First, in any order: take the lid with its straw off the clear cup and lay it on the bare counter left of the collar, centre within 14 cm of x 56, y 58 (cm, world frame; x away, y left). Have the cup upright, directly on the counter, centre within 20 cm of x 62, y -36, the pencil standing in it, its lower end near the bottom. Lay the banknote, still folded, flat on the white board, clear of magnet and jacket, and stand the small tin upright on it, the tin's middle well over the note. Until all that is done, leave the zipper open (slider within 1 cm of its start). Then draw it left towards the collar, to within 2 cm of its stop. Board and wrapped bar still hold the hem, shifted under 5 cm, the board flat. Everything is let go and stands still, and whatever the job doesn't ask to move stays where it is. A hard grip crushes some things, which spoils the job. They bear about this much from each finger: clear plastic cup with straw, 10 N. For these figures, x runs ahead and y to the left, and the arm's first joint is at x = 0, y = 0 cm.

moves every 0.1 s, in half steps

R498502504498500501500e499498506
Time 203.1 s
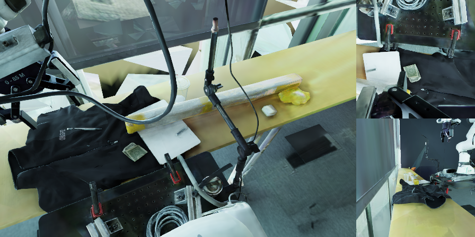C553 R443593317525597495415519451083e501510228

R487508513493498507500e494494523
R472516534485494517500e488488549
R456528559477492530500e479482582
R441540588471490539500e469480618
R437556620468492546500e455482651
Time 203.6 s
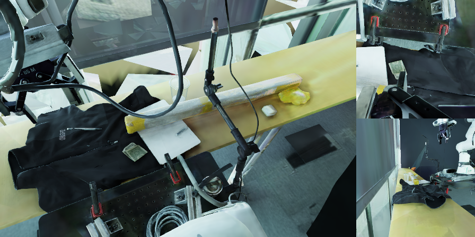C553 R439597324512598487415503447083e499509237

R439574653469494550500e444490678
R452596682472496551500e432506699
R476620710479500548500e424524711
R509646733489504541500e416546714
R510610675496504527500e434542659
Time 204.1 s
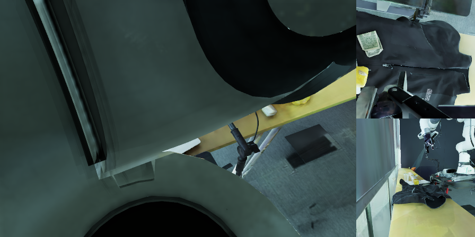C553 R437617356482595474419470449083e490510267

R537624683505504518500e432560653
R568636696515504514500e430576649
R613656720524504508500e424596655
R597622668520502501500e441580620
R626628668523500491500e437596618
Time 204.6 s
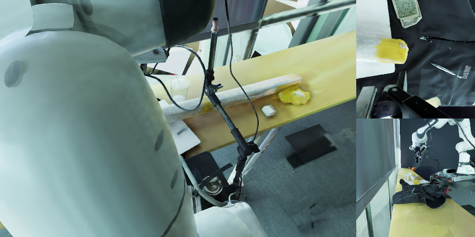C553 R456643387475595483419469450083e479523293

R646624669529494483500e436608609
R680620680538490474500e433622608
R638586636529490478500e449598581
R641574626527486472500e451604574
R636556623529482468500e453604563
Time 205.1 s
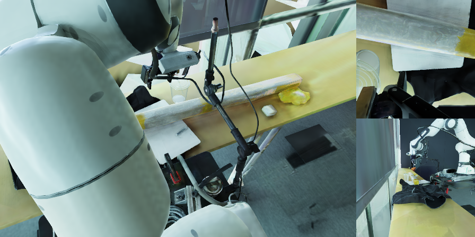C553 R485661410488599499418489444083e471539308

R643542625530478463500e454606558
R634532612527478462500e460602551
R606522592522480468500e468590541
R569512569516484477500e476568529
R535504549510488486500e482546517
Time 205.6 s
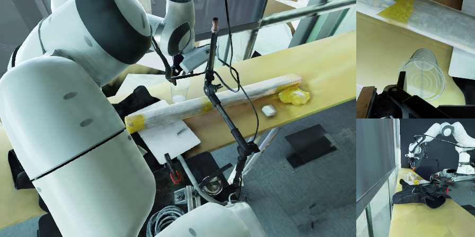C553 R507667425505599511424511435083e466552315

R514498534507492493500
R504494527507496496500
R500494522506496498500
R501494519
R501494516
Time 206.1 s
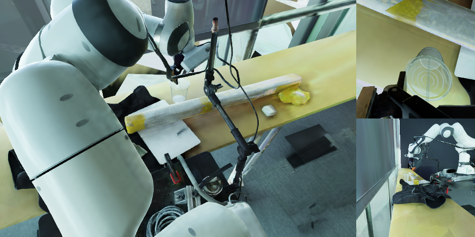C553 R508667427507599513426514434083e465555316

R502496513
R501498509
R501500504
hold
hold
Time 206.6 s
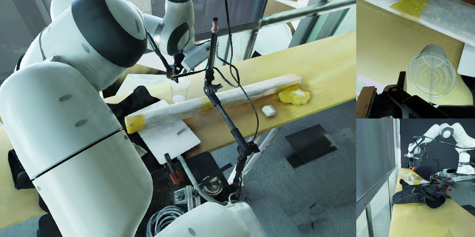C553 R508667429508599515427515434083e465556317

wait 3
R508528497
R517556493
R517558493
R523574491
R524582493498502501500
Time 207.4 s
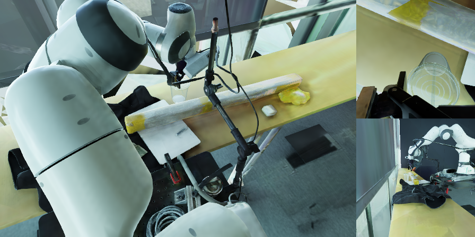C553 R511675427509599514427516434083e465560318

R519564497
R515562504
R508558512
R502560518
R500564522
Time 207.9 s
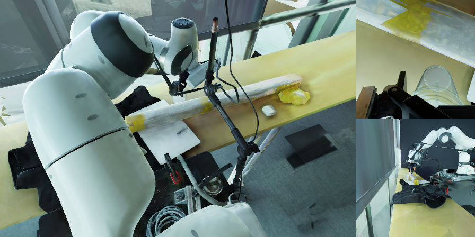C553 R513686426509599513426516434083e466567321

R494548526
R487530531
R482512534
R478504535
R477502530
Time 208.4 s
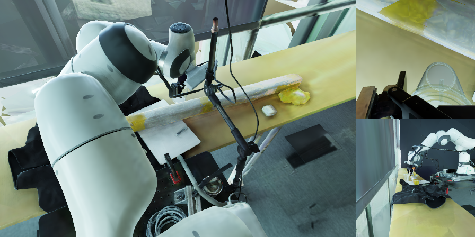C553 R511691431510598515428517433083e467572323

R478504525499504506500
R482504520498504504500
R485506517496504505500
R486504515496504505500
R487504513495504503500
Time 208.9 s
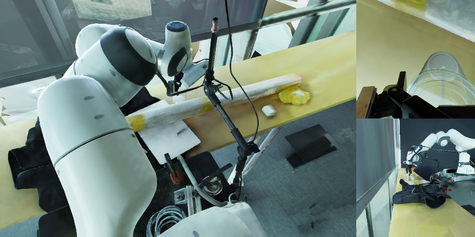C553 R508691435509598516428518433083e467574324

R491504511495504503500
R491504508495504503500
R496504505495504503500
R500502500494506502500
R502502499492506503500
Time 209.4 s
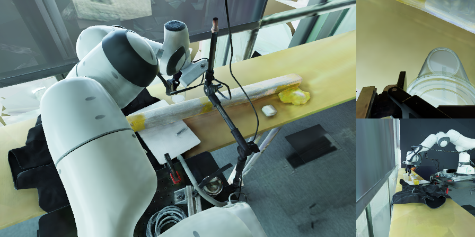C553 R506691436509598517428518433083e467576324

R502502496492504503500
R503500498494504502460
R503500498497504502460
R501500497497502502460
R496502498498500501460
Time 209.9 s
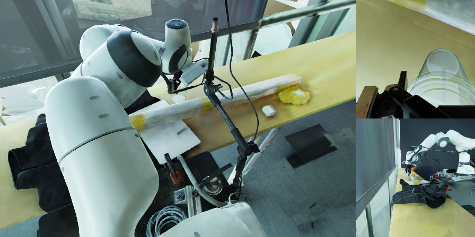C553 R507691436508599514426516434081e469576325

R496500498498500501460
R496500498
R496502498
R496502498
R496500498
R489508491
R482514484
R474516476
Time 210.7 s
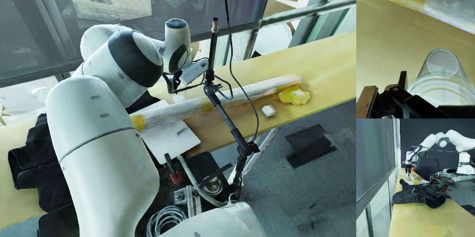C553 R507691436508599514426515434081e469576325

R468518471498500504490
R465518466493500507490
R465518463491500511490
R470514463487500513490
R471512464485500517490
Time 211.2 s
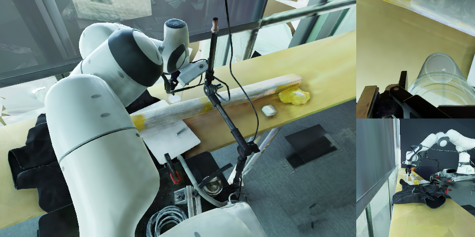C553 R503692434504599511426510434080e470575325

R475510466484500518490
R477508470482500520490
R483508475484498518490
R487508480485498517490
R495504489491498511490
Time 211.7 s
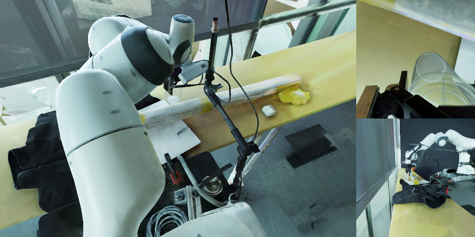C553 R501691432494600503424497435080e474574326

R501502494493496507490
R511494502496496501490
R520486511499496498490
R520460515
R517438515
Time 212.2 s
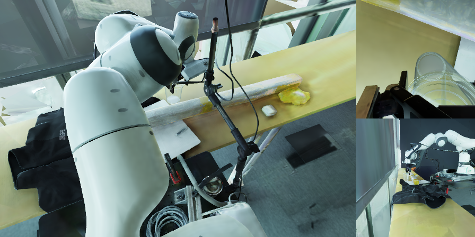C553 R503688433493600501425495434080e477574327

R513414508
R507398503
R503408498
R500426493
R499456488
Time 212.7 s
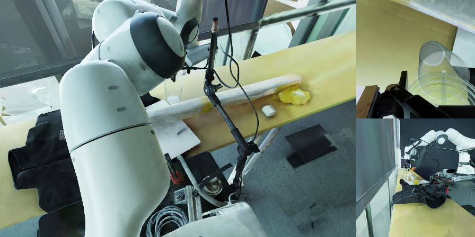C553 R504674435492600501426495433079e478568326

R500480486
R502494484
R502498484
R502496484
R503496486
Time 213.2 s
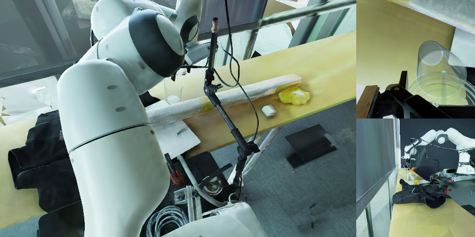C553 R504673435492600501426495433079e478567325

R502494489
R500494493
R498494497
R500496500
hold
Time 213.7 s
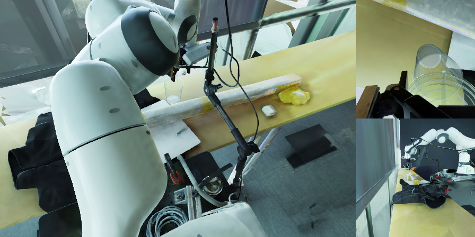C553 R504672433494600500425495433079e476565325

R501500504
R501502504
R499502506
R499502506
R499502506
R499502506
R498502504
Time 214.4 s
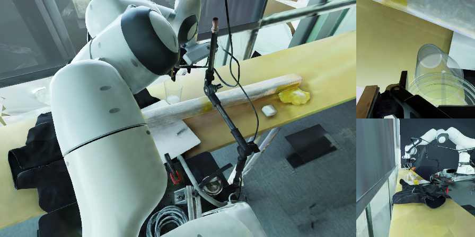C553 R504672433494600501425496434079e476565324

R498502504
R498504504
R498504504
R499504503
R499502503
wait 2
R476496490499506498490
R448492477497514499490
R425486464496522498490
R432484464496520498490
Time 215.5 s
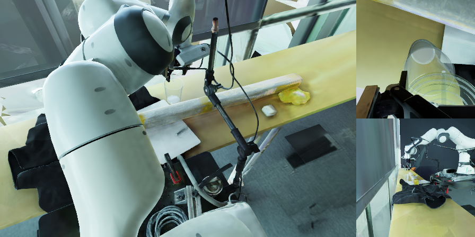C553 R497672432493600500422495438079e473564323

R431478455496522498490
R432476450494526499490
R427476443494528499490
R445480451494524499490
R441484448494526499490
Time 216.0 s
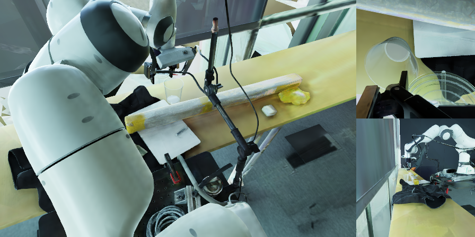C553 R483670426493600498415494448079e464560318

R439486445493528497490
R430488439493532497490
R445488448494526499490
R442490447494526499490
R441490446494528499490
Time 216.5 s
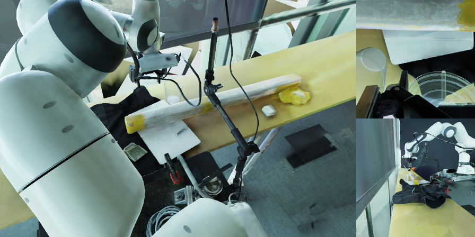C553 R470671418493600496408492462079e457557313

R433490441493532497490
R447488451494526499490
R442488450494526499490
R440490447494530499490
R432490442493532497490
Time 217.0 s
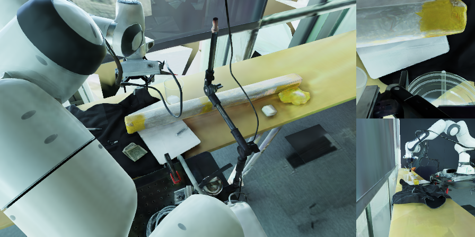C553 R457671411493599493403491477079e451555307

R447490451496526498490
R444490449496526498490
R441490448494530499490
R433490444493532497490
R449488453494526499490
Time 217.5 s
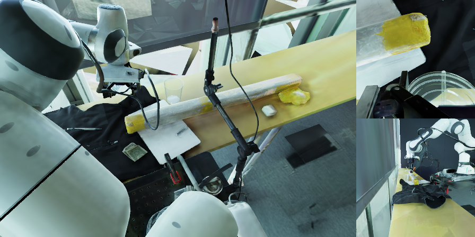C553 R444672403492599491401492492079e446553302

R445488451493526497490
R442488447493530497490
R433490444492532498490
R447488451494526499490
R444488449493526500490
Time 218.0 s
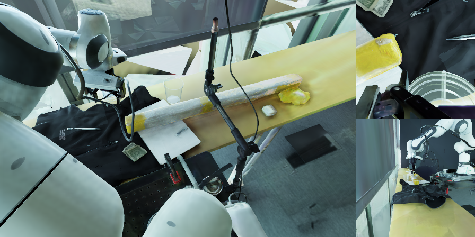C553 R431673396491599489401492508079e441552296

R442488447493528500490
R433488444492532498490
R447488451492526498490
R444490449492526498490
R441490446492528498490
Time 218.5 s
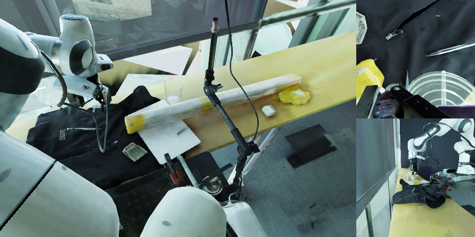C553 R419673389490599488403493523079e437552291

R433490441490532500490
R446490449492526498490
R442490447492526498490
R439492445490528500490
R431492441490532500490
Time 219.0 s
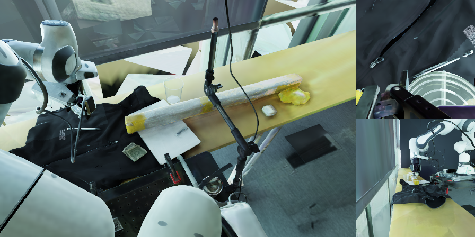C553 R406673381488598487408494538079e434552286

R446492449490526500490
R444494449492526498490
R440494447490528500490
R430496443490532500490
R444496453492524498490
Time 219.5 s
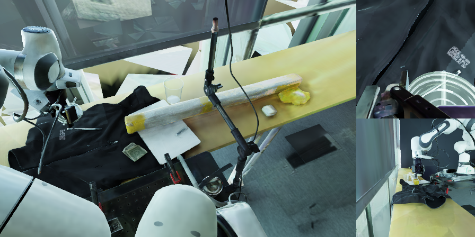C553 R394674373485598485415496553079e432552281

R440496454492526498490
R435496455492528498490
R424496452492530498490
R438496462493524497490
R435498462493524497490
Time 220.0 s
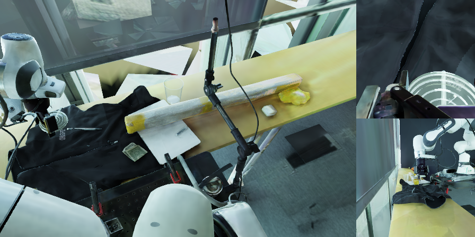C553 R381674364483597483424498565079e429552277

R431500462493528497490
R424502460493532497490
R438504469495524496490
R437506468497524495490
R431508467494526495490
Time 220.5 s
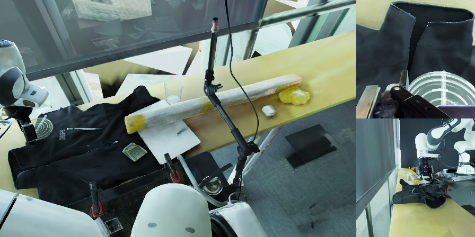C553 R369673356480596482435501576079e427553273

R423510461494530495490
R437508471495524496490
R435510469497526495490
R430510468495528496490
R421510462495530496490
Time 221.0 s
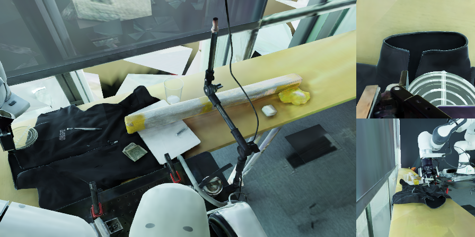C553 R356674349478596481448505585079e425556270

R437508471495524496490
R434516470495524496490
R430520468495528496490
R420526465495532496490
R435522472497524495490
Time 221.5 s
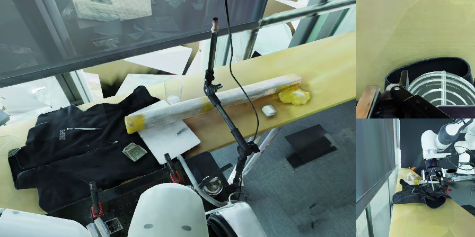C553 R343676342475595481462508592079e423560267

R434530470497524495490
R431538470495524496490
R424544467495526496490
R437538475498520497490
R437546475498520497490
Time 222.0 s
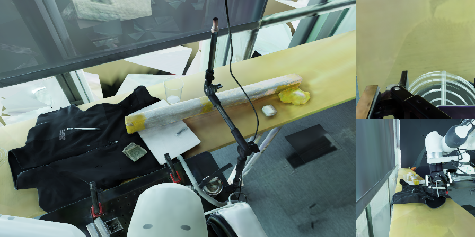C553 R332682335474595482475511596079e420567266

R434552475496522498490
R428560472495524496490
R442552479496518498490
R440556480496518498490
R438560479496520498490
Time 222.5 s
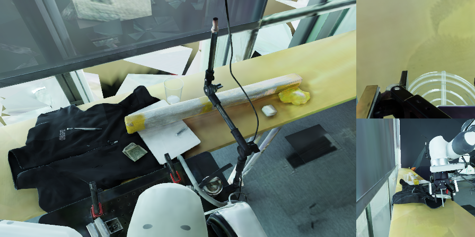C553 R322691330473595483487514598079e418577265

R428566476494522499490
R440554483496518498490
R457558490497512499490
R474558498497506499490
R482554502
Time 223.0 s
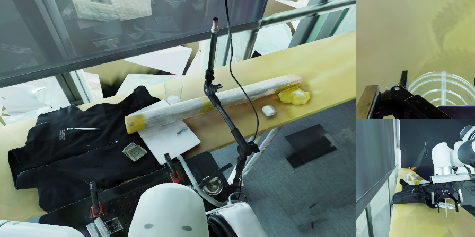C553 R316701327472595484495515599079e417588267

R488550503
R487536502
R487524499
R482512495500500500514
R479506495500500500505
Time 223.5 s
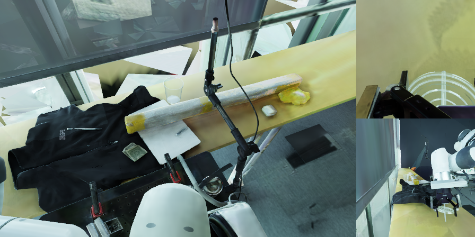C553 R315706328472595484495515599080e418594270

R468500495500500500505
R457496498
R458478499
R466462499
R490440507498498494500
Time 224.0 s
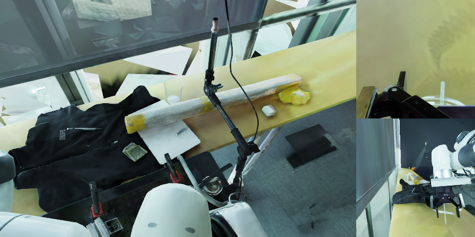C553 R308701328468594485496515599083e419596272

R509422513497498492500
R537406526497498492460
R558394536496498491460e499384491
R558420521496498491460e500400490
R548448499493496490466
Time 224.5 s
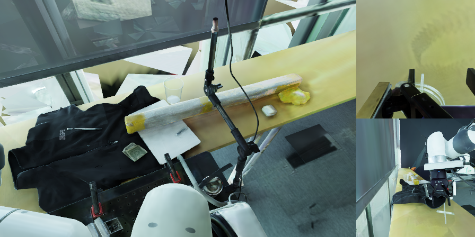C553 R310686337468594487498513599058e419587273

R536478478492494491475
R528498474494494492484
R525504476496494491492
R521504478497494492500
R516496482498496494500
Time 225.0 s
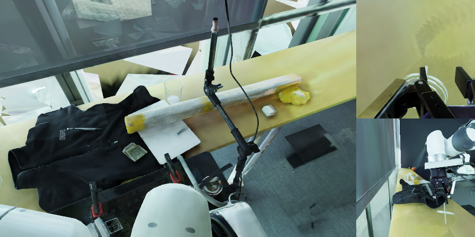C553 R313685335470594485496515599037e419582272

R509492489
R505492494
R503494501
hold
R501502504
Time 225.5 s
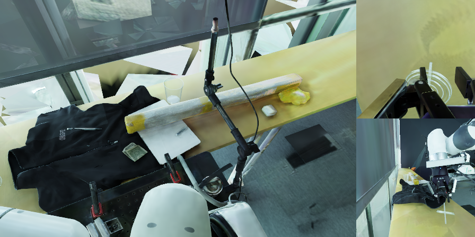C553 R314684333472595484496516599037e419580271

R499504503
R497504502
R497502502
R497502502
R497502502
R497502502
R497502502
R497502502
R497502502
R497502502
R497502502
R497502502
R497502502
R502502511e502504506
R519500535e505496514
R548500571501500504500e510484525
R586498613503502508500e516470538
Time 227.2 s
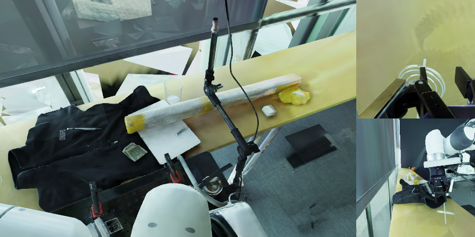C553 R317684339472595485495514599037e419580273

R625496645504502509500e524452546
R658490658505504514500e529434550
R686484656504504517500e536418550
R709480644504504517500e543406548
R726480622506504515500e549400544
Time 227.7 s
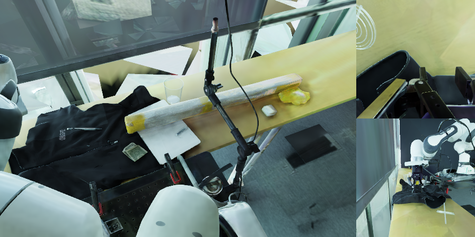C553 R349686372466594490495509600037e425573285

R733482598507506514500e553396539
R731486570507506514500e556396532
R719488542509506513500e557400527
R700488517508504512500e555406521
R669488496507504510500e551416514
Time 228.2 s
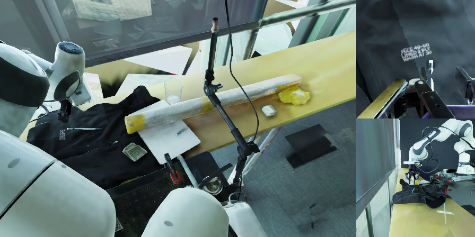C553 R392687390462592497497502600037e434562294

R629488483506504508500e543426507
R582486475506504508500e533440499
R541486475503502508500e523454494
R513484477502502506500
R501486480
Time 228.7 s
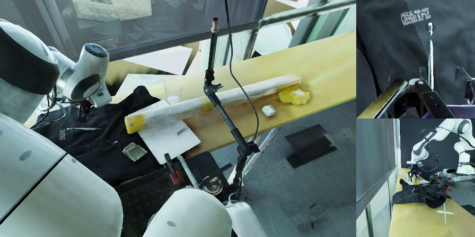C553 R405687390460592499497500600037e438556295

R499488484
R503490486
R505490487
R504490488
R503490491
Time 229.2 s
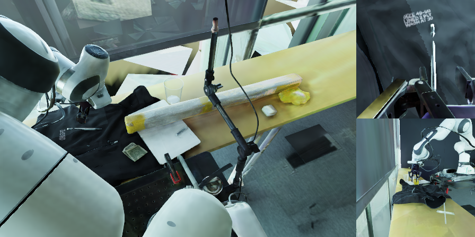C553 R405686388459591499498500600037e439554295

R501492494
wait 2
R499504503
R499506503
R499506503
R501506504
R501504504
R501504504
R501504504
R501504504
R501504504
R501504504
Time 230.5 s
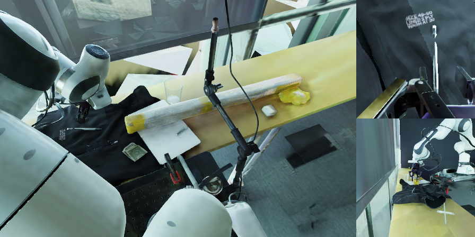C553 R405685387458591500498500600037e439552294

R501504504
R499502506
R498500504
R498500504
hold
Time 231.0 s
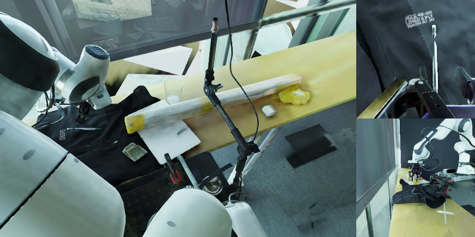C553 R405685388458591500498499600037e439553295

hold
hold
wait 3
R497528502500500500495
R493558504500500500495
R492578506
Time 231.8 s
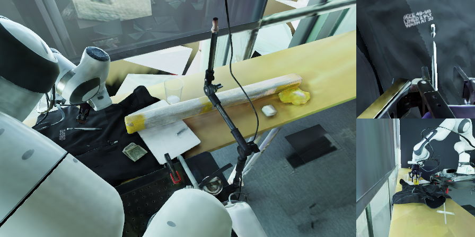C553 R405688388458591500499499600032e438555295

R492584506
R494580509
R493564512
R495548513
R493538512
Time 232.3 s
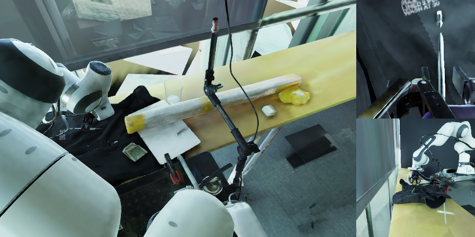C553 R405702388459591499498500600032e436565298

R495534511
R494534509
R495536506
R495526506
R496516505
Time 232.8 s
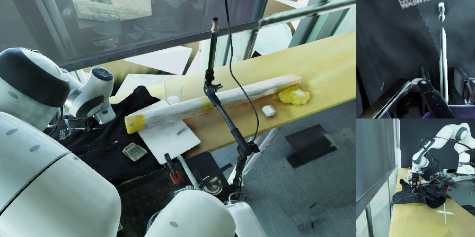C553 R405708388459591499498500600032e436569300

R495506506
R495500506
R496498505
R496498505
R498498504499500503468
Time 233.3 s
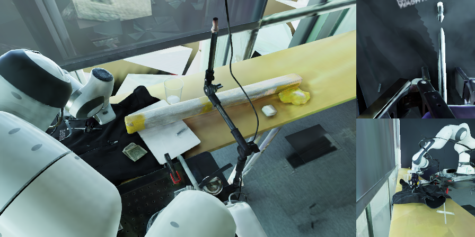C553 R404708389459591500498499600030e436570301

R498498501499500503468
R500496500498500501471
R499496498500500500480
R498496497500500500489
R501496497500500500491
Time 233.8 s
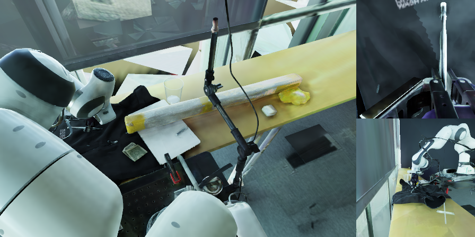C553 R404708390458591500498499600009e437570301

R501496497500500500491
R501496497499500498491
R501496497
R502496496
R502498496
R504500495
R504470495
R504440495
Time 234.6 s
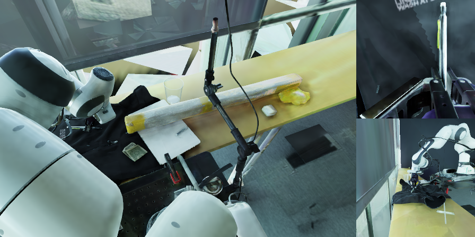C553 R404707390458591500498499600009e437569301

R504442495
R504456492
R505478487
R506494484
R507502486
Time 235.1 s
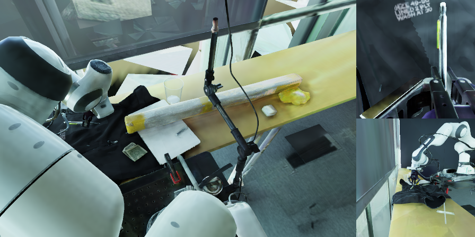C553 R403700390458591501498498600009e438565300

R505502487
R503500491
R501498494
hold
hold
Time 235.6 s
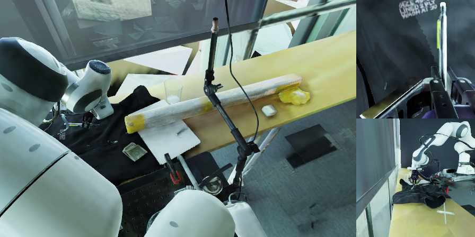C553 R404700389459591500498500600009e437564299

hold
hold
hold
hold
R513462508
R527424515
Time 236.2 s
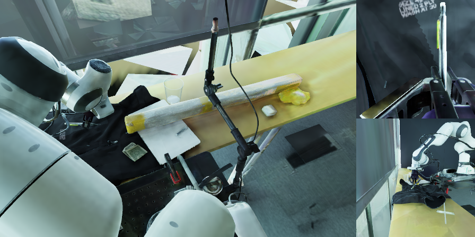C553 R405699390459591499498500600009e437563299

R550404527504494485492
R563396532507490471492
R572406535509486463492
R572420535510486457492
R576434538510484454492
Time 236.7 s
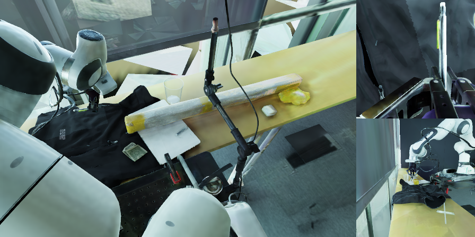C553 R419681398479598501490497599009e438556295

R580440543511484452492
R580442547511482452492
R578442554511482452492
R577444559512482451492
R575444565512480451492
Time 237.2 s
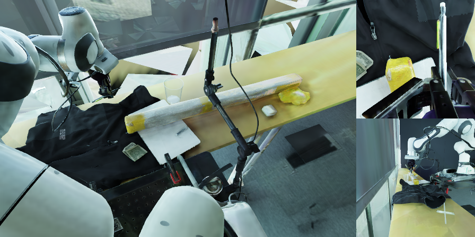C553 R437668405508599506479496598009e435555291

R572446567514480449492
R570446568513480448492
R569444569513480448492
R569444569513478448492
R567442570513478448492
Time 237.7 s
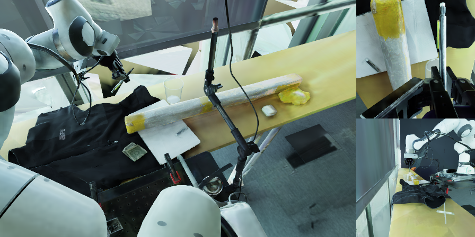C553 R454655415537592515468498595009e432560290

R567442570513476448492
R540462555507482461492
R513482540505484475492
R492498527503488486492
R483502521502488492492
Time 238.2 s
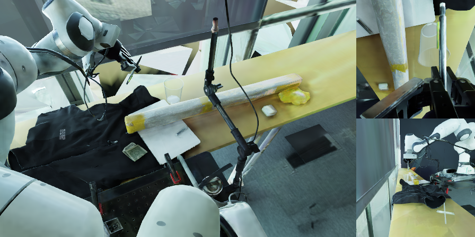C553 R463649420552583520464500593009e430565290

R481502518501490494492
R478500517501490497492
R481502515501492497492
R488502511501494497492
R496502508
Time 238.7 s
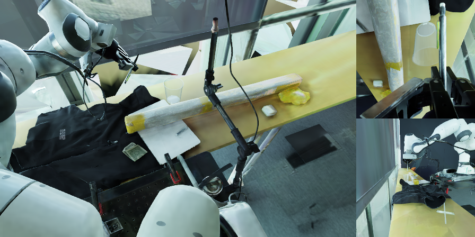C553 R461649422553581523460501592009e429567290

R501502504
hold
hold
hold
hold
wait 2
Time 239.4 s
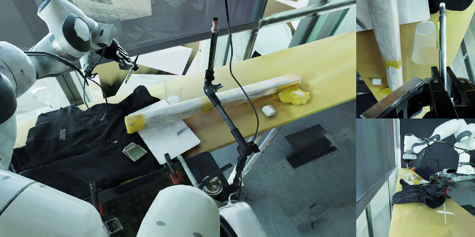C553 R461649423554581523460501591009e429568290

R527508511502500499492
R553512522504500492492
R579518534507500488492
R571518529507500488492
R575518532507498486492
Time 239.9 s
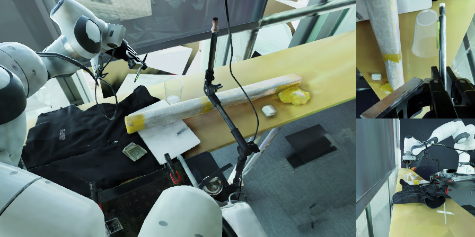C553 R470650426557579524461501592009e431571293

R576518533508498483492
R581516537509498482492
R567512532508498483492
R571512534508498483492
R574510537506498481492
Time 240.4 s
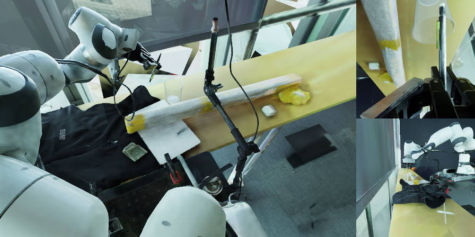C553 R484654431563573526461500592009e432577298

R581510544508498480492
R565508538508498483492
R566516540506496481492
R566526540508496480492
R566530540508496480492
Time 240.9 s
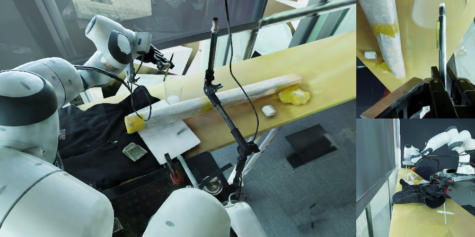C553 R497658436569567528461501592009e435584303

R546552532508498483492
R523570523507498488492e522546526
R504568517506498491492e519530521
R491576511505498494492
R487578509
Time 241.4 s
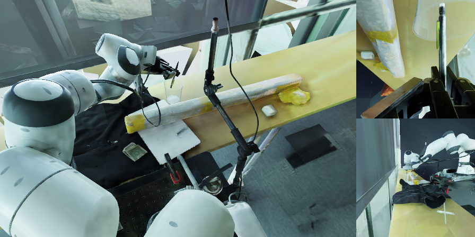C553 R501670438572562529461502592009e438592306

R487566509
R491562511
R493560512e523516520
R496558512e526510524
R499556513
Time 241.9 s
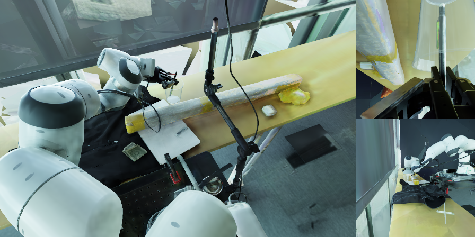C553 R500682437573561530460503592009e440597308

R497536514
R497518514
R495506513504500502519
R495502511503500501519
R496502508503500501519
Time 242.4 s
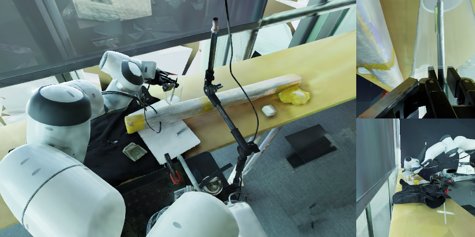C553 R500685438573562530460502592021e442598309

R496504505503500501511
R496504505
R497502502
hold
hold
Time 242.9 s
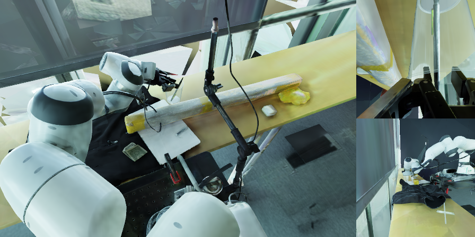C553 R500686439573561531460501592028e443599310

hold
hold
hold
hold
R470468481
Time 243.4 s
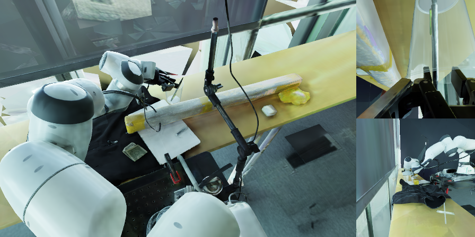C553 R499685439572562531460500592028e442597310

R443436466
R431430441500508507506
R432434414500518514506
R457452416499520513505
R471472404501528519508
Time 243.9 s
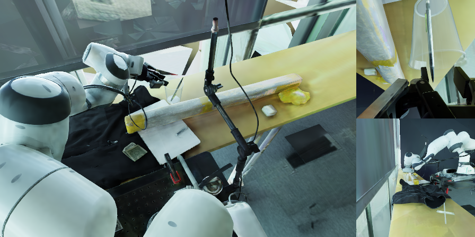C553 R488676433570565529464497593035e436588304

R478488396501532523508e470426455
R484496405501532523506e477434462
R478498396499534527508
R472494391501536530508
R475494399500532529506
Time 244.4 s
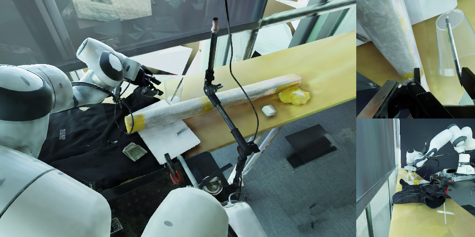C553 R483675419564574520481491598051e432577298

R470494392500532529508
R470498388500534529508
R471500389502534528507
R470502385503534529505
R469504383501536530506
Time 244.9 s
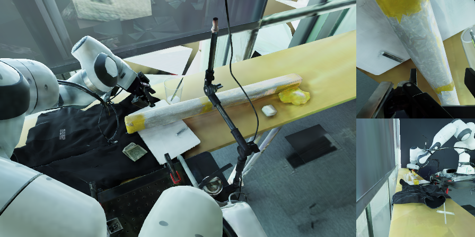C553 R477676403554583511499487599062e431566291

R478502404501530526506
R479502408503534529500
R478502411504540534500
R476506405506544537507
R473506403506546542507
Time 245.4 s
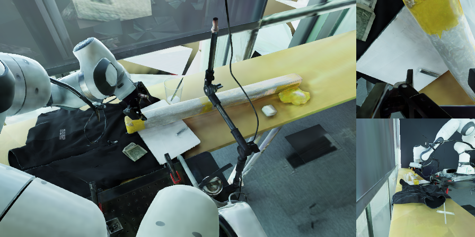C553 R472678389540592503521488597069e432556286

R470508399506546542509
R469508398508548543500e526424463
R471508401507546539507e529430464
R477506409508542533500
R483506422507536529500
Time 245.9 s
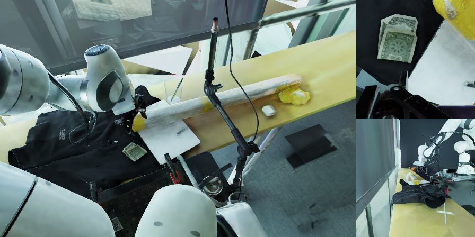C553 R465682373518598498546494588080e436546282

R492500445506526520500
R496498455507524517500
R499498462506522515500
R500500464505522514500
R503500469505518511500
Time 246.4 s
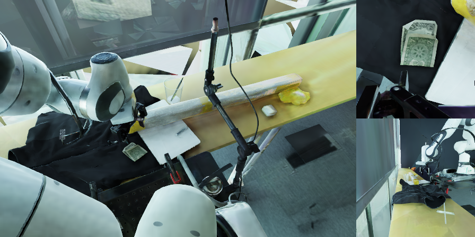C553 R462683365508600498556498583080e439540280

R504500473505518511500
R506500477504516509500
R506500477504516509500
R509500477506516508500
R510498483504514507500
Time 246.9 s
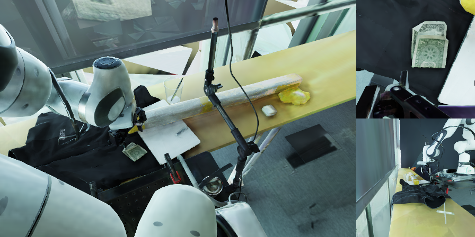C553 R460684361502600498561500579080e441538279

R514498488505510504500
R515496494505508504500
R517498496504506502500
R517498496504506502500
R518498498504506502500
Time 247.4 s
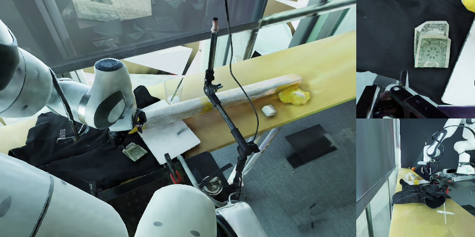C553 R460684360501600499563500578080e442537279

R516498499
R512496499
R506496501
R501496502
hold
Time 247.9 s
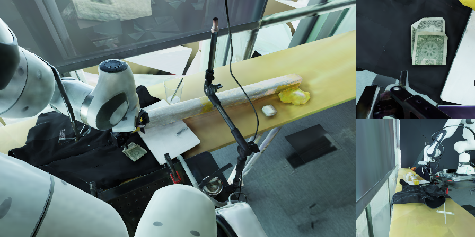C553 R462683360500600500564500577080e442536279

hold
hold
hold
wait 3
R495530503494504499500
R488560508488506501500
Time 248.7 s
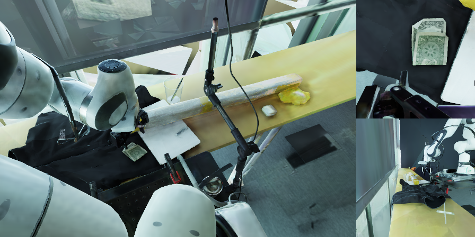C553 R461684360500600500564500577080e442537279

R483588511484508501500
R488580515486508500500
R492590520486508500500
R487598521483510500500
R485592517486508500500
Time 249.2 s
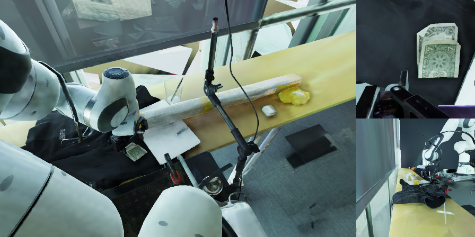C553 R458695360498600493566507575080e438545286

R490586514490508500500
R494578509493506500500
R495572503493504500500
R495568503496502501500
R497566502
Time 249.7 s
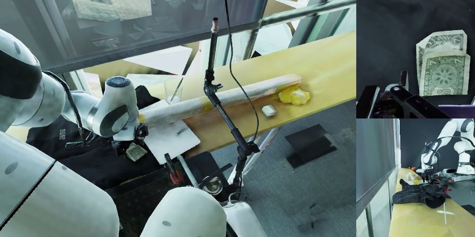C553 R457705361498600490568508573080e436554290

R499552506
R501540509
R502530511
R501524509
R500522507
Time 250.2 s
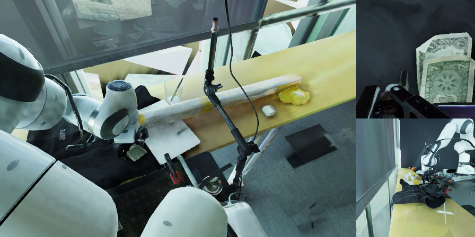C553 R457709360498599490568509573080e435557292

R500522507
R502520506497500499460
R503514505499500498460
R502508503499500498460
R499504498497500499460
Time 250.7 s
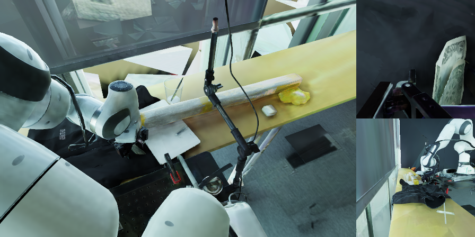C553 R457710362498599490568509572059e435558293

R498504494497500499460
R499506496497500499460
R499506496499500498460
R499506496499500498460
R501506497499500498460
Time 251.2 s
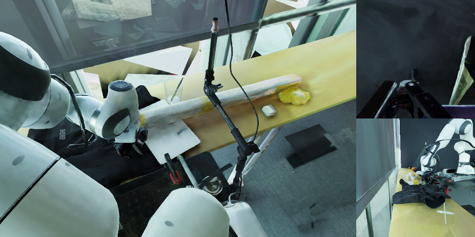C553 R457710362498599490568509572054e435558293

R501506497
R501506497
R501506497
R501506497
R502482499
R501456502
R502432503
R502408506
R501412502497500499460
R498426494497500502460
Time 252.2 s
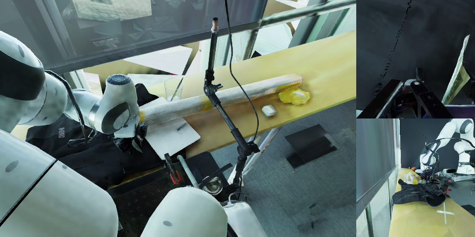C553 R458704365499600491568507573040e436555292

R498444487497502502460
R501462477494504502464
R501474470493502500473
R499480467493502500478
R494486466493502500487
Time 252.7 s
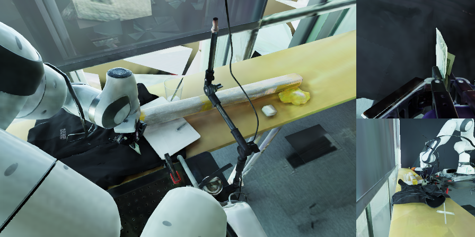C553 R458700364498599490568509573005e437552290

R495488479497502499494
R498488494
R501492502
R499496503
R499498503
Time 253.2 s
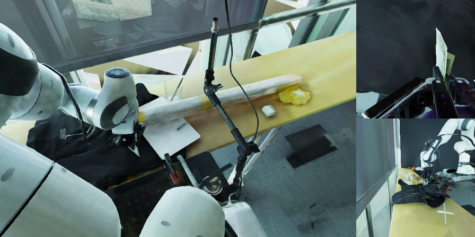C553 R458698362498599489569509572004e437550289

R498500504
R499502506
R499502506
R499502506
R499502506
R499502506
R499502506
R499502506
R501502504
R501502504
R499502503
hold
R503504501
R503504501
R503504501
R503504501
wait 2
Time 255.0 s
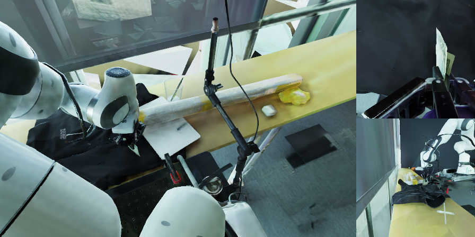C553 R458698363498599490569509572004e437549288

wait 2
R520478508509502489496
R542454515520506479496
R566446523530508470496
R581446520534510465496
R591462513534512465496
R599476515534512465496
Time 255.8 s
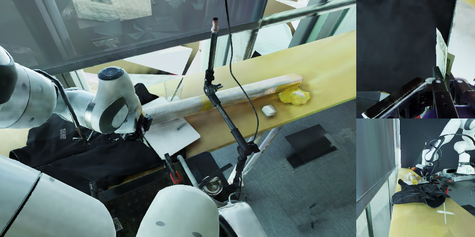C553 R469692368513599505572487569004e434549283

R584486513529510471496
R588492520529510471496
R590494526532510469496
R573494523528508474496
R578498522530510473496
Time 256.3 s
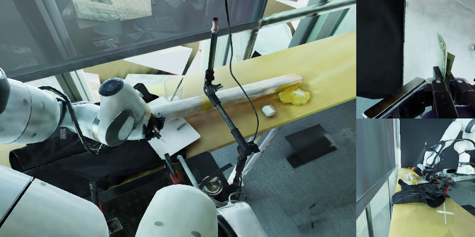C553 R484692372529594518571466562004e430556283

R583498526533510470496
R569496523529508475496
R557504519523506480496
R543510521519506485496
R530518523516504492496
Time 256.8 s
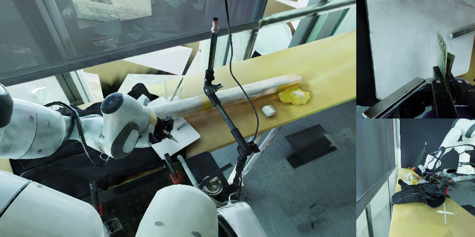C553 R494695373541587527568451555004e427565284

R524522525513504494496
R519526524509502496496e502538525
R516526523509500496496
R512514521509498496496
R506506515508498497496
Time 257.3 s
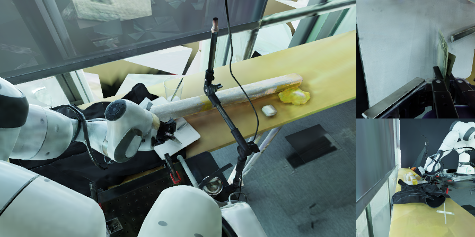C553 R496700375543585529568448552004e427570287

R505504511504498499514
R504504509504498499514
R504504509504500499513e499512506
R506496513505500497505e497510499
R505490511
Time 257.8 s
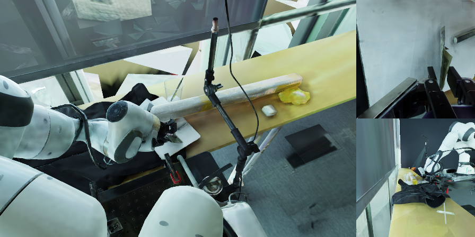C553 R497702376543586529568448552018e427572289

R503490508
R502490503
R501492502
R500494500
R499496498
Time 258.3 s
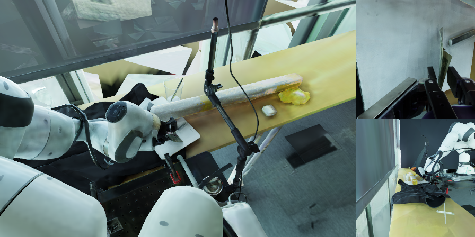C553 R497701377544585531567447551018e427572289

R499496498
R489498491
R482502484
R474504476
R473506470
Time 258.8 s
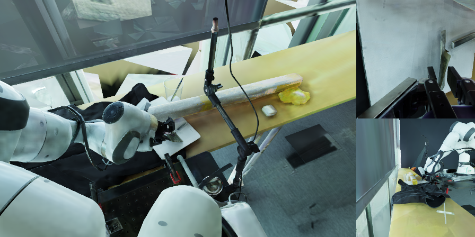C553 R494700376543584532567446551018e426572287

R475506466
R476508465
R479508466
R479510466
R480494467487498506500
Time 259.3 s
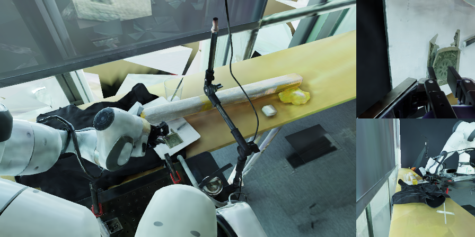C553 R489701372543584533567446550018e424572281

R483476468482496512500
R488450472473494521509
R489426473465492531509
R488414472457492536525
R489414466454494539518e577350513
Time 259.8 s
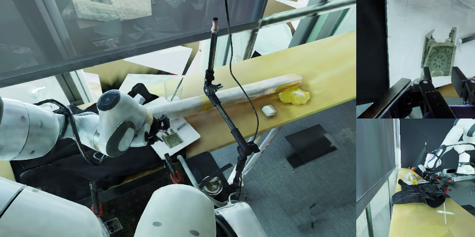C553 R488692372535591523569459559033e427561281

R491416462449494539536e581362515
R496420459448494538527
R499422460450492536538
R501424463451492535529
R497448471466494528521
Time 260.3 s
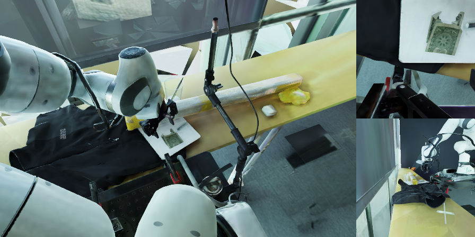C553 R490677368517598497573490568074e437544283

R492468481477496520513
R490488485486496512505
R489498483488496508500
R490502485492496506500
R493502486492496506500
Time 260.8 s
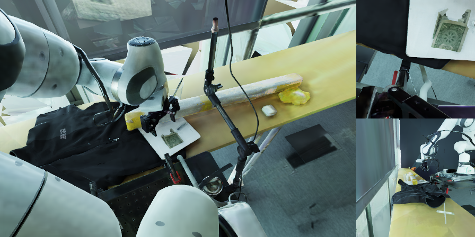C553 R489675367512599491572497569083e442540284

R494500492493498504500
R497498495
hold
hold
hold
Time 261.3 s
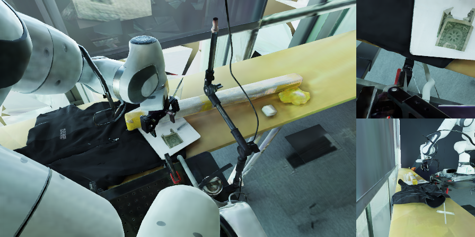C553 R489674366510599489572500569083e443539285

hold
hold
hold
hold
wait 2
R511528512504504502500
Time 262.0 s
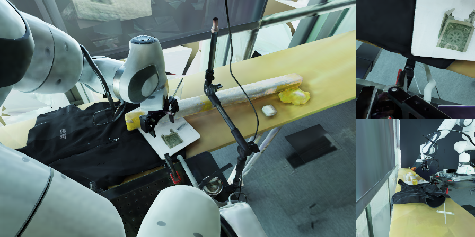C553 R488675366509599489572501569083e444539286

R519554524506510505500
R524574535509514506500
R534586547512518507500
R538594552512518507500
R536594553512518507500
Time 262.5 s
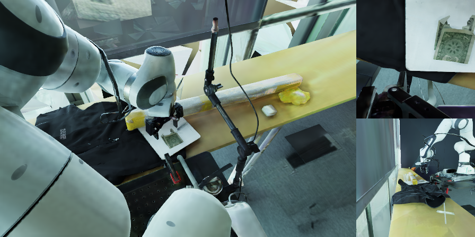C553 R491686370501600491578505563083e447544296

R534592550512516504500
R530586545512514504500
R525576536511512502500
R519566528509508499500
R517558522505506497500
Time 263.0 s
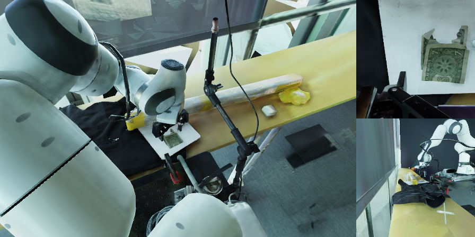C553 R494699375496600495582506556083e450553305

R514550517505502497500
R512538514507502496500
R512534511507502496500
R513532508505502494500
R514534507504502495500
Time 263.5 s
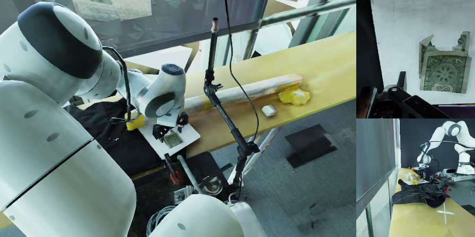C553 R494703376496600495582506556083e450557308

R514536507504502495500
R516536506504502495500
R516532506504502495500
R516526506507502496500
R514520507507502496500
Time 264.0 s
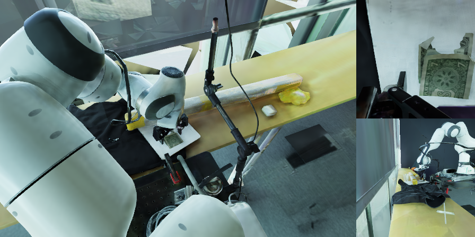C553 R494706376496600495583506556083e450559309

R514516507505502497500
R515514504504502495500
R515514504504502495500
R514514503
R508512502
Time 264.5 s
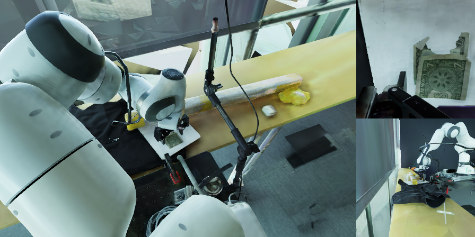C553 R495708377497600496583504555083e449561309

R504508502
hold
hold
R498496501
R499496498
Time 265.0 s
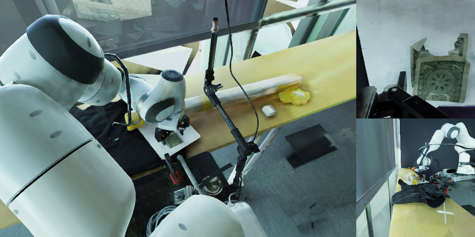C553 R496708377498600497583503556083e449562310

R499496498
R499496498
R499496498
R499496498
R499496498
R499496498
R499496498
R499496498
R499496498
R499496498
R499496498
R498496497
R499498496
R499498496
R501500494
R499500496
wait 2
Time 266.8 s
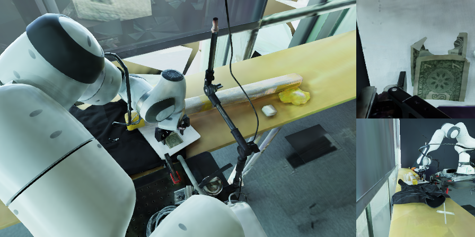C553 R496708377498600497583503555083e449562309

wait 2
R499502498
R499504498
R500506500
R500508500
R500510500
R500512500
R500514500
R501516502
R503516501
R504518502
R505520504
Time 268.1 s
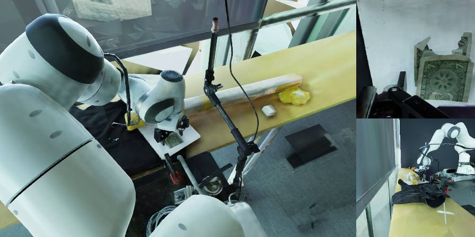C553 R495709376498600497583504555083e449562309

R505520504
R506522505
R508522504
R509524506
R509524506
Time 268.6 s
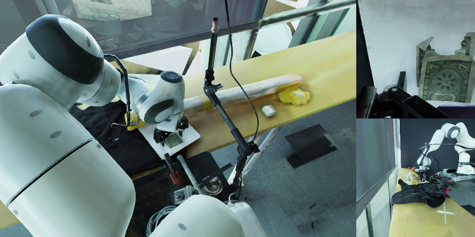C553 R495709376498600496583504555083e449562309

R510526508
R508526509
R510524510
R509522513
R509520513
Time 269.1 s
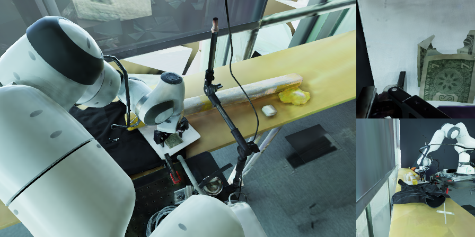C553 R495710375498600496583504555083e448562309

R510520515
R509518513
R500500500
R500500500
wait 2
R494500495
R489500491
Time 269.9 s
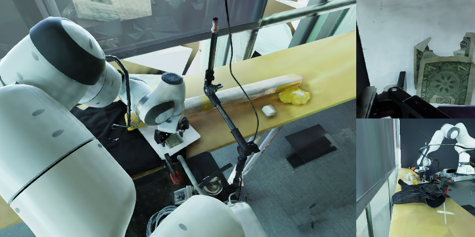C553 R495711376498600497583504555083e449563310

R485500488
R480500485
R475500481
R470500477
R470500477
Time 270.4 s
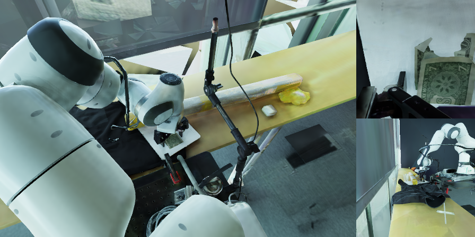C553 R495711376499600498583502556083e448563309

R468500474
R465500470
R468500471
R471500471
R475500474
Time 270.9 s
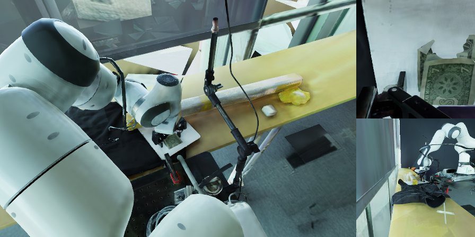C553 R493711376499600498583502556083e447563308

R476500475
R478500474495502503500
R478500474495502503500
R478500474495502503500
R478500474
R478500474495502503500
R478498474
R478498474
R478496474
R478496474
R478496474
R478496474
R478496474
R478496474
R478496474
R478496474
R478496474
R478496474
R479496476
R479496476
R490496490
R504496502
R504468502
R504440502
R501414497
R490394490495502503500
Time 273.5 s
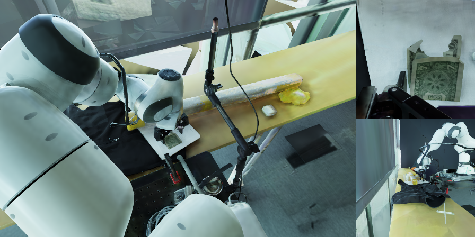C553 R495705378500600499582501557083e447560307

R482376466487492495500
R476368446478482486500
R474364433472474480500
R474366426470472477500
R485374418470472474500
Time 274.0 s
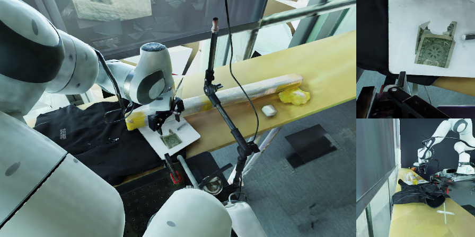C553 R493684375512599489572499569083e443549295

R498384415470472474500
R516400399473472475500
R532412387476472475500
R544436380481478479500
R551458379484480484500
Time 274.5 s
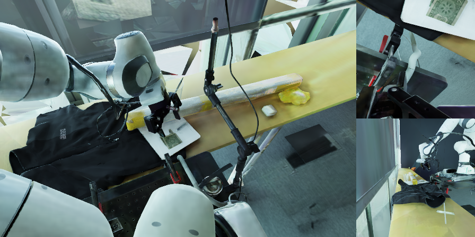C553 R497668361531593481557497582083e437543280

R554474384487482487500
R558482390489482491500
R559486395492482491500
R557488399492482491500e503470440
R554490398493480493500e503472440
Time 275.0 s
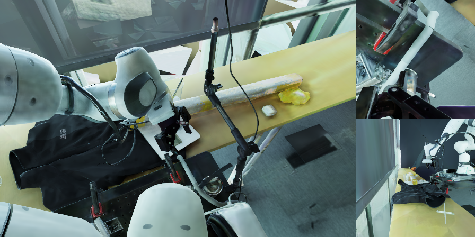C553 R508666344541589480547498588083e435540271

R554492398493480493500
R551492405493482493500
R536494425494486495500
R529494437495488496500
R523494445496490498500
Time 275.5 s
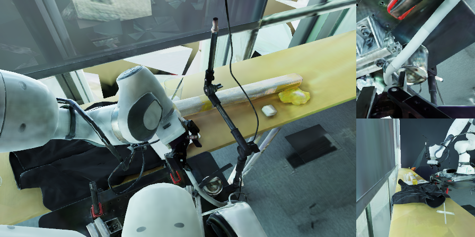C553 R517666331548586481538499592083e434539263

R524492450497492499500
R519494453497492499500
R515494458497494499500e509484474
R511496463498494501500
R509496467
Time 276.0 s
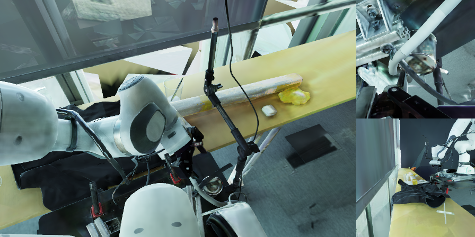C553 R521666326551584482534499594083e433539260

R509496470498496501500
R507496471
R505496472
R504496478
R499496481e506490484
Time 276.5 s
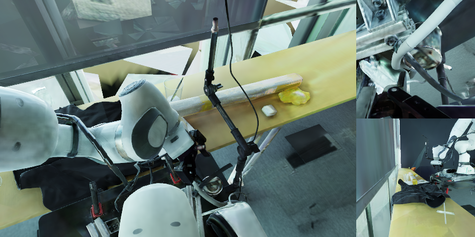C553 R523666323553583482532500595083e433539259

R497498485e504492485
R497498488
R497496488
R499496488
R498496489
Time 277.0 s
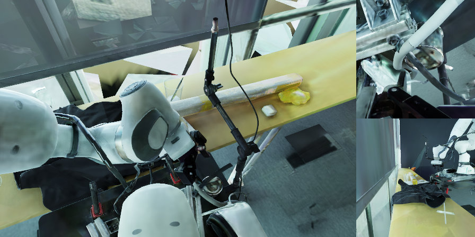C553 R523666322552584483532500595083e433539258

R497498492
R497500495
R495502496
R496502498
hold
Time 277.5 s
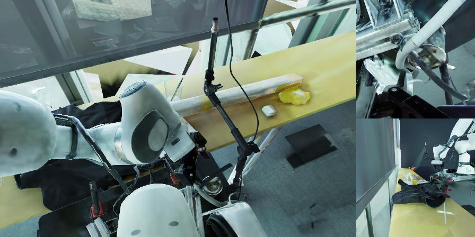C553 R522665321551584483532500595083e434538257

hold
hold
hold
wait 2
R523516487499496498500
R544534475498492497500
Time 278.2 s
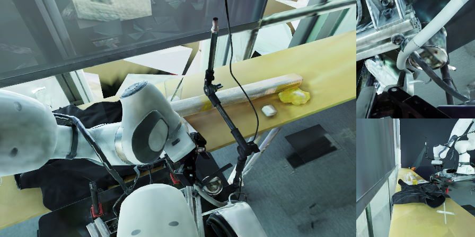C553 R523666320551584483531501595083e434538258

R543532478499494498500
R546540476501494497500
R543544481502494499500e513508576
R531550486502494499500
R525550490
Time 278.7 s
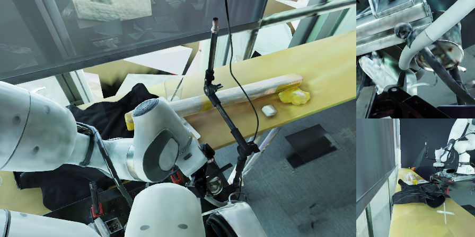C553 R531673315553583483529501596083e435539268

R515548497
R507548503
R500550507
R501550509
R501538509
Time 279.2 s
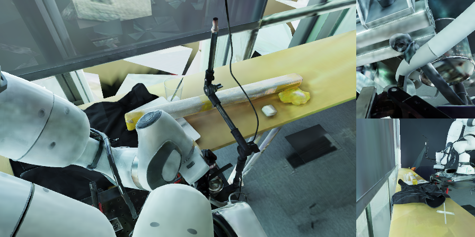C553 R533679315555583486528498596083e437542277

R494534499e501522533
R487532492493500504500e496520522
R485530488491500504500
R487530487491498504460
R485530486491498504460
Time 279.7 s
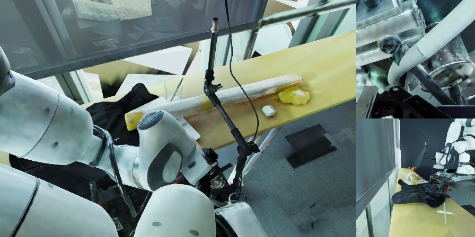C553 R534679318555583489527495596076e437542279

R486530483488500503460
R483534471485502506460
R479538466483502507460
R473536468483502507460e495512506
R500500500500500500500
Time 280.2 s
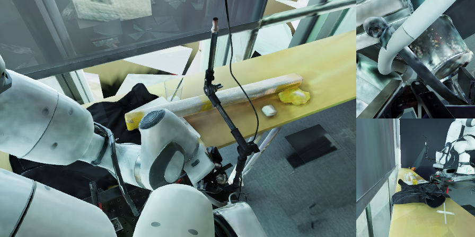C553 R537676319557582492527491596039e437542279

R500500500500500500510
R493506497498500501518
R493506497498500501519
R493506497498500501514
R492504498498500501506
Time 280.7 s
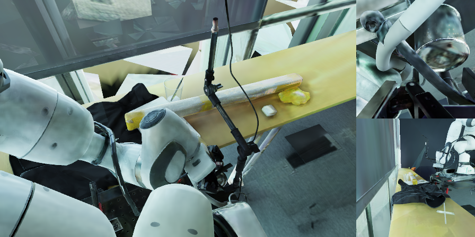C553 R538675319557582492527490596053e437542278

R492504498
R493504500
R496504501
hold
hold
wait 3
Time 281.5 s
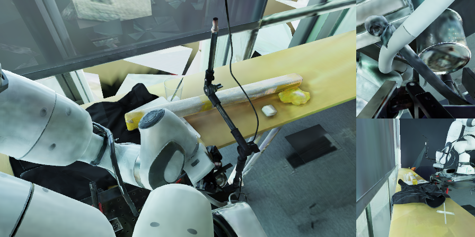C553 R537676319556582492527491596053e437542278

R498498504496500505530
R493494507491500508530
R491490511487500513527
R488486515486498515519
R490488514487496513510
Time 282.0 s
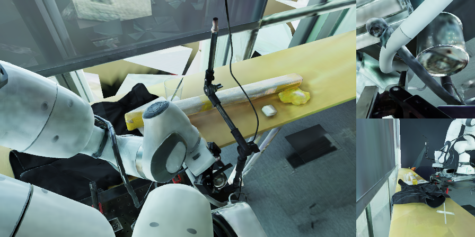C553 R535675320552584486529498596082e438540278

R494490509492496510500
R496492505496496505500e500496493
R500494500e496500493
R500494500
R501494502
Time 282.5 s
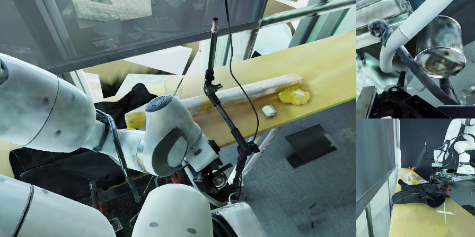C553 R534675320549586485528501596083e439539277

R502494503
R503496501
R504498499
R504498499
R504498499
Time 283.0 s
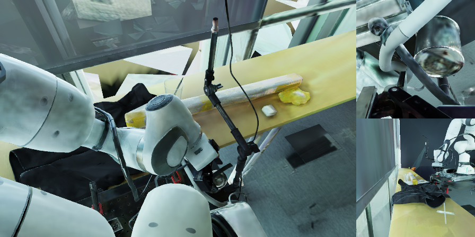C553 R534674321549586485527501596083e438539277

R504498499
R503498498
hold
hold
hold
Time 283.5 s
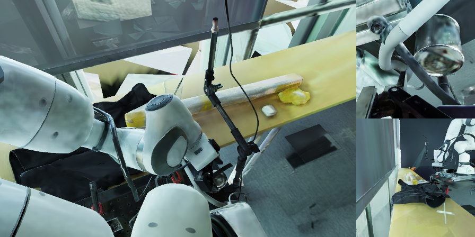C553 R534674321549586485527501596083e438539277

hold
hold
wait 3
R500516500
R500530500
R502542499
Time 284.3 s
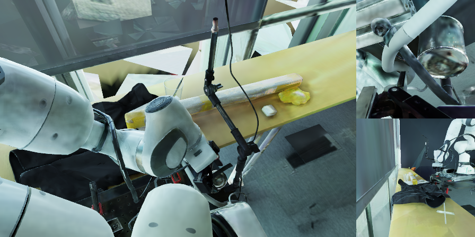C553 R534676319549586484528502596083e438540278

R506550505
R510552510
R510552515e511536565
R503546508e509530552
R496542498493500504500
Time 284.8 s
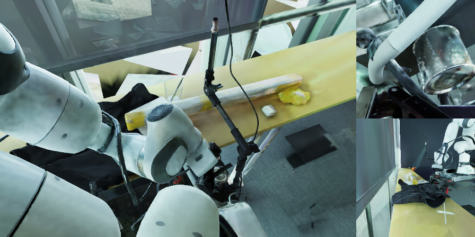C553 R537680322552585489527496596083e439543284

R489540488489500505500
R484538484489500505500
R482536481490500507460
R481536479488500508460
R480536475488502508460
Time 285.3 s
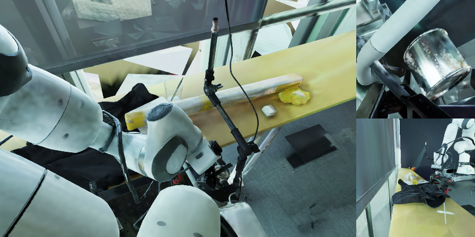C553 R538680324553584491526494596071e438545285

R478538467487502509460
R476538465487504509460
R476538465487504509460
R476538465487504509460
R476538465487504509490
R476538465487504509490
R476538465487504509490
R476538465487504509490
R477514470487504509490
R478488471487504509490
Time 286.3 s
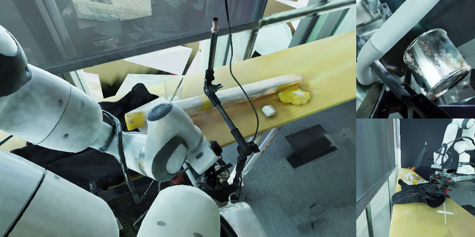C553 R538679324553584490527495596068e438545284

R477464477487502509490
R479446483488500508460
R483456490493498504460
R488474493497500502460
R493492493498500501460
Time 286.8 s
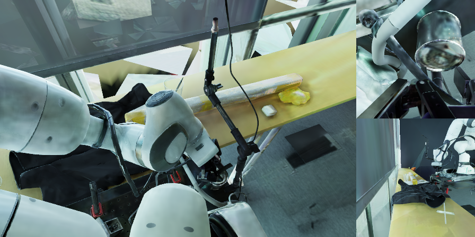C553 R535672323550585486527500596030e435542275

R497500492498502501465
R498502494498502501474
R498502497498502501483
R496504498499502503492
R494504499
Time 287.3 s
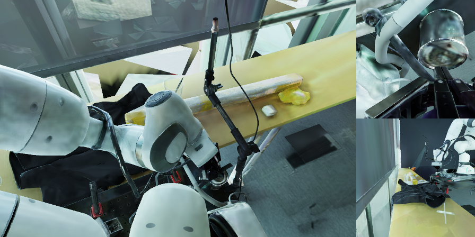C553 R535672322551585485527501596000e435542274

R497502499
hold
hold
hold
hold
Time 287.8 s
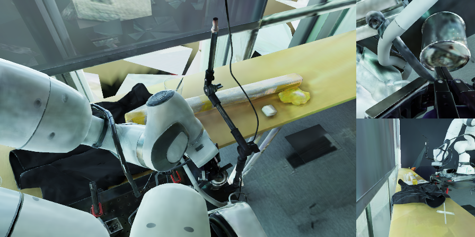C553 R535672321549586484528501596000e437540275

R502500503
R501500504
R501500504
R501500504
hold
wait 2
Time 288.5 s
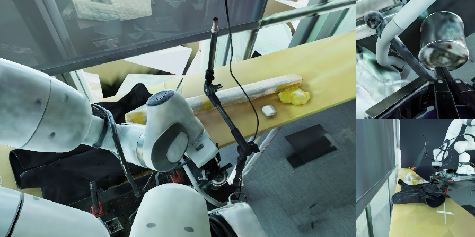C553 R535672322549586485528501596000e437540275

hold
hold
hold
hold
hold
R503500501499500498540
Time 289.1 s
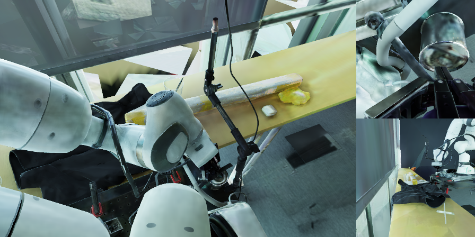C553 R535672322549586485528501596001e437540275

R503500501499500498540
R503500501499500498540
R503498501499500498540
R503498501500500500540
R503498501500500500540
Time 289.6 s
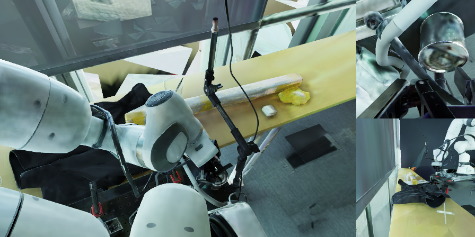C553 R535672322550586485527501596040e437540275

R502500499500500500540
R502500499500500500539
R502500499500500500531
R500500500500500500523
R500500500500500500514
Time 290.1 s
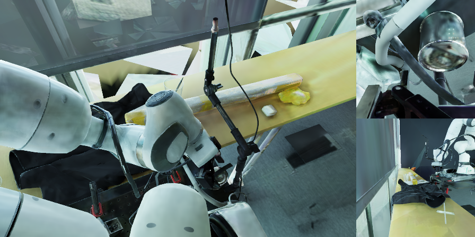C553 R535672322550585485527501596080e436541275

R500500500500500500506
hold
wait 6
R498514504
R497526509
R500536510
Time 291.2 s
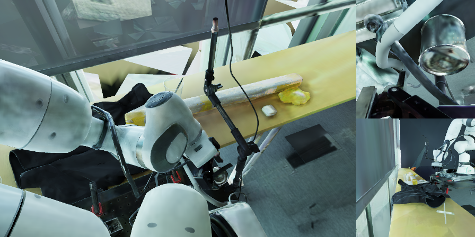C553 R534674322550585484527502596083e437541277

R502538511
R504536507
R503532505
R503526505
R502518506
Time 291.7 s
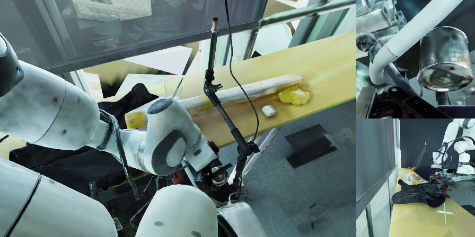C553 R535680322550585484528502596083e438544283

R502516506
R501516504
R501518504
R501518504e496518515
R502512503e494516509
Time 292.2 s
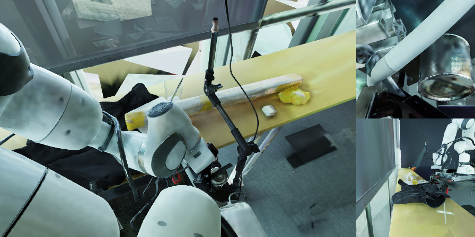C553 R534683322549585484528502596083e438546286

R503506505
R503502505
R501500504
hold
hold
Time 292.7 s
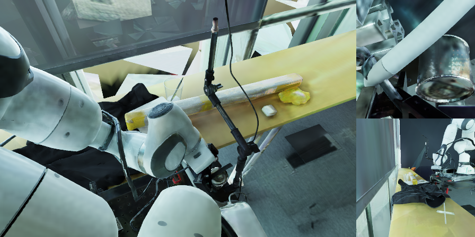C553 R535684322550585484528502596083e437547286

hold
hold
hold
R501500502500500500460
R500500500500500500460
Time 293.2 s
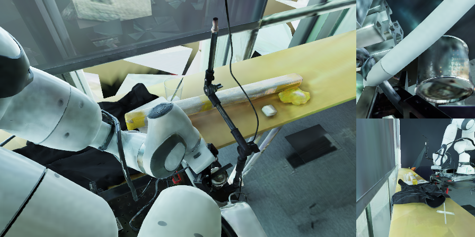C553 R535684323550585485527501596076e437547286

R500500500500500500460
R502500499500500500460
R501500497498500501460
R501500497498500501460
R501500497498500501460
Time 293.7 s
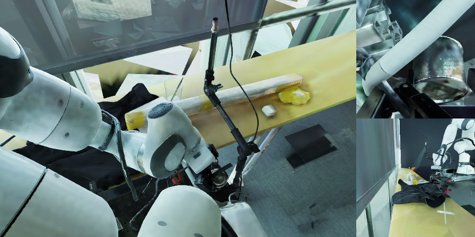C553 R535684323550585485527501596065e437547286

hold
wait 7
R498476501
R498450504
R497426507
R493412507
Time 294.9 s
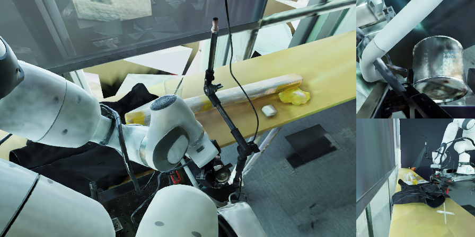C553 R536678324549585484528502596065e436546283

R484436501
R481462496
R483484492
R488492493
R491492497
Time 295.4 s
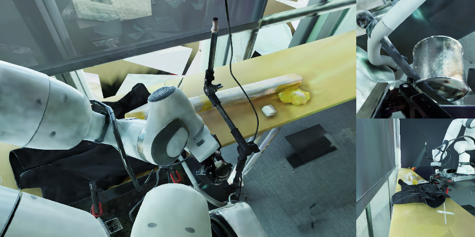C553 R536672324549586484527503596065e435543276

R490492500
R490494500
R490496500
R494498499
hold
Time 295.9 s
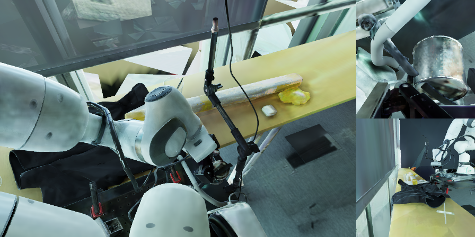C553 R534671324549586484527502596065e435542274

hold
hold
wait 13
R479494522502494499490
R456486542502488499490
R437478560502484499490
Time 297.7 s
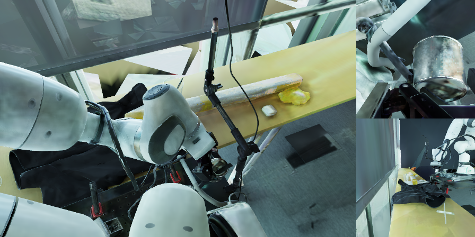C553 R532671327550586486524501597065e435542273

R442480547500488500490
R439482546500488500490
R442484549499488498490
R438482559499486498490e470528463
R449484546499490496490e470530467
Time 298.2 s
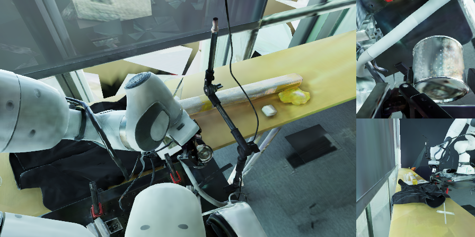C553 R521668338549587492514501599065e433542268

R451490553499486496490
R453496559498482494490
R448502569498478497490
R457504554498482497490
R459512557496480498490
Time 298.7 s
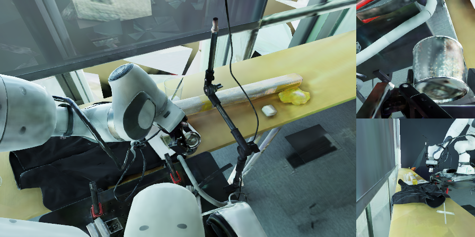C553 R512667350550587499503499600065e431544267

R461516563495478496490
R457520575496474498490
R466518564498478497490
R465526565498478497490e485538527
R463534566498474497490
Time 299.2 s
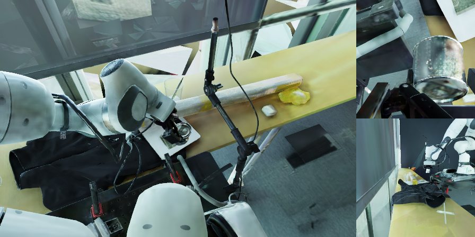C553 R505670361550587505490500599065e430547271

R456542574498472497490
R464538558501478497490
R468552549501486497490
R470568542499492498490
R468584541
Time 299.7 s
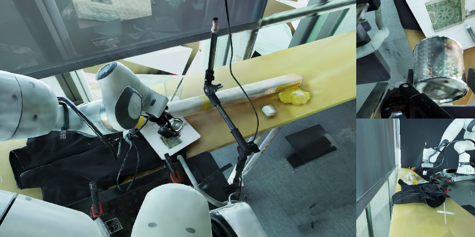C553 R499677371550586509479501598065e429553277

R475572534
R477578530
R475586527
R473580521
R478578515
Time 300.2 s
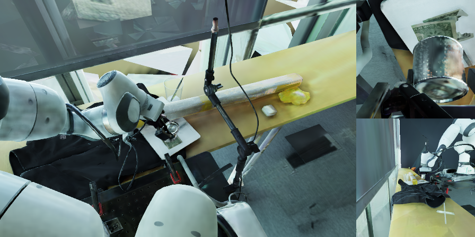C553 R495689375550586509478502598065e428561284

R487572509
R491568504
R493568500
R493552500
R492538498
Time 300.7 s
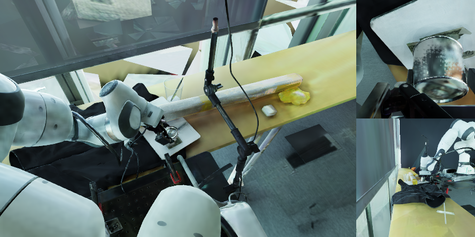C553 R495698376550586509478502597065e428568288

R492524498503502501518
R489518498503502501518
R488516496503502501518
R489516495501502502513
R494512495
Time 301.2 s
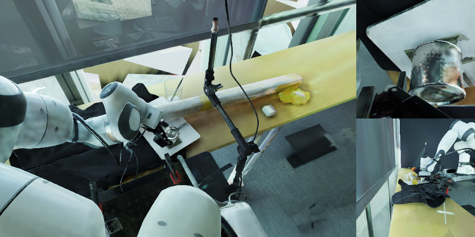C553 R494700377550586510479501598083e427570288

R498508494
R501502497
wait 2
R499496498
R499496498
hold
R477458494
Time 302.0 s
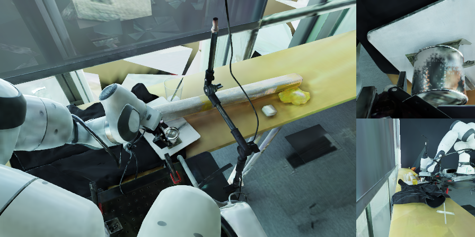C553 R493701377550586510479501598083e427571287

R454420490
R430412482499498506494
R413422467493498512494
R409438458488498518495
R410456457486498522492
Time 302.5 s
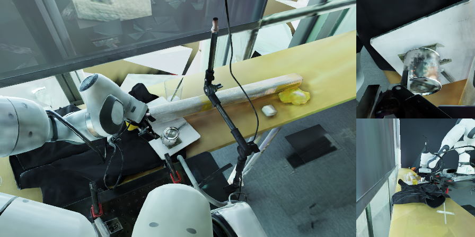C553 R479689377546587514476497597077e424564277

R414464462485496525492
R412470463485494527492
R439478467485496520500
R434484470484494523492e529442500
R425490471482492524492
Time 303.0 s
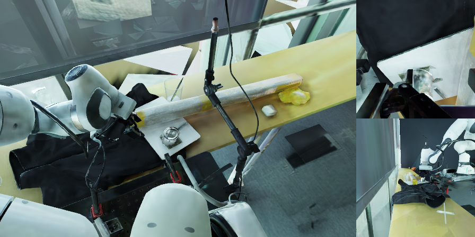C553 R465685375535593512474498597063e427555275

R410494474485490527493
R395504484482488534489
R393510493481488537488
R403514500481488537489
R436508505484490530500
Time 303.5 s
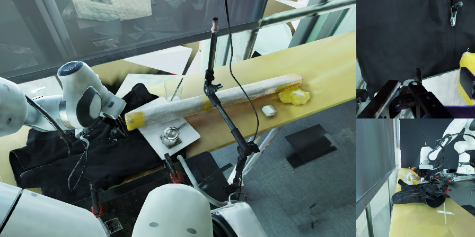C553 R449688374520598508468499595048e430550277

R448506509485492527489
R453506505485492525489
R452508504487492523491
R453508503487492521500
R460506501489494520500
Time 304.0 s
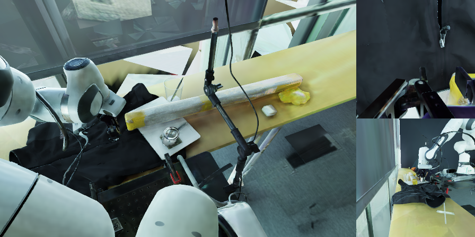C553 R442690376510599505465499594037e433550282

R464502500490494517500
R470502501490494517500
R470500501490494514500
R471500500490494514500
R474500501490494514500
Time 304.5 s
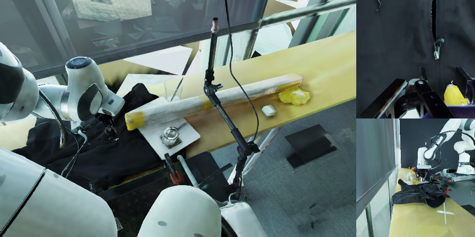C553 R438692376505600503464499593037e434550285

R480498499492496513500
R486496497492496510500
R491494497494496509500
R489494495493496507500
R489494495493496507500
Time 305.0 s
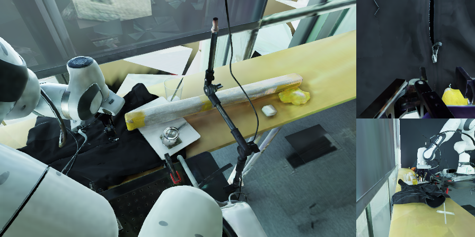C553 R437692377503600502463499593037e435550286

R489494495493498507500
R492494496495498506500
R496494498496498505500
R498494497
R498496497
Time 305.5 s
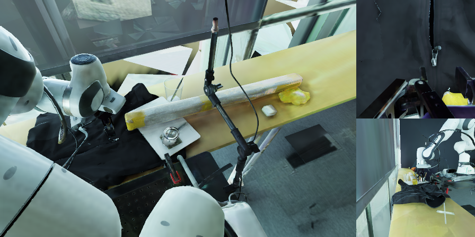C553 R435691377499600499462500593037e437549287

hold
R502502496
R505504497
R506504498
R506502498
R506502498
R506502498
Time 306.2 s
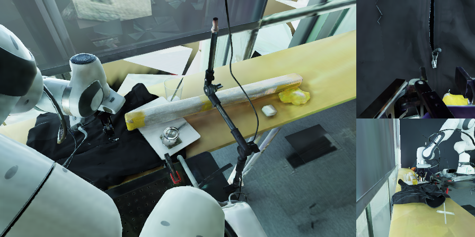C553 R435691376499600499462500592037e437549287

R504502499
R503502501
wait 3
R496530501502498499494
R490558500502496499494
R486574500502494499500
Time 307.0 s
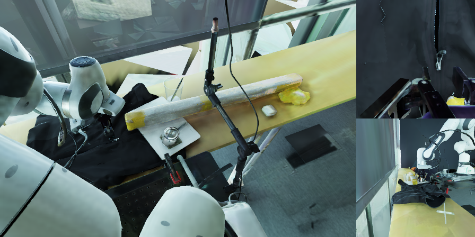C553 R435694374500600498461502592031e436550288

R486582507503494501500
R487576516
R489560522
R490550524
R488540525503500505500
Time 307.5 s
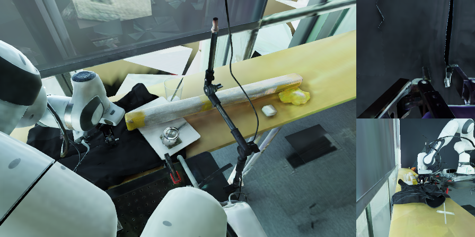C553 R434705373502600498458503591031e434558290

R489536522503500505500
R489530520503500505500
R492532517503500505500
R492530517503500505500
R491530516503500505500
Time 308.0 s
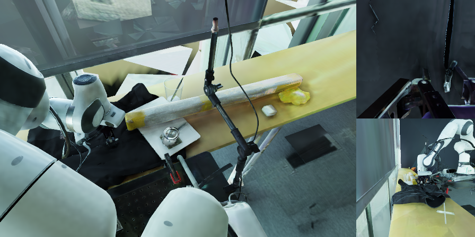C553 R434709374502600498458503591031e433561292

R491530516503500505500
R492530513503502505500
R491528511502502506500
R492524510
R492520510
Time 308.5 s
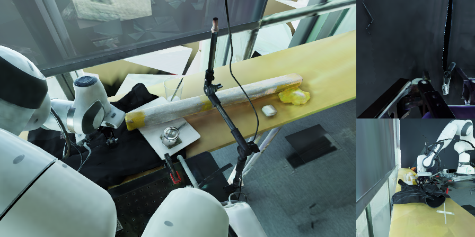C553 R434710374502600499458502591031e433562292

R492520510
R492520510501500504469
R492520510501500504468
R493520507501500504471
R497520499499500503480
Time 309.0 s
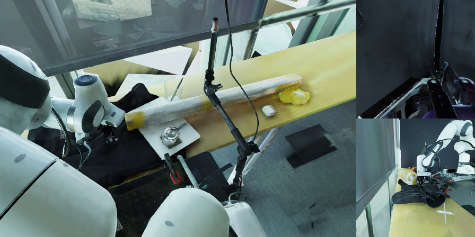C553 R433710376501600500458500591013e433563293

R501522494499500503487
R501520494499500503487
R501520494499500503487
R501520494
R501520494
R501520494
R501520494
R501520494
R501520494
R501520494
R501520494
R501520494
R501520494
R501520494
R501520494
R489512488
R479502483
R452502472
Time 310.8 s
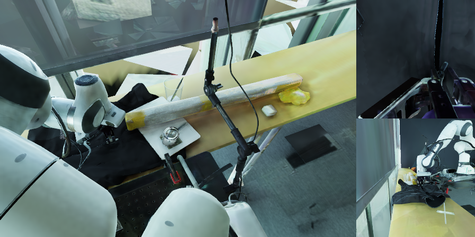C553 R432710376500600500459500591013e433563293

R424500460
R414500455
R405500449
R405500449
R422500456
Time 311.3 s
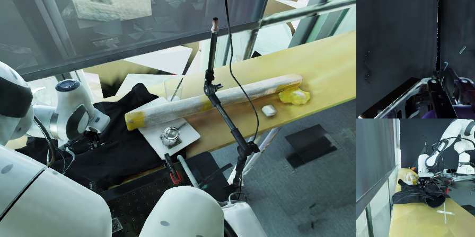C553 R417710369499600500458499591013e429562287

R425500457
R425500457
R431502460
R428502457
R424502455
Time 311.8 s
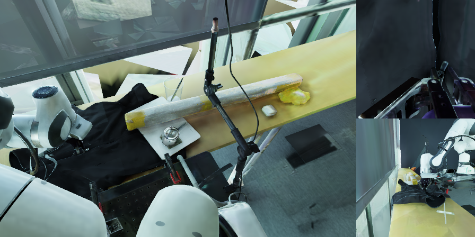C553 R404709363498600501459499591013e426563281

R430502458
R425502457
R421502455
R430502458495500496490
R426502456495500496490
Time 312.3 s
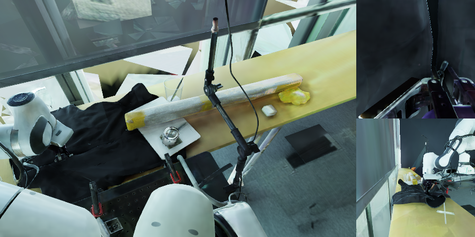C553 R389708356498600501459498591012e423565275

R422502454495500496490
R430502458497498495490
R426502456497498495490
R424502455497498495490
R431502460497500495490
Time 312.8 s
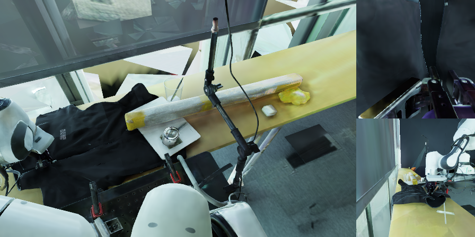C553 R375708350497600501459498591012e421567270

R428502457497500495490
R425502457497500495490
R443504466498500494490
R453504469498498494490
R460504474498498494490
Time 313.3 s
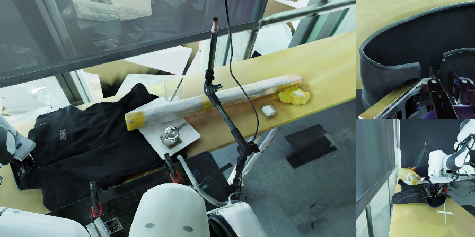C553 R363708344497600501459498591012e419570267

R459504475498500494490
R458504473498500494490
R469504480498498494490
R483504485498498494490
R493504490498498494517
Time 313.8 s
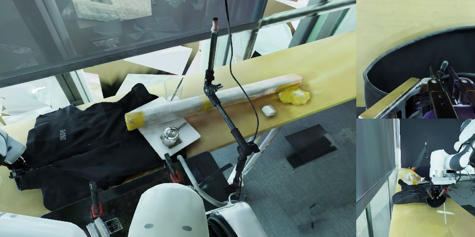C553 R358708341498600501459498591012e418573265

R496504491498498494517
R496502491498498494517
R495500496499500496509
R497498502
R500496507
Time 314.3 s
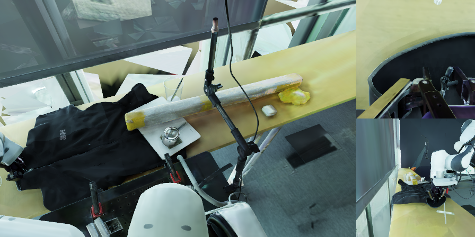C553 R357708339500600499457501590029e418574265

R502496506
R502498503
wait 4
R503466501
R507430503
R515400504498500501525
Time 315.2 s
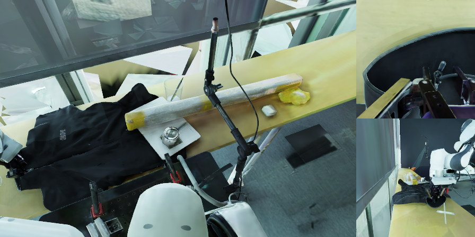C553 R357705342501600501458500591031e418572264

R524378500497502502524
R538370496497502502540
R549372491496502501540
R545410484494500502534
R533446478494498502526
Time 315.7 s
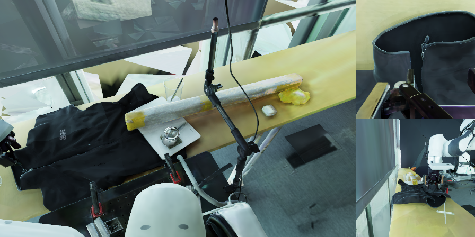C553 R360685346500600501459499591069e422560262

R525476476496498501518
R520492479497496499510
R516496482
R512494485
R508492490
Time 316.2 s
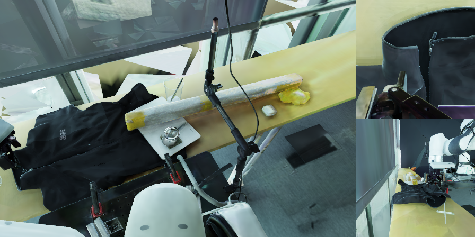C553 R363684343501600500459501591083e423557261

R504490495
R502492499
R501494502
hold
R498502504
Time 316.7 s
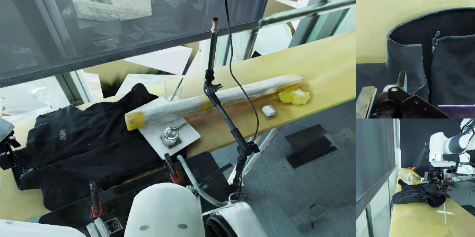C553 R364683342501600499458501591083e424555261

R497504502
R497506502
R497504502
R497504502
R497504502
R497504502
R498504501
R497504502
R497504502
R498504504
R498504504
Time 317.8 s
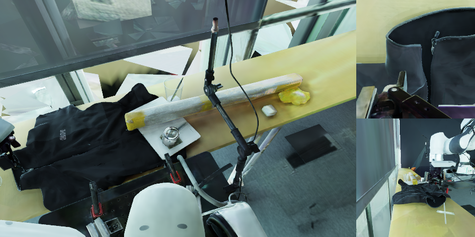C553 R363683342500600500458501591083e424555261

R497502502
R497502502
R497500502
R497500502
hold
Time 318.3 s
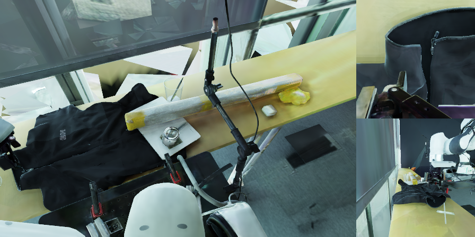C553 R363683343501600500458500591083e423555261

hold
hold
hold
hold
hold
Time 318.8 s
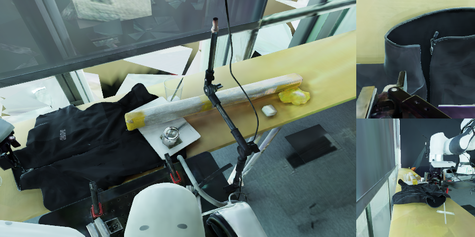C553 R363683343501600500458500591083e423555261

hold
hold
hold
hold
hold
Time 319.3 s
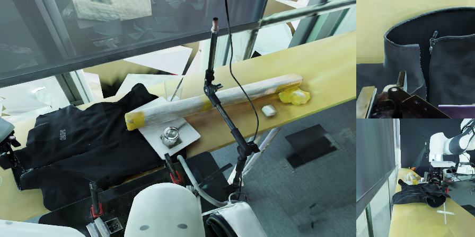C553 R363683343500600500458500591083e423555261

done
